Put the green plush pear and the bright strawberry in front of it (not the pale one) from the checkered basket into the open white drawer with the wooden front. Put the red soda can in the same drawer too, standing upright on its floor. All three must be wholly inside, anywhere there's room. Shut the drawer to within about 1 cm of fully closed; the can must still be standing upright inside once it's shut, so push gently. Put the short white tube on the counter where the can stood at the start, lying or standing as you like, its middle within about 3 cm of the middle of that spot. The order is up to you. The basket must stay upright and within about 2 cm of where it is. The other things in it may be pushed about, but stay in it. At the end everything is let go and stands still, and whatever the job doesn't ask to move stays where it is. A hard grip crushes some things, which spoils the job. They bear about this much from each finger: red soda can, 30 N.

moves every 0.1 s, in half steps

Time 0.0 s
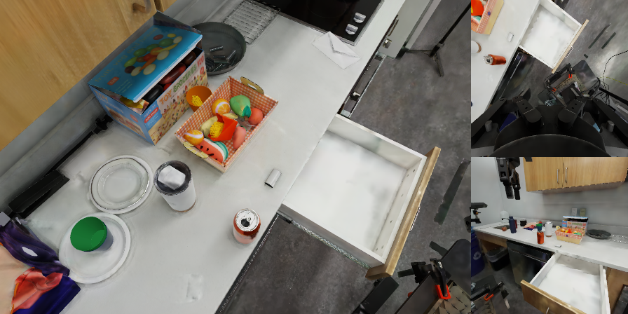C563 R594612279500600500600500500085

R486508503500496500500
R472518506500492500500
R433542513500480500500
R397564520500470500500
R364588527500460500500
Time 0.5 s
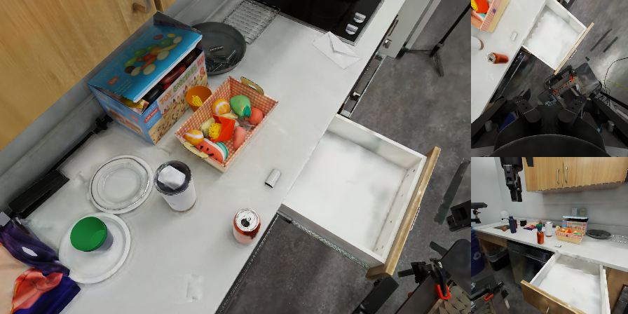C563 R589614280500600500600500504085

R340604529500454500500
R326616532500450498500
R318622530500446498500
R314622533500444498500
R310624533500444498500
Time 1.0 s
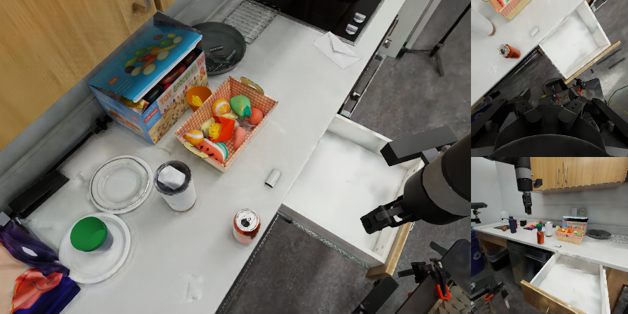C563 R562632286500600500595500532085

R310622533500444500500
R312622533500444500500
R312622533500444500500
R312624533500444500500
R318620532500446500500
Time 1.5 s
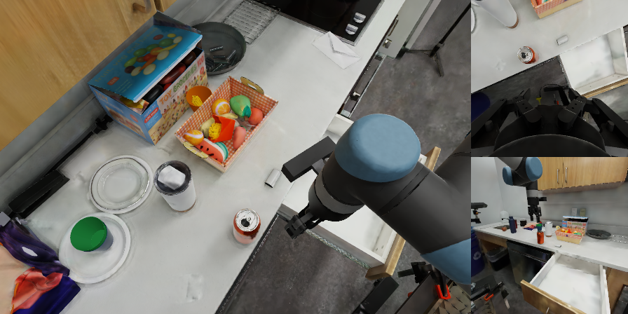C563 R534649291500600501582500557085

R324616532500448498500
R350600526500456498500
R373586522500464498500
R407564513500474500500
R435546509500480500500
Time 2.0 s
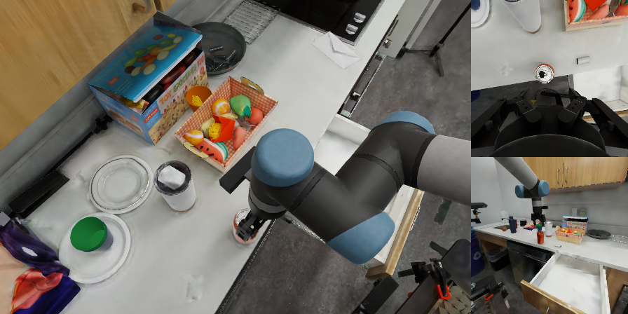C563 R512663296500600501568500574085

R460530505500488500500
R478518502498492500500
R488512499
R494508498
R498506496
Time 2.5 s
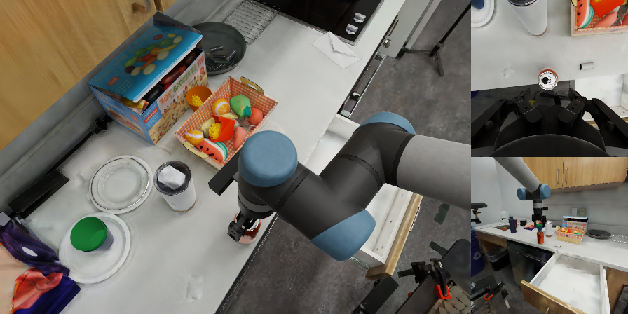C563 R509665296499600501565500576085

R500506496
R500506496
R500504496
hold
hold
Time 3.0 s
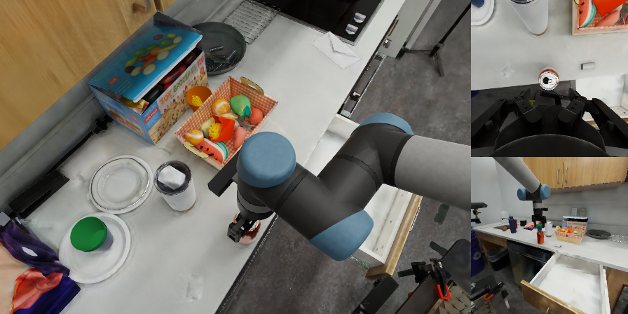C563 R508666296500600500564500577085

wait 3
R494514504
R487532507
R481564510
R477592510
R483604507
R486608505
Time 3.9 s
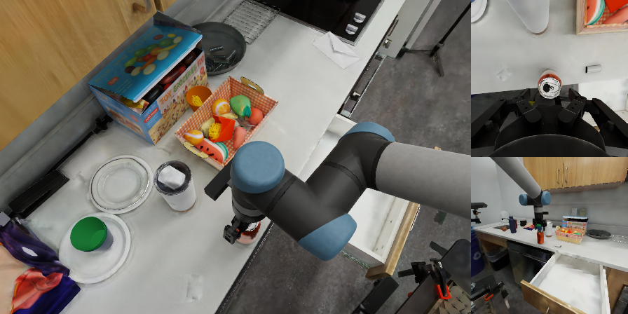C563 R506674297500600500564500577085

R494590502
R498572500
R500548500
R502530500
R502518500
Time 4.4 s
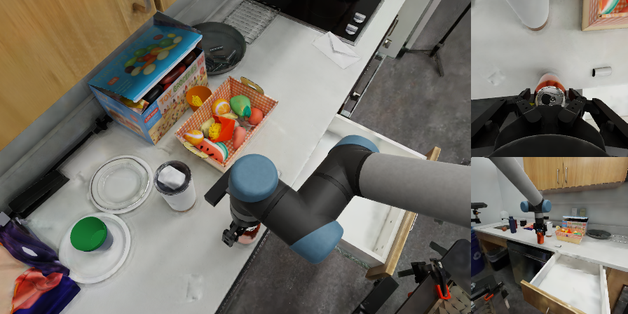C563 R505685297499600500564500577085

R502510498
R502506498
R502504498
hold
hold
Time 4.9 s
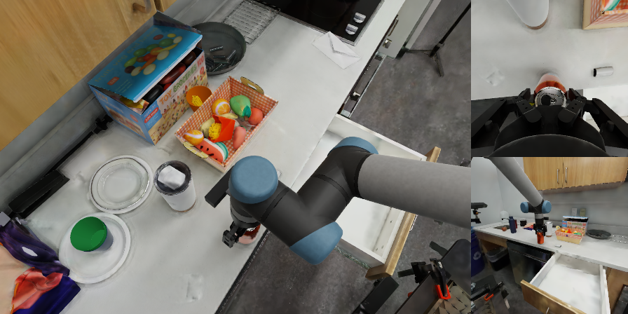C563 R505686297499600500564500577085

hold
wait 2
R500498502502500500478
R500498502502500500478
R500498502502500500478
hold
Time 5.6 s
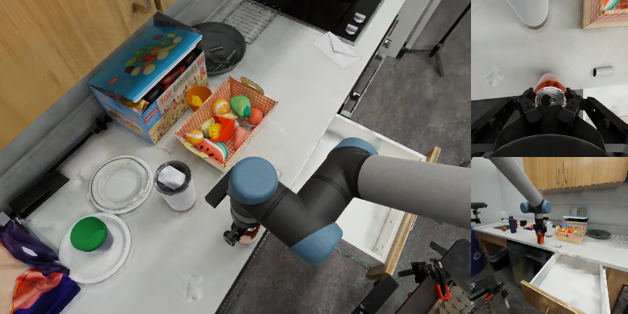C563 R505686297500600500564500577073

R500498500500500500491
hold
R500484500
R500470500
R515448507
R529430514
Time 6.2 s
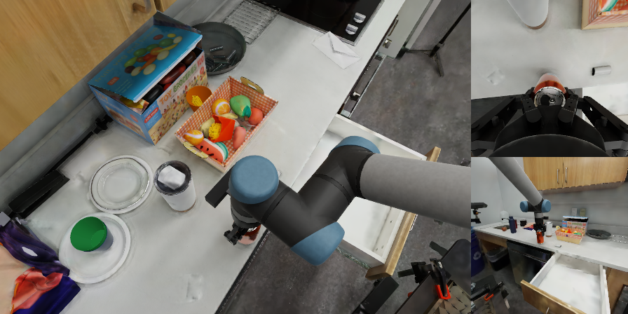C563 R506684297500600500564500577063

R544438523
R556456528
R552474524
R544486521
R531492514
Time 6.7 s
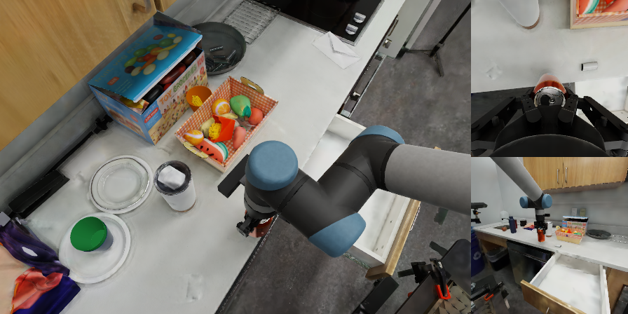C563 R513678300500600500564500577063

R519494511
R511496507
R504496506
R502496504
R502496504
R500496504
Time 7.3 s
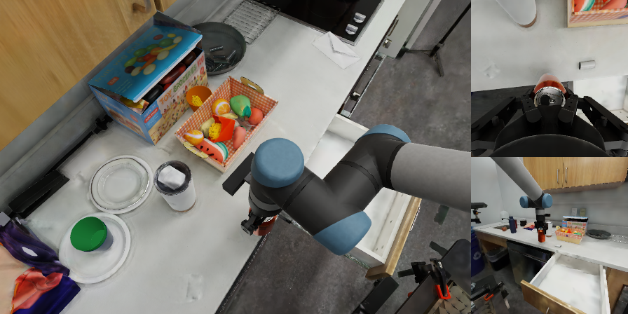C563 R514677301500600500564500577063

hold
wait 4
R515500507
R531500514
R571500531
R608500546
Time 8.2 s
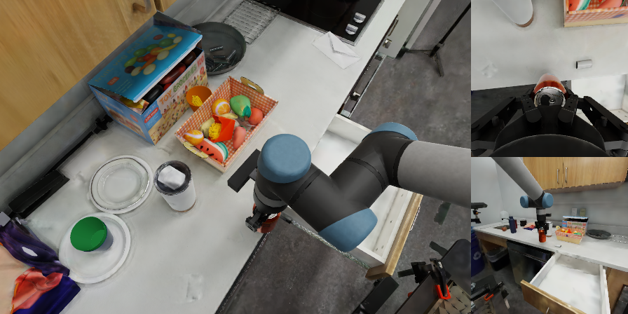C563 R517677302500600500564500577063

R639502561
R662502569
R674502575
R681502576
R683508576
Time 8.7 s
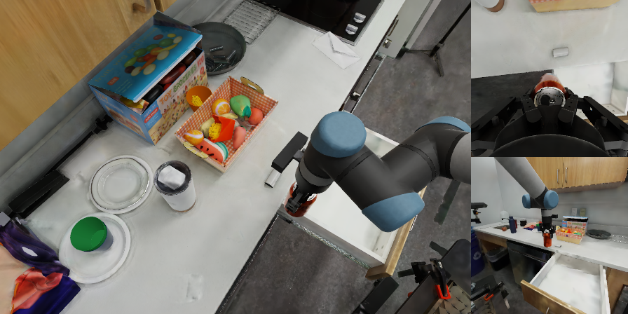C563 R539677312500600501564500577063

R683516576
R668552569
R651586562
R612626545
R576660528
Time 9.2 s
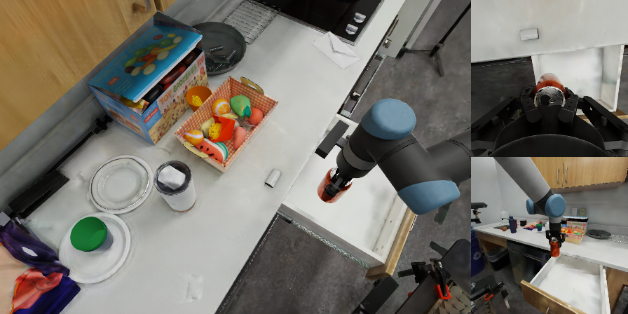C563 R563683324499600501564500577063

R545682514
R524694504
R514684499
R508670495
R506644494
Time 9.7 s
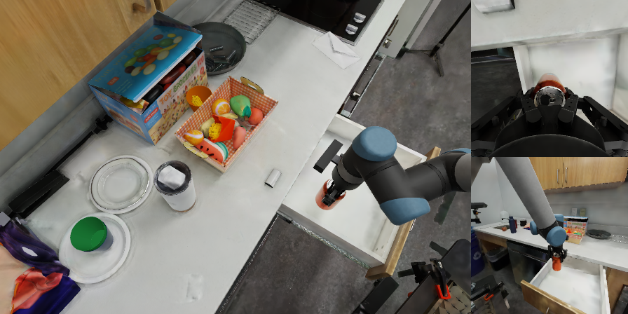C563 R569709326499600501564500577063

R503622492
R504592494
R502570496
R502546496
R502530498
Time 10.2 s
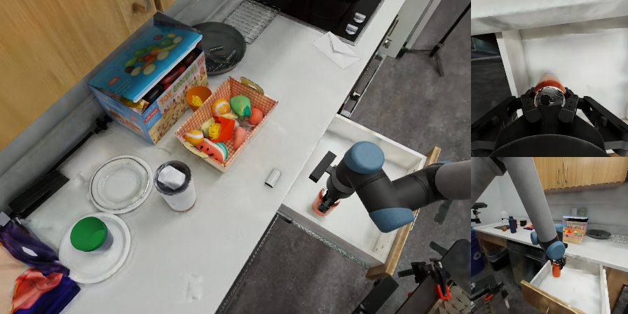C563 R569724326499600501564500577063

R502518498500500498522
R502512498500500498522
R500508498500500498522
R500506498498500500522
R500504498498500500510
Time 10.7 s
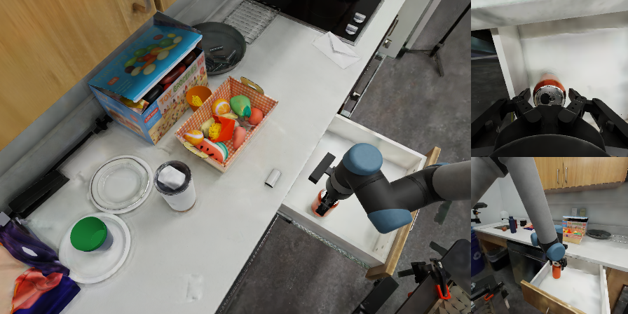C563 R569725326500600501564499577085

hold
hold
hold
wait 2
R500482500
R500466502
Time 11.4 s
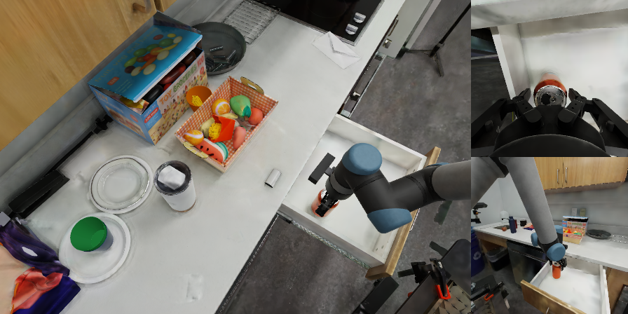C563 R569725325500600500564500577085

R500422502
R500382502
R494344502
R486316503
R466324505502514500500
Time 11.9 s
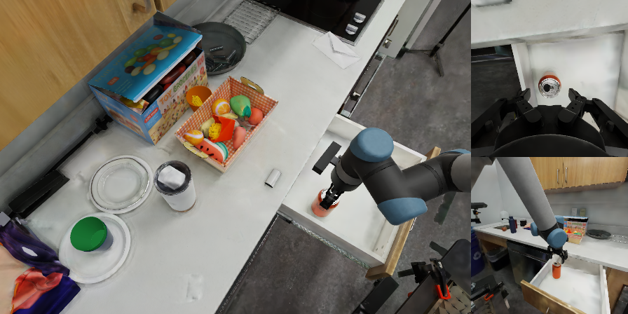C563 R568708326500600500564500576085

R448338506502528500500
R435378509502556500500
R427412512502578500500
R417446515502596500500
R411468515502606500500
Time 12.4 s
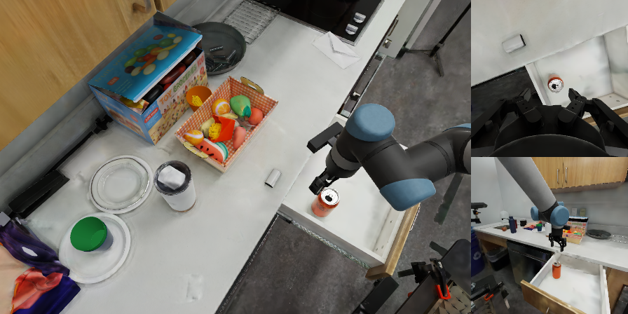C563 R559692327500600500584500554085

R401482518502612500470
R393494518500614500470
R383502521500614500470
R375506522500614500490
R373510522500610500483
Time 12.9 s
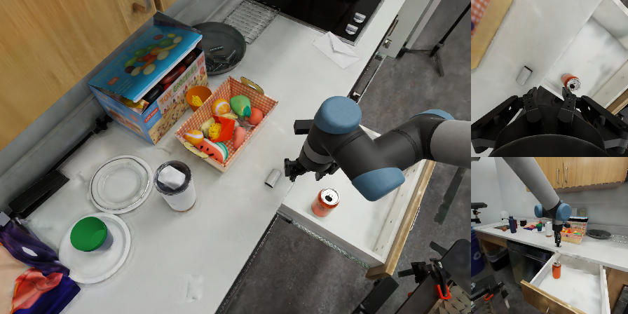C563 R543690331500600500600500498056

R371512520500604500500
R387512517500588500500
R401510514500572500500
R427508510500552500500
R446506506500536500500
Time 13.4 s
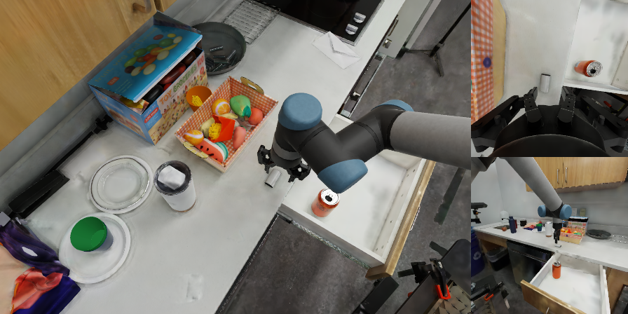C563 R527692334500600500590500456055

R466504503500522498500
R480502502500512498500
R490502499
R494502498
hold
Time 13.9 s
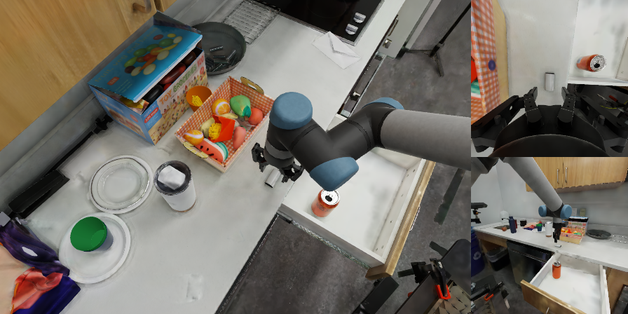C563 R524692334501600500586499450055

hold
hold
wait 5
R502516506500502502500
R505532510500506502500
R507546511500506502500
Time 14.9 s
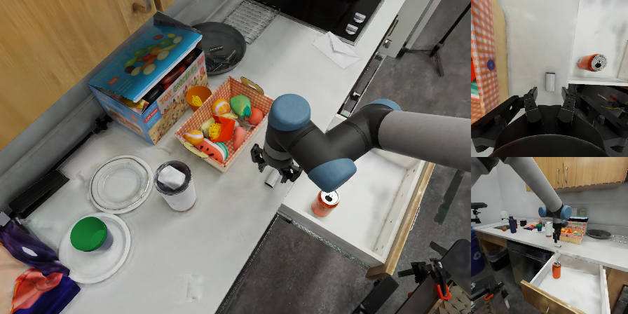C563 R524694335501600500586500449055

R509558511500506500500
R509554507
R506548506
R506534504
R506522502
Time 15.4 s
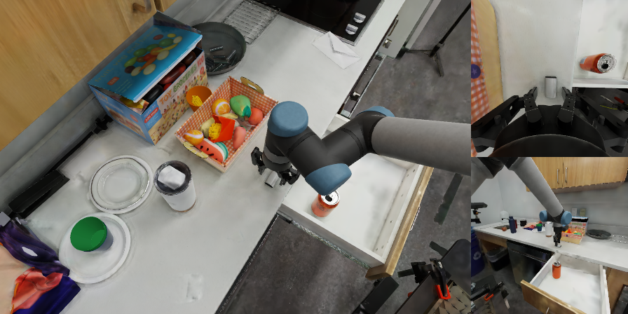C563 R524700336501600500585500448055

R506514502
R506508500
R506506500
R504504500
R504504500
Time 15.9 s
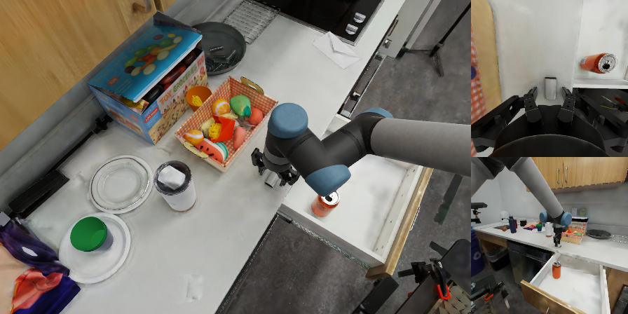C563 R525702336501600500585500447055

R504502500
hold
hold
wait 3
R498498502500500500460
R498498502500500500460
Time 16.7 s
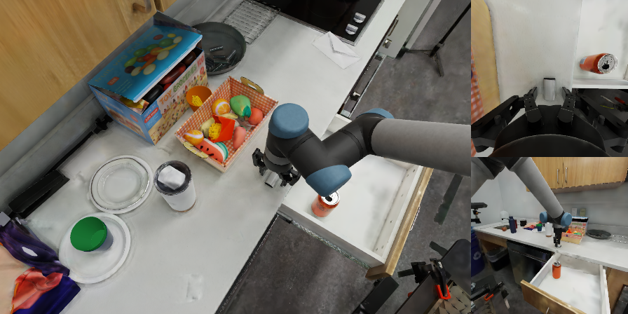C563 R525702336501600500585499447055

R498498502500500500460
hold
R498498502500500500470
R498498500500500500485
R500500500500500500487
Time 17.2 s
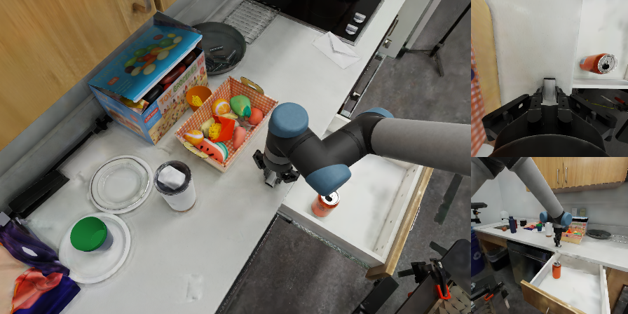C563 R525702336501600500585499447026

R500500500500500500487
R500486498500500500487
R500472498
R491450485
R484430471
R474438456
R470454444
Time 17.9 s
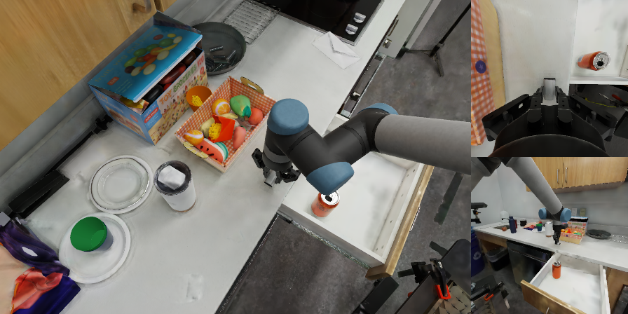C563 R524696333501600500585499447026

R472472448
R476486456
R486492469
R490494481
R495494488
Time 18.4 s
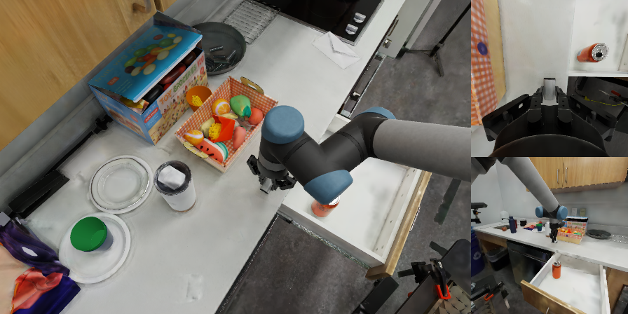C563 R521694328501600500585499447026

R497494492
R498494494
R498496494
R500496496
R500496498
hold
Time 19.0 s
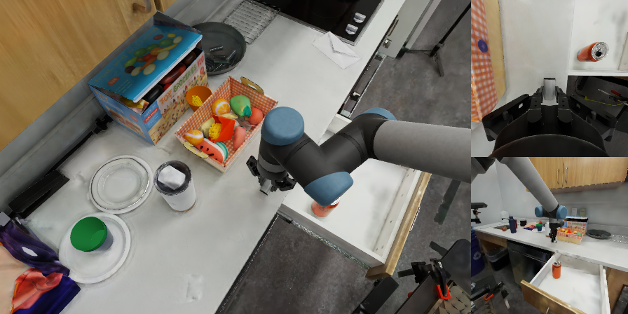C563 R520693327501600500585499447026

hold
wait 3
R493502489500496500490
R486502475500494500490
R467502440500482500490
R451500408500474500490
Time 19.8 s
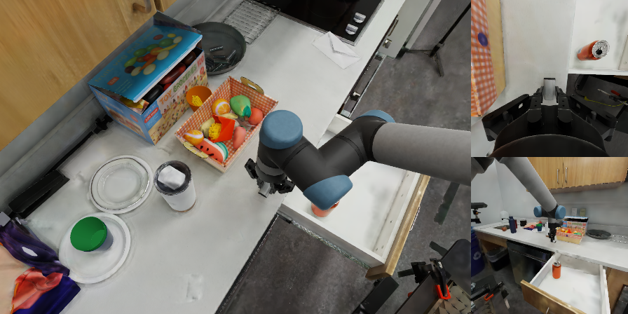C563 R519693325501600500586499448026

R436500379500464500490
R425500357500458500490
R429514361500458500490
R434526373500460500490
R450540404500470500490
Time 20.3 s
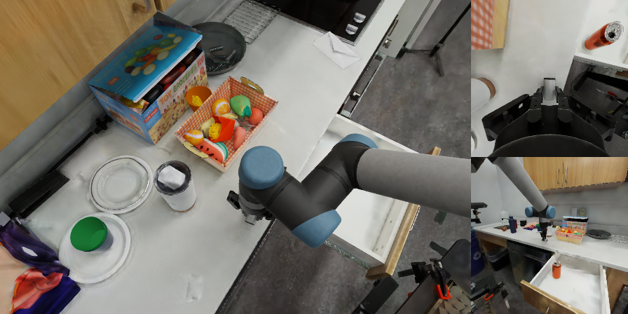C563 R509694305501600500595500467026

R464552429500480500490
R480552455500488500490
R490548473
R497536484500498500521
R499526492498498500521
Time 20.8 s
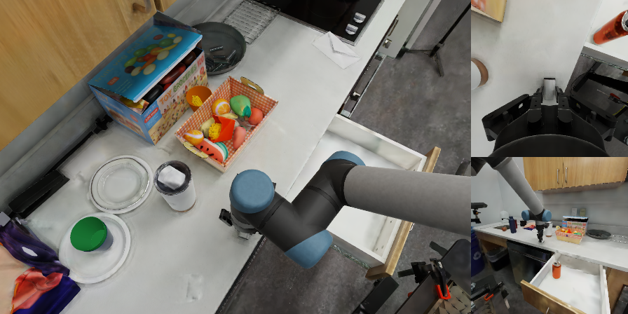C563 R505699298500600501596500474026

R502518496498500498521
R502514496498500498521
R502510498498500498515
R502510498
R500508498
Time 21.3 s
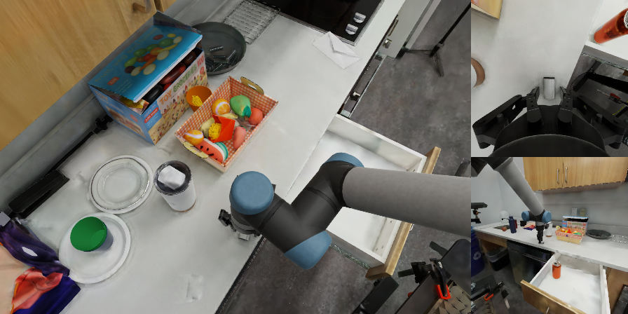C563 R505701298500600500597500474047

R500504500
hold
hold
R500480502
R500462504
R499416518504494500500
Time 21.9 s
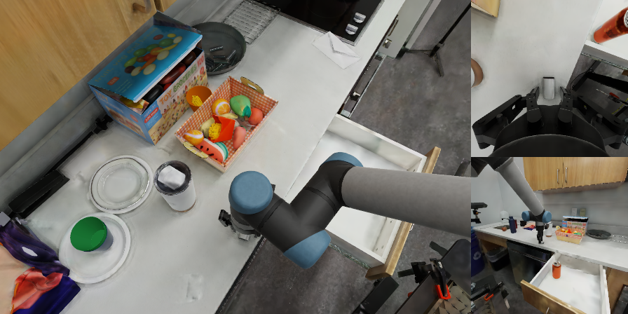C563 R505700298501600500597499474047

R499372532506488500500
R497338558510480497500
R498318580512474495500
R497332621514470495529
R498352655514468495529
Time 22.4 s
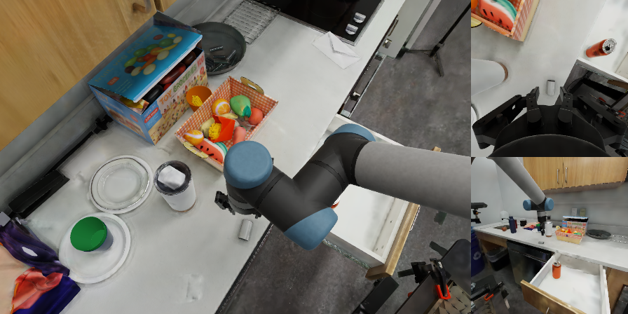C563 R504680307503600504599498484047

R499392687514470495529
R498424709514470495529
R499456721512472495517
R500480729512472495500
R500494731511472493500
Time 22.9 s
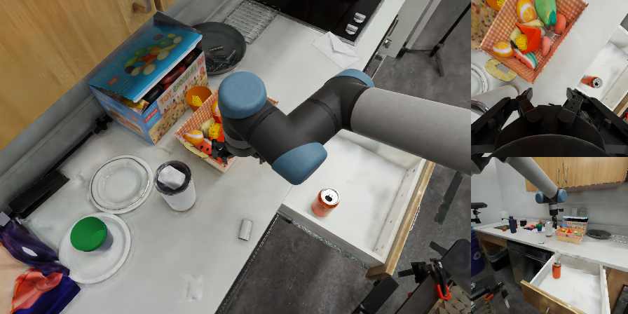C563 R503669336504599510600496499076

R500502733511472493500
R502504725511474493500
R501506719511474493500
R503506686510478495500
R502504658508482495500
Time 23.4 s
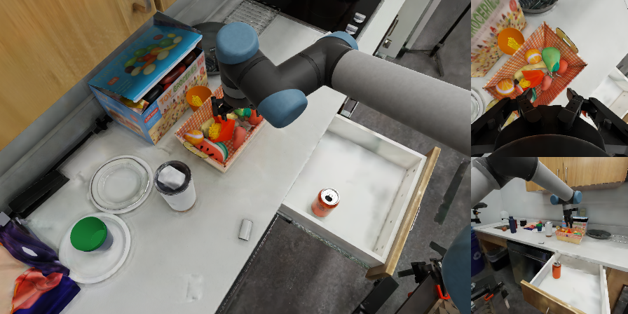C563 R502670369505598516599493513077

R505504616506486498500
R505502584504490498500
R504500554504494498500
R505500532
R505500518
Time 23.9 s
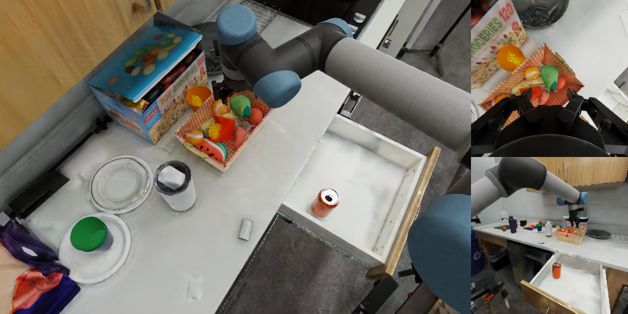C563 R502670380505598519598491518077

R505500510
R505498508
R504498506
R504498506
R504498504
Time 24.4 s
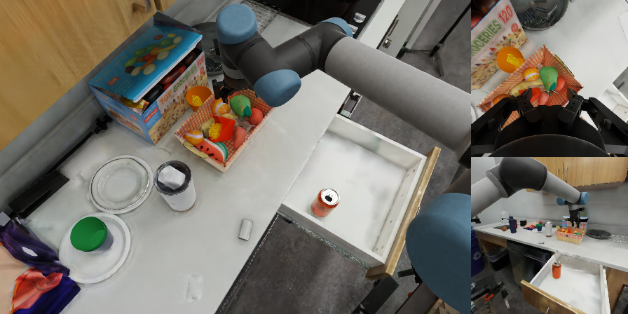C563 R503670381506598519598491518077

hold
hold
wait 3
R498514504
R497528510500498500500
R497554518500496500500
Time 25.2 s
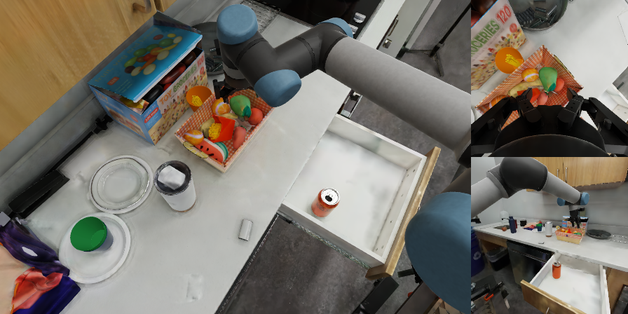C563 R503671382506598519598491518077

R496576526500494500500
R496582526500494502500
R498582524
R500578520
R499574518
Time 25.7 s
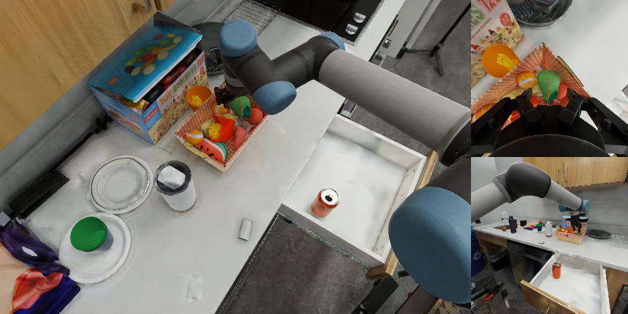C563 R503683386505598520597491520077

R501560514
R501550512
R501534508
R498520504
R498512502
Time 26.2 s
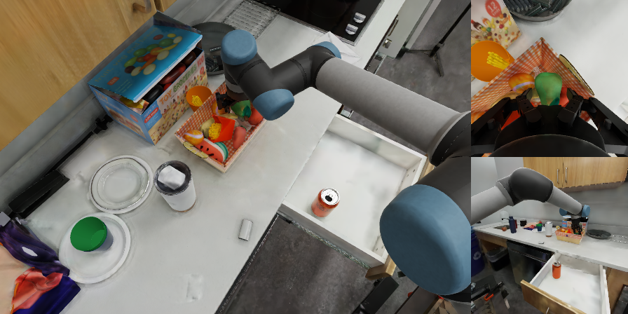C563 R503689387505598520597491521077

R498506502
R498504502
hold
hold
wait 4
R500500498500500498460
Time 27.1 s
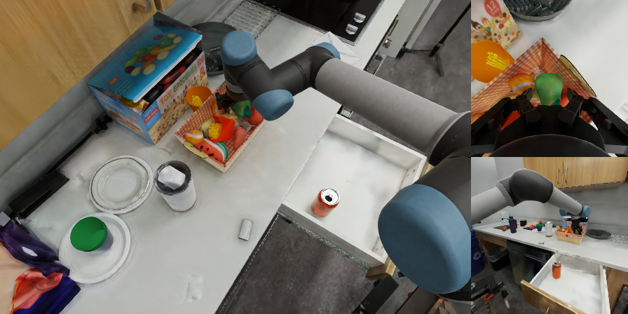C563 R503690387504598520597491521077

R500500500500500498460
R500500498500500498460
hold
R500500498500500500460
R500500498498500500467
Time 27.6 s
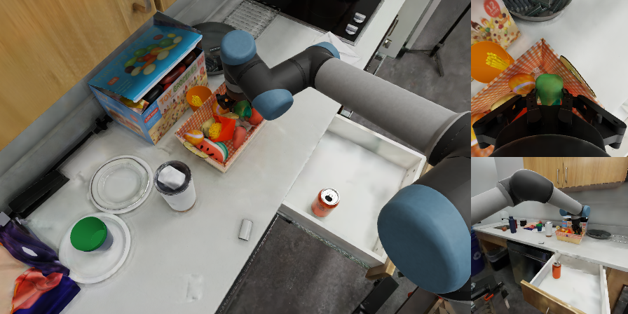C563 R503690388505598520597491521047

R500502498498500500471
R500502496498500500471
R498486494500500500471
R497470492
R497426484
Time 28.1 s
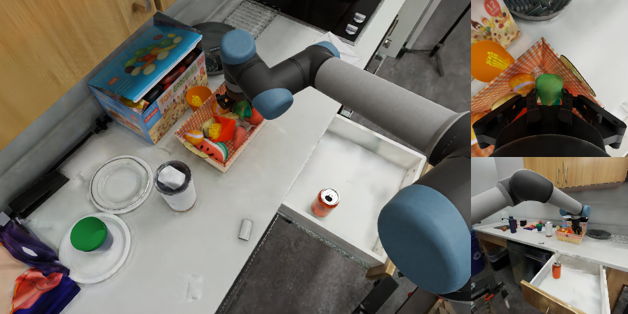C563 R503689387505598519597491521047

R494382476
R496352472
R499334468
R520360472
R540390475
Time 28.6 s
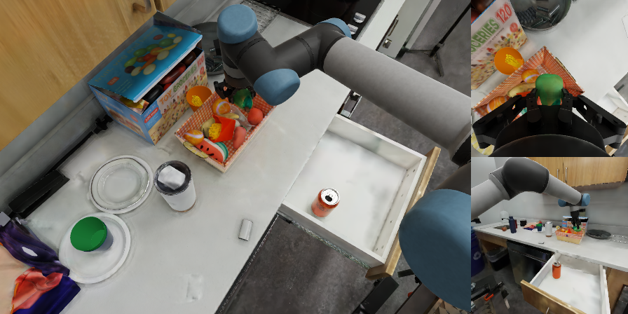C563 R503671383505598519597491521047

R545428482
R545454488
R534472495
R522480498
R512484501
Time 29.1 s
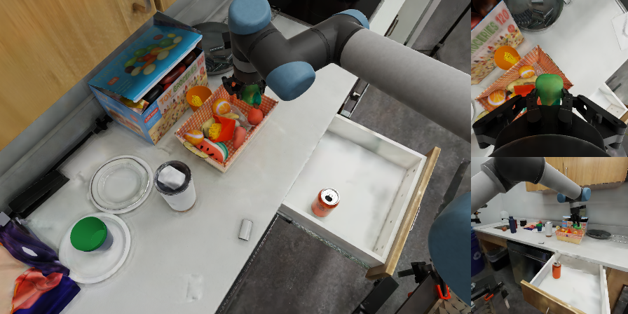C563 R509665381506598519597491521047

R506486502
R504488504
R502492504
R500496502
hold
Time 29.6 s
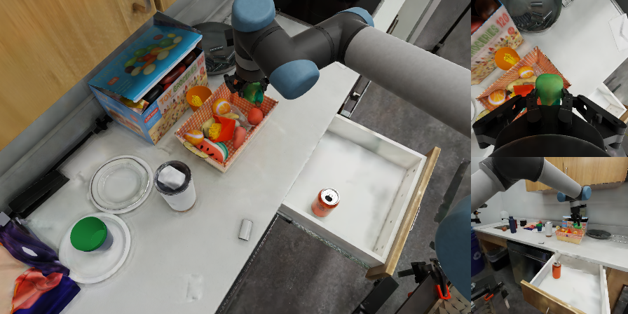C563 R510663381505598520597491521047

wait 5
R514502497
R532502495
R579502490
R621500486
R661498481
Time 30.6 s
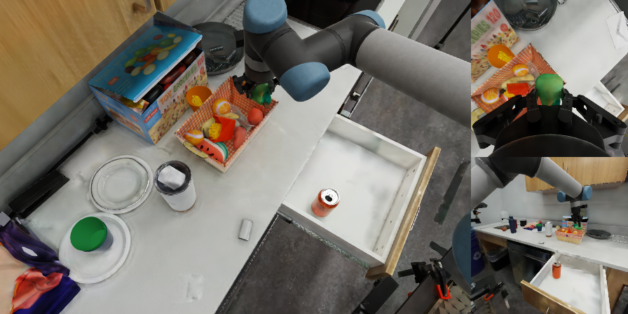C563 R515664381505598519597491521047

R689498479
R707506476
R717512473
R716530471
R716544471
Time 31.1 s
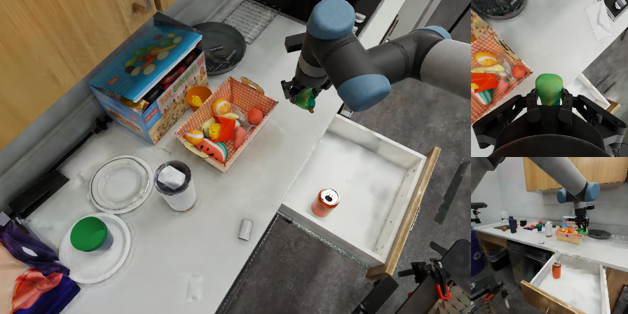C563 R547665377505598519597491521047

R710564471
R704580472
R696596472
R690608473
R679626476
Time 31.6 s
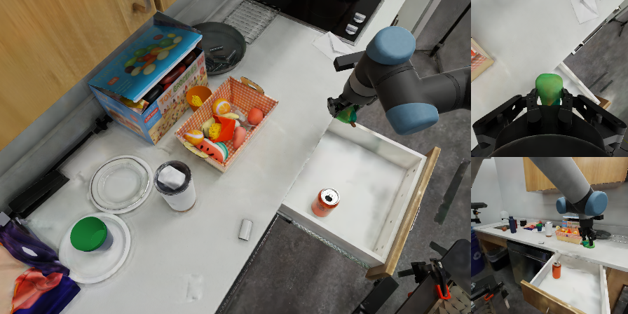C563 R577678374505598519597491521046

R667642477
R641664479
R617684481
R581700486
R553712488
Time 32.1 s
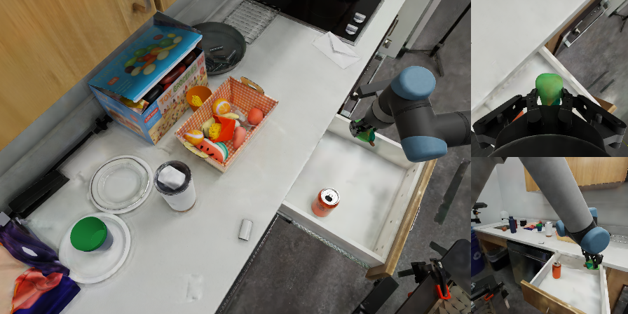C563 R596699372505598520597491521046

R531702490
R517690491
R509660491
R506634494
R504598496
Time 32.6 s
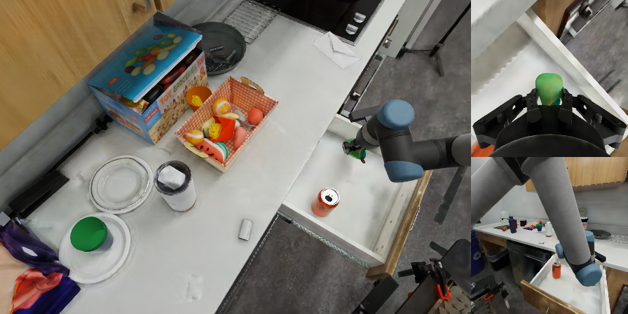C563 R599728371505598520597491521046

R502572498
R502546498498500500526
R502528498498500500526
R502518498498500500526
R502512498498500500526
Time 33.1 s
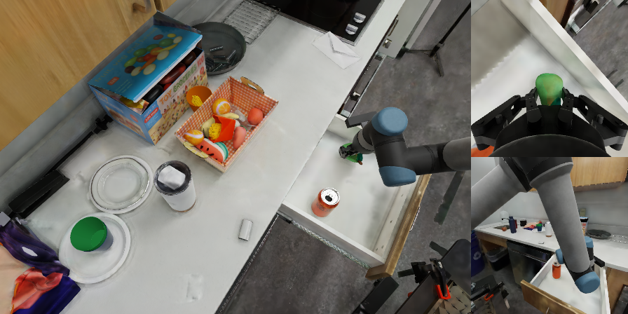C563 R599734371505598520597491521058

R502508498500500500522
R502506498500500500507
hold
hold
hold
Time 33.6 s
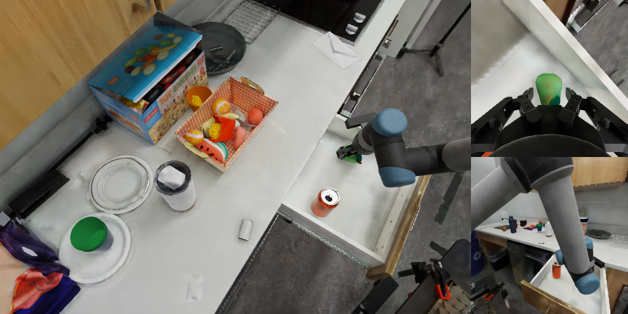C563 R599735371505598519597491521072

R500480500
R500462498
R500414500
R500370500
R496330502
R490302503
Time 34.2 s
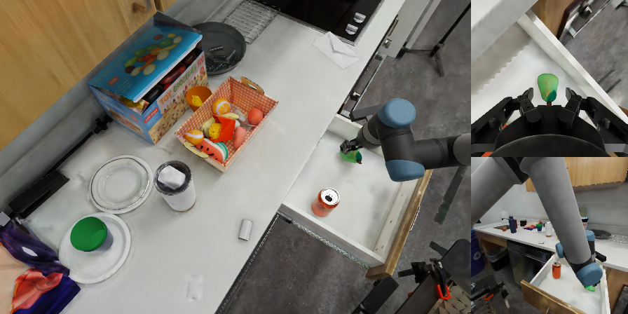C563 R599723371505598519597491521072

R468288505500504500478
R444284506500506500478
R409298511498524502478
R379312516498538502490
R345338522498552504491
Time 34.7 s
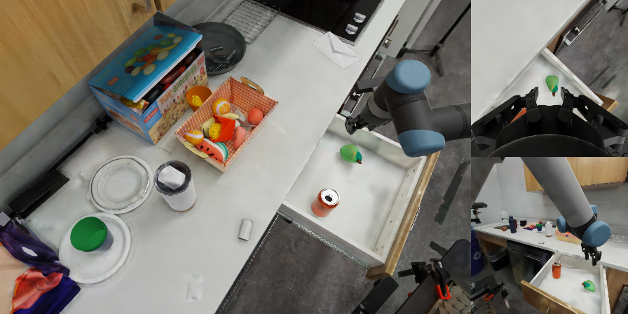C563 R590694373506598518599492513050

R321360526498560504500
R306378527498562504500
R296390530500564504500
R288408529498564504500
R284424529498564504500
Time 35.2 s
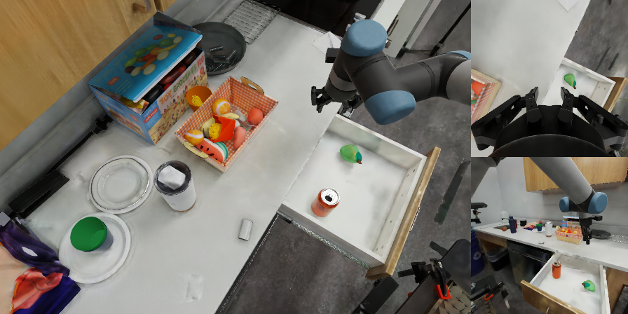C563 R562677378508599514598494481050

R280444529498564504500
R276460530498566504500
R281480527498564504500
R287494525498562502500
R319506520498552502500
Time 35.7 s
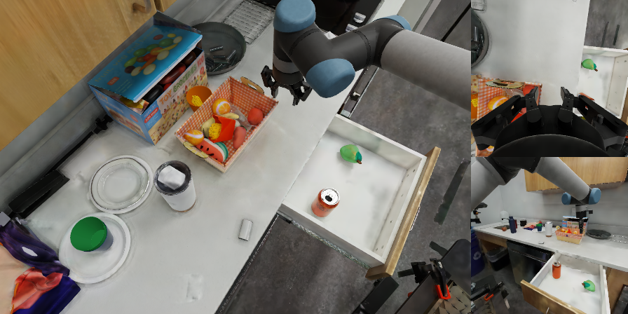C563 R530672383510599510587496450050

R347512516498542502500
R388512509498530502500
R418510504498522502500
R448506502500514500500
R468502499500508500500
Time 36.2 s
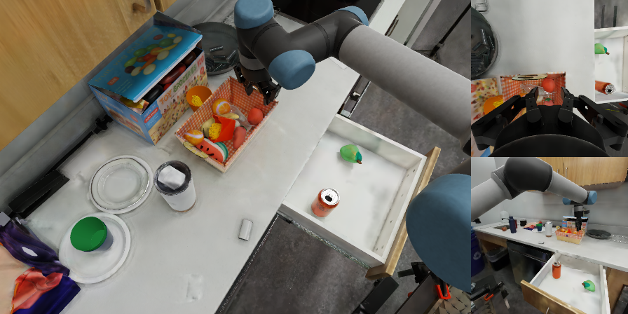C563 R514674385511599507577496437050

R482500497
R490498497
R494498496
R496496496
R496496496
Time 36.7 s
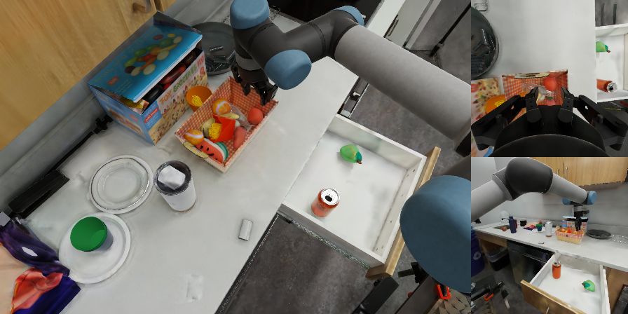C563 R513674385511599507577496436050

R498498498
hold
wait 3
R502512502498500498500
R502526502496500494500
R504552504491502491500
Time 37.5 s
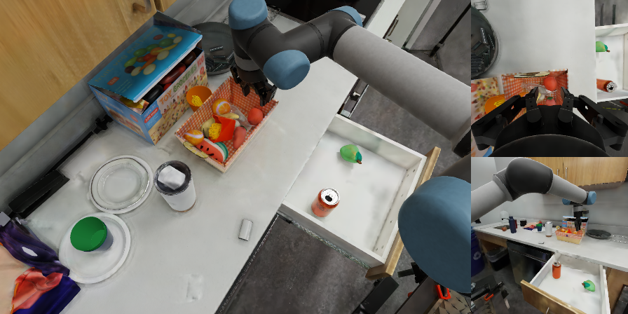C563 R512675385512599507577495436050

R506576506487502485500
R506582506487502485500
R506580506487502485500
R504570504491500489500
R502560502493500492500
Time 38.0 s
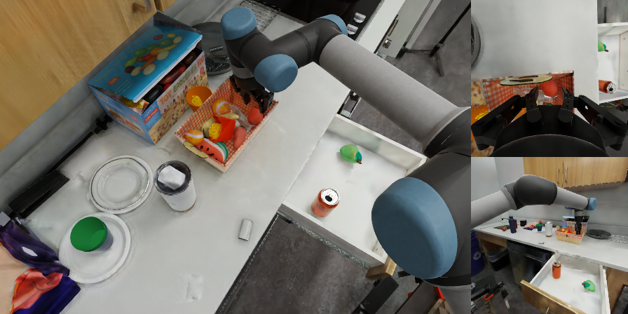C563 R513685386518598501575487436050

R500550502
R498546502
R496540504
R492538507
R489532509
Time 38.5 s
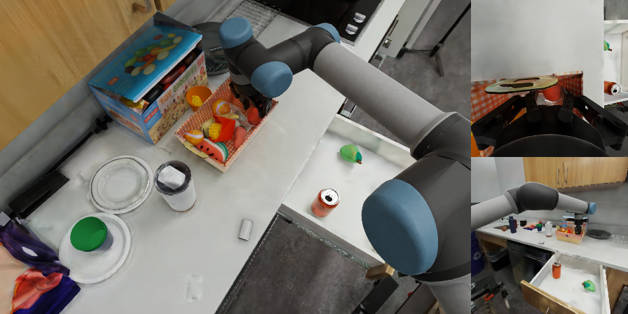C563 R513692386520598499575484436050

R489528509
R491520507
R494514504
R496508502
R498506500
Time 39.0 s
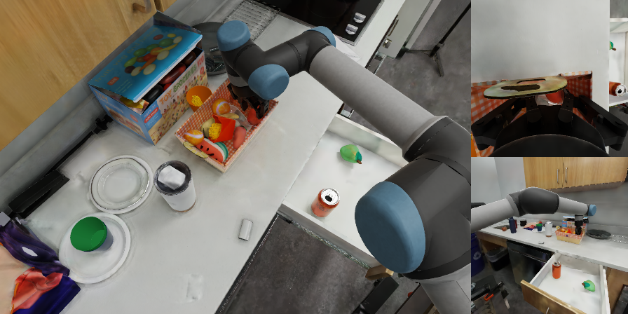C563 R512695387520598499575484436050

R498504500
R500504500
hold
hold
hold
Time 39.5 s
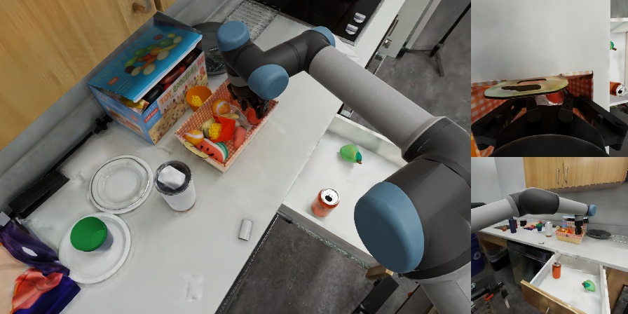C563 R511695387520598499575484436050

R500502498500500500460
R500502500500500500460
R500502498500500500460
hold
R500502498500500500471
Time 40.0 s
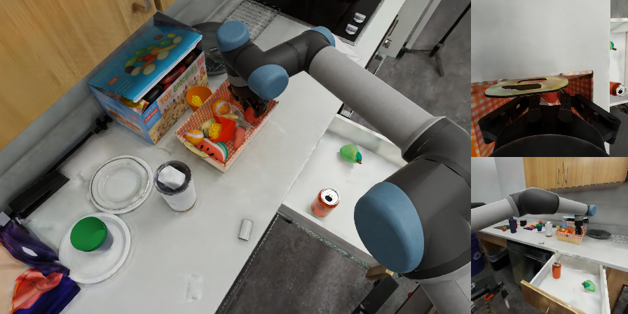C563 R511695387520598500575484436034

R500502500500500500475
R500502498500500500475
R500502498500500500475
R498488498
R494476498
R490434497
R486396495
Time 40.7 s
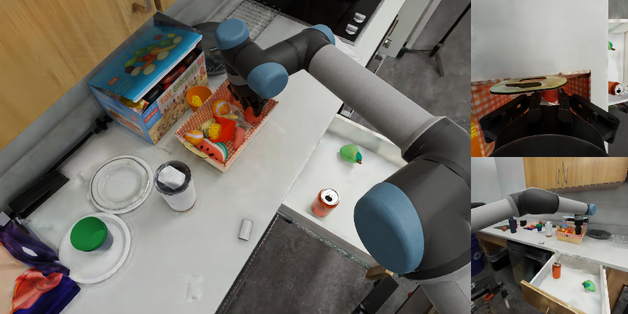C563 R511692387520598500575484436032

R491358487509498513477
R496330480516498525477
R506328473523496532477
R516336471525496536490
R534376469520496528490
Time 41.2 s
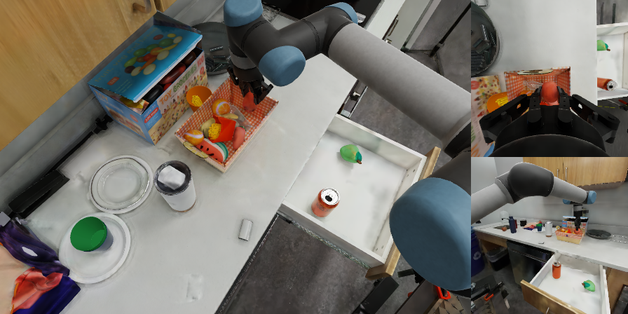C563 R510671384510599507577497436032

R548410468514498519490
R548442474509498511490
R543464481504500506490
R531476488
R520482494
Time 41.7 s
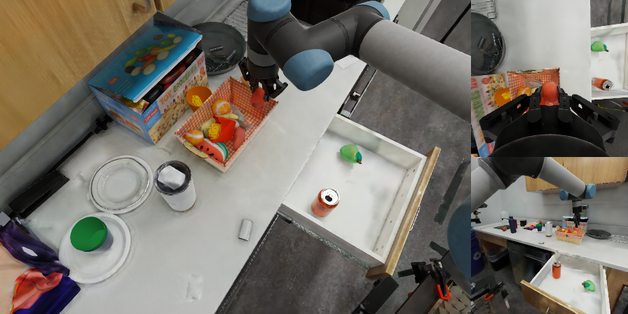C563 R516664381504599511577504437032

R512486497
R508486501
R506486502
R504486502
R504488502
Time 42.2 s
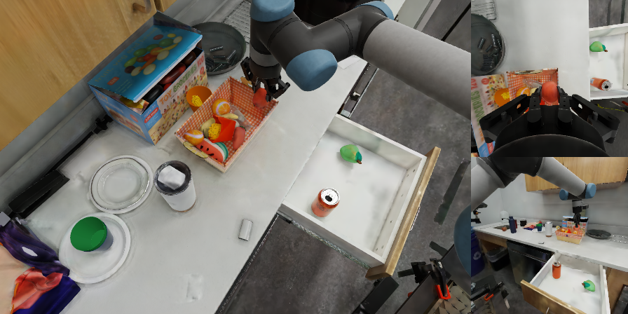C563 R517663380503599511577504437032

R502490502
R500494502
hold
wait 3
R515502493
R531502486
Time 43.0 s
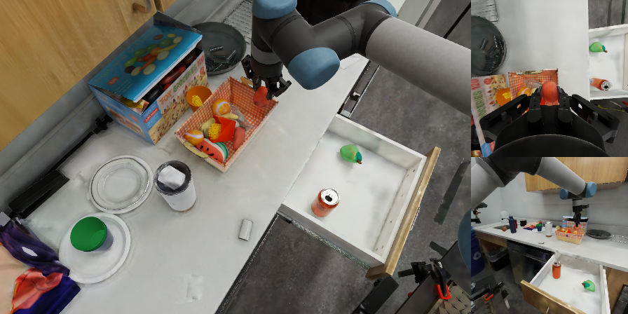C563 R518662380503599512577505437031

R572502468
R609502451
R647504434
R672506422
R688518415
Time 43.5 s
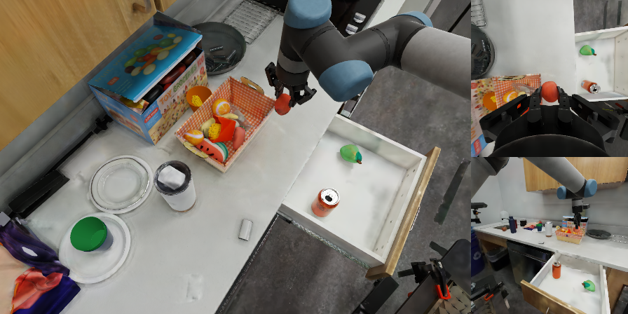C563 R534662373503599512577505437031

R694532413
R692556413
R688576413
R678600416
R668620421
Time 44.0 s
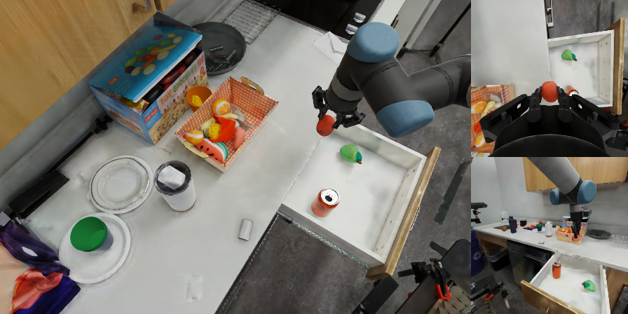C563 R560669362503599512577505437031

R653640428
R639656433
R616674443
R597690452
R567706465
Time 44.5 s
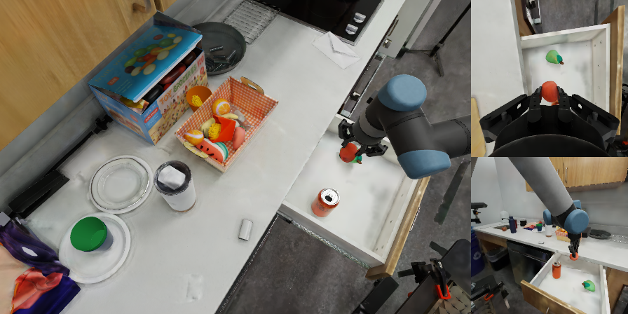C563 R582694353503599512577506437031

R544714474
R525704482
R513690485
R507662487
R503636490
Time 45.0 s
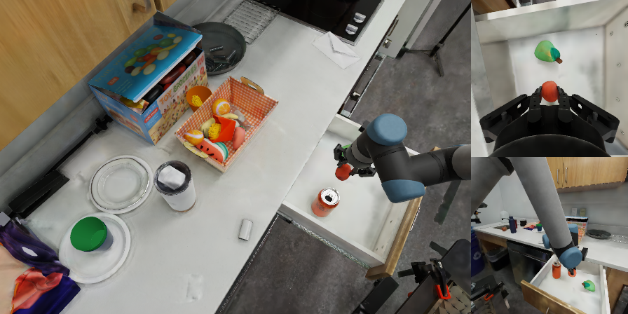C563 R586722351503599512577505437031

R504600494
R502574496
R502548496498500500529
R502530498500500500529
R502518498500500500529
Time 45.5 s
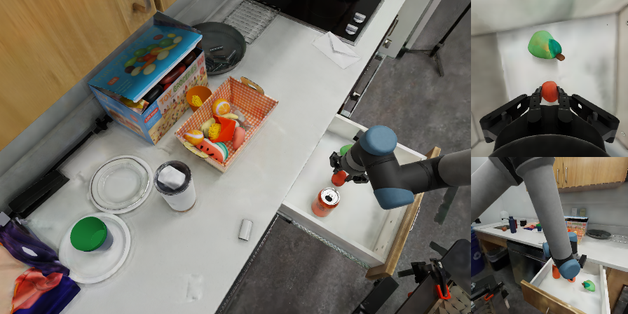C563 R586732350503599512577505437031

R502512498500500500529
R502508498500500500523
R502508496498500500508
R502506496
R500506496
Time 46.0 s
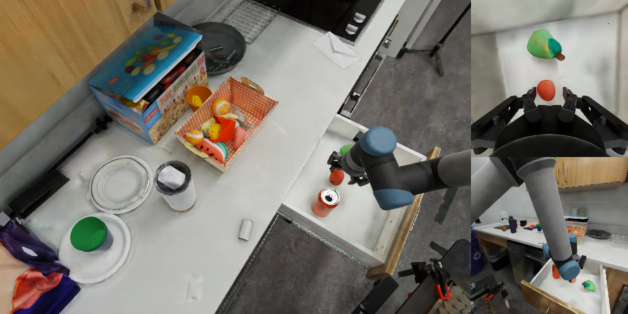C563 R586733350503599512577505437060

R500504498
hold
hold
R500482500
R500464500
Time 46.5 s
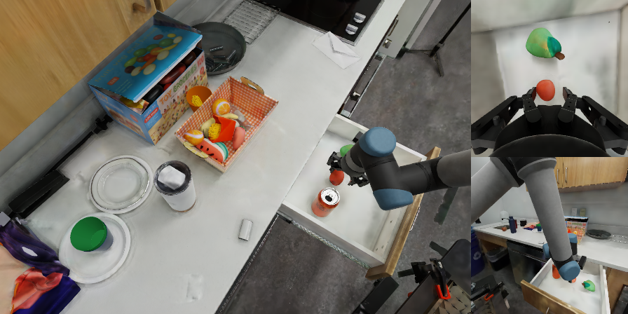C563 R586733350503599511577505437060

R500418500502490500500
R500376502502480500500
R506340496504454500500
R511318491506432498500
R545334460508414497460
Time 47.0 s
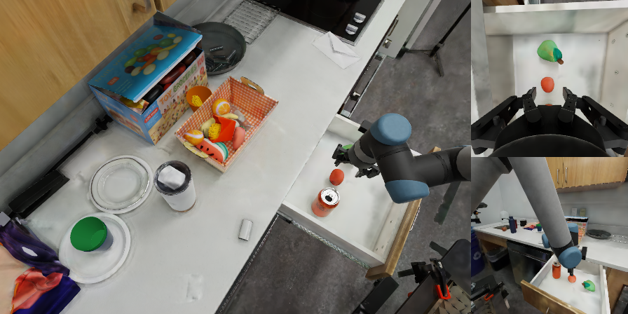C563 R587716350501599512586505450060

R577358430510402497460
R610402399510398497460
R633438377510400497490
R648464364510402497460
R655480357510402499468
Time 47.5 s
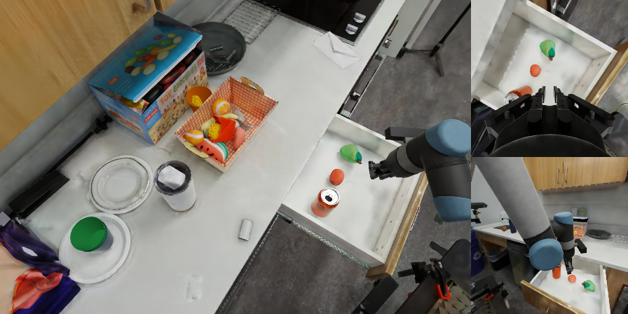C563 R603702335495599515600505499020

R659488353510404499481
R659492353510404499481
R653508358510400497491
R648522362510398497500
R619554386510400497500
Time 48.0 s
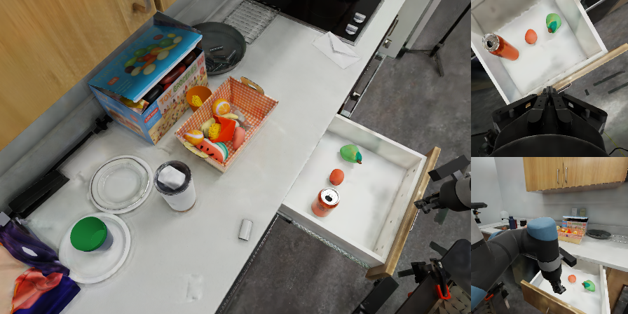C563 R627703314488598515587504548001

R593582408510404497500
R561596439508418497499
R535600461506430500499
R518580478504450500499
R507562487504466500499
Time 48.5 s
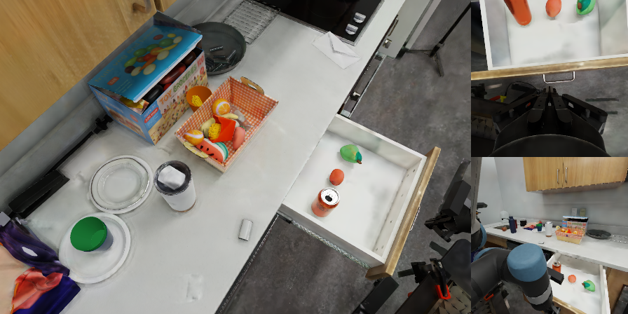C563 R636716305483598512561501579001

R504538494502480500499
R502522498502488500499
R500510500502494500499
R500504500
hold
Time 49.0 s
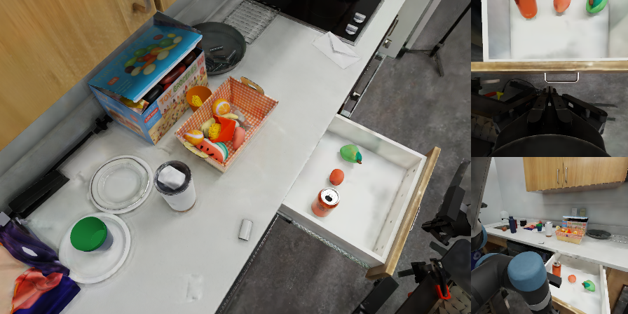C563 R637720304482598511555501583001

hold
hold
hold
hold
hold
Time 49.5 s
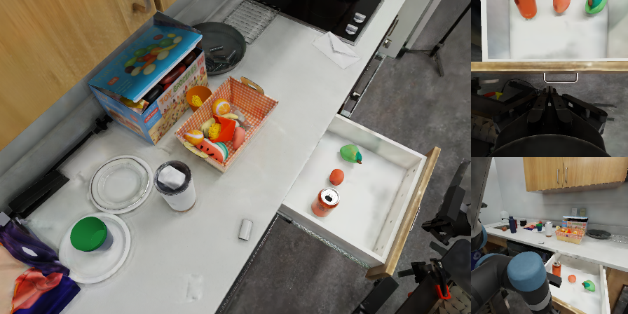C563 R637720304482598512555500583001

R492500503
R487500507
R475500516
R466500523
R458500529
R453498534
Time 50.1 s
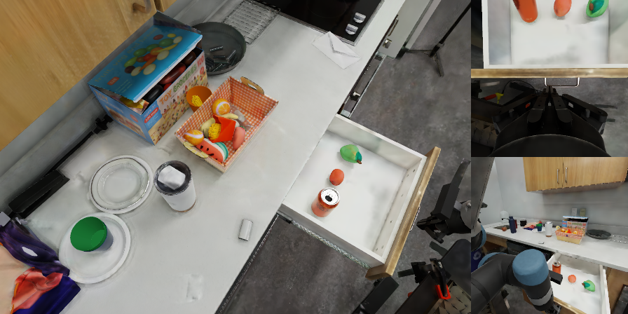C563 R633720306482598512555500583001

R447498538502500502499
R441498543504500506499
R426500552509500513499
R411500563514500519499
R397502570518500525499
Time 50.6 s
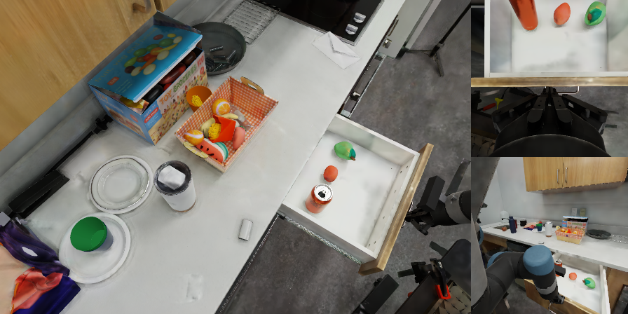C563 R623720312478596515555500583001

R388502577520500528499
R382502582520500530499
R378502584520500530499
R376502584521500532499
R374502584521500532499
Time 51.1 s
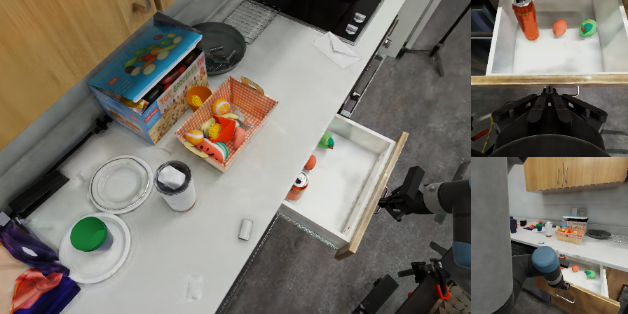C563 R606721324463590524555500583001

R374504584523500532499
R372504584523498532499
R372504584523498532499
R374502582521498532499
R374502582520500530499
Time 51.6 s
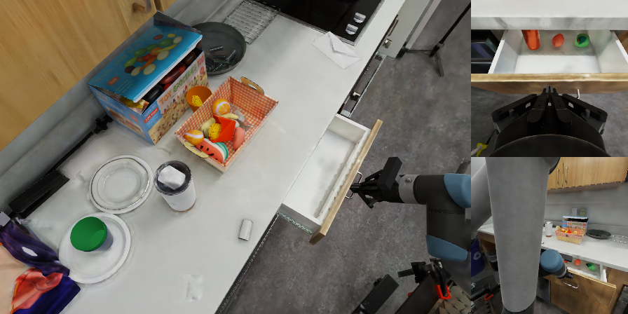C563 R590722335451581533555500583001

R374502580520500530499
R378502578516500523499
R382500576511500515499
R395500566507500509499
R408498559
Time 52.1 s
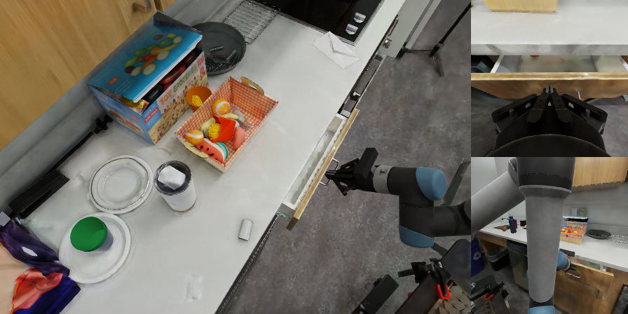C563 R571722347441571539555500583001

R422498550
R433500543
R439500539
R443500537
R452500530
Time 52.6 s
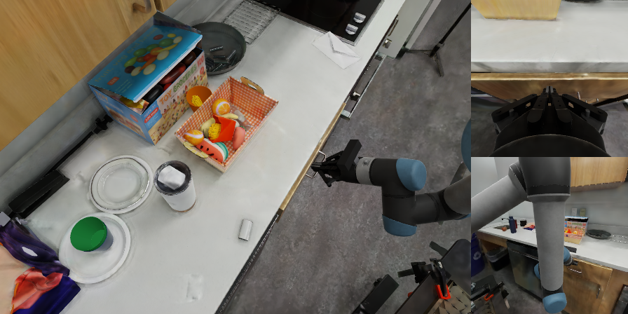C563 R561722354441570540555500583001

R462500525
R473500516
R483500511
R489500507
R492500505
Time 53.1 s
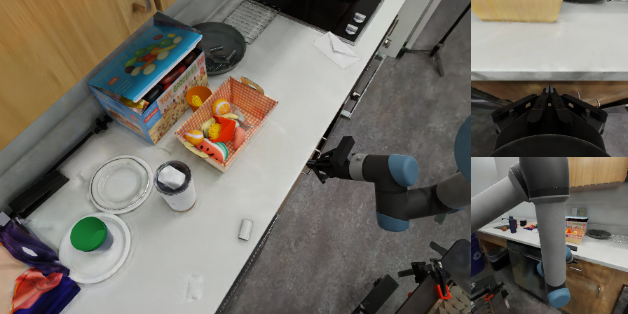C563 R558722356441570540555500583001

R494500502
R494500502
R496500502
hold
hold
hold
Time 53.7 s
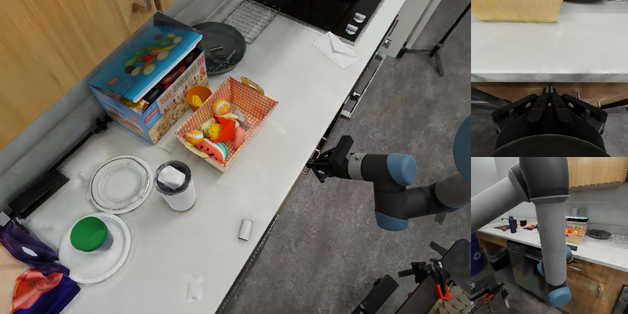C563 R557722356441570540555500583001

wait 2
R511498491
R523498484
R551480466500500500540
R578462450500500500540
R592436443500500500540
R598416440500500500540
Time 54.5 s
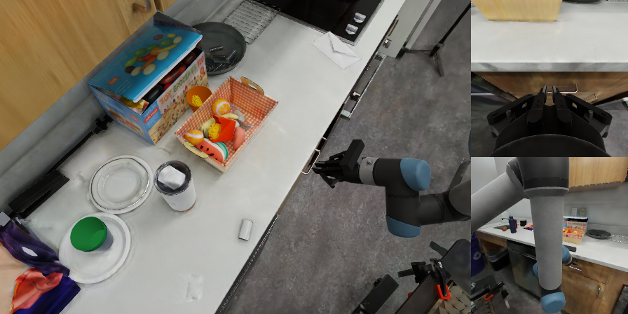C563 R563720352441570539555500583013

R586414447500500500540
R573420456500500500540
R554438468500500500540
R538454477502500500540
R525470486502500500534
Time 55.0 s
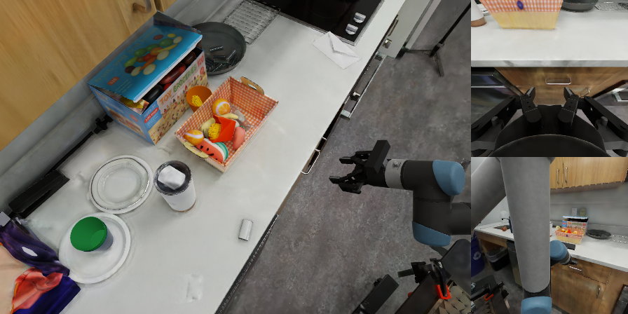C563 R574709345441571539555501583064

R515482491502500500521
R510488495500500500507
R506492498
R504494500
R504494500
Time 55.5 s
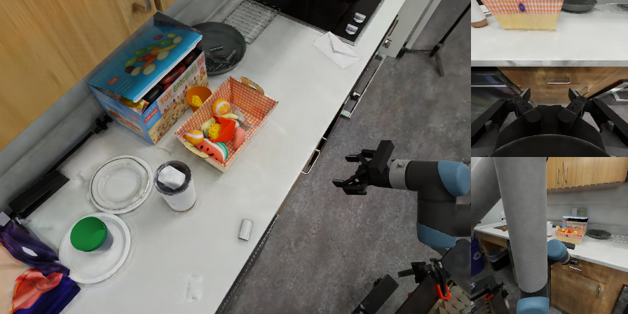C563 R575708344441570539555501583085

R504496500
R504496500
hold
hold
hold
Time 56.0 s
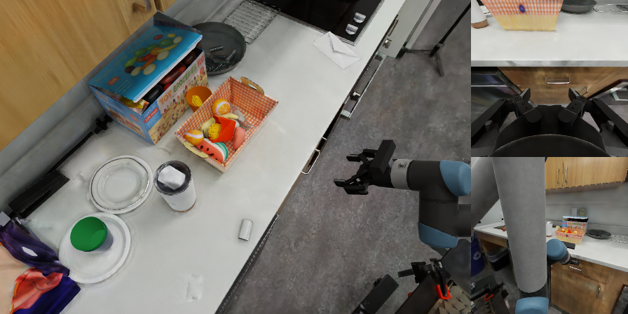C563 R576707344441570539555501583085

hold
hold
hold
hold
hold
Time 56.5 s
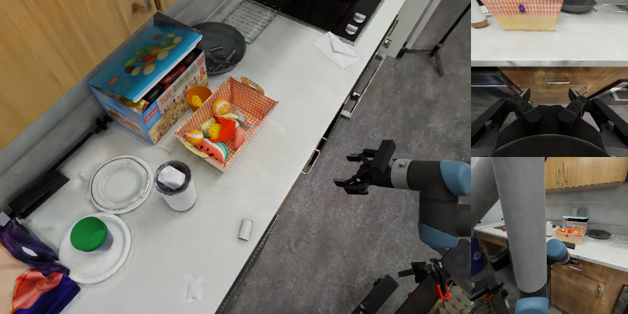C563 R576707344441570539555501583085

hold
hold
hold
hold
hold
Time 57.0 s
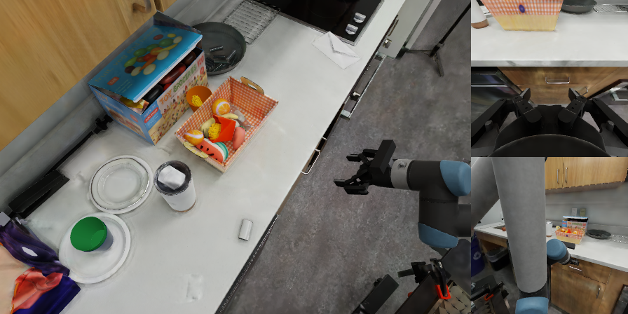C563 R576707344441570539555501583085

done
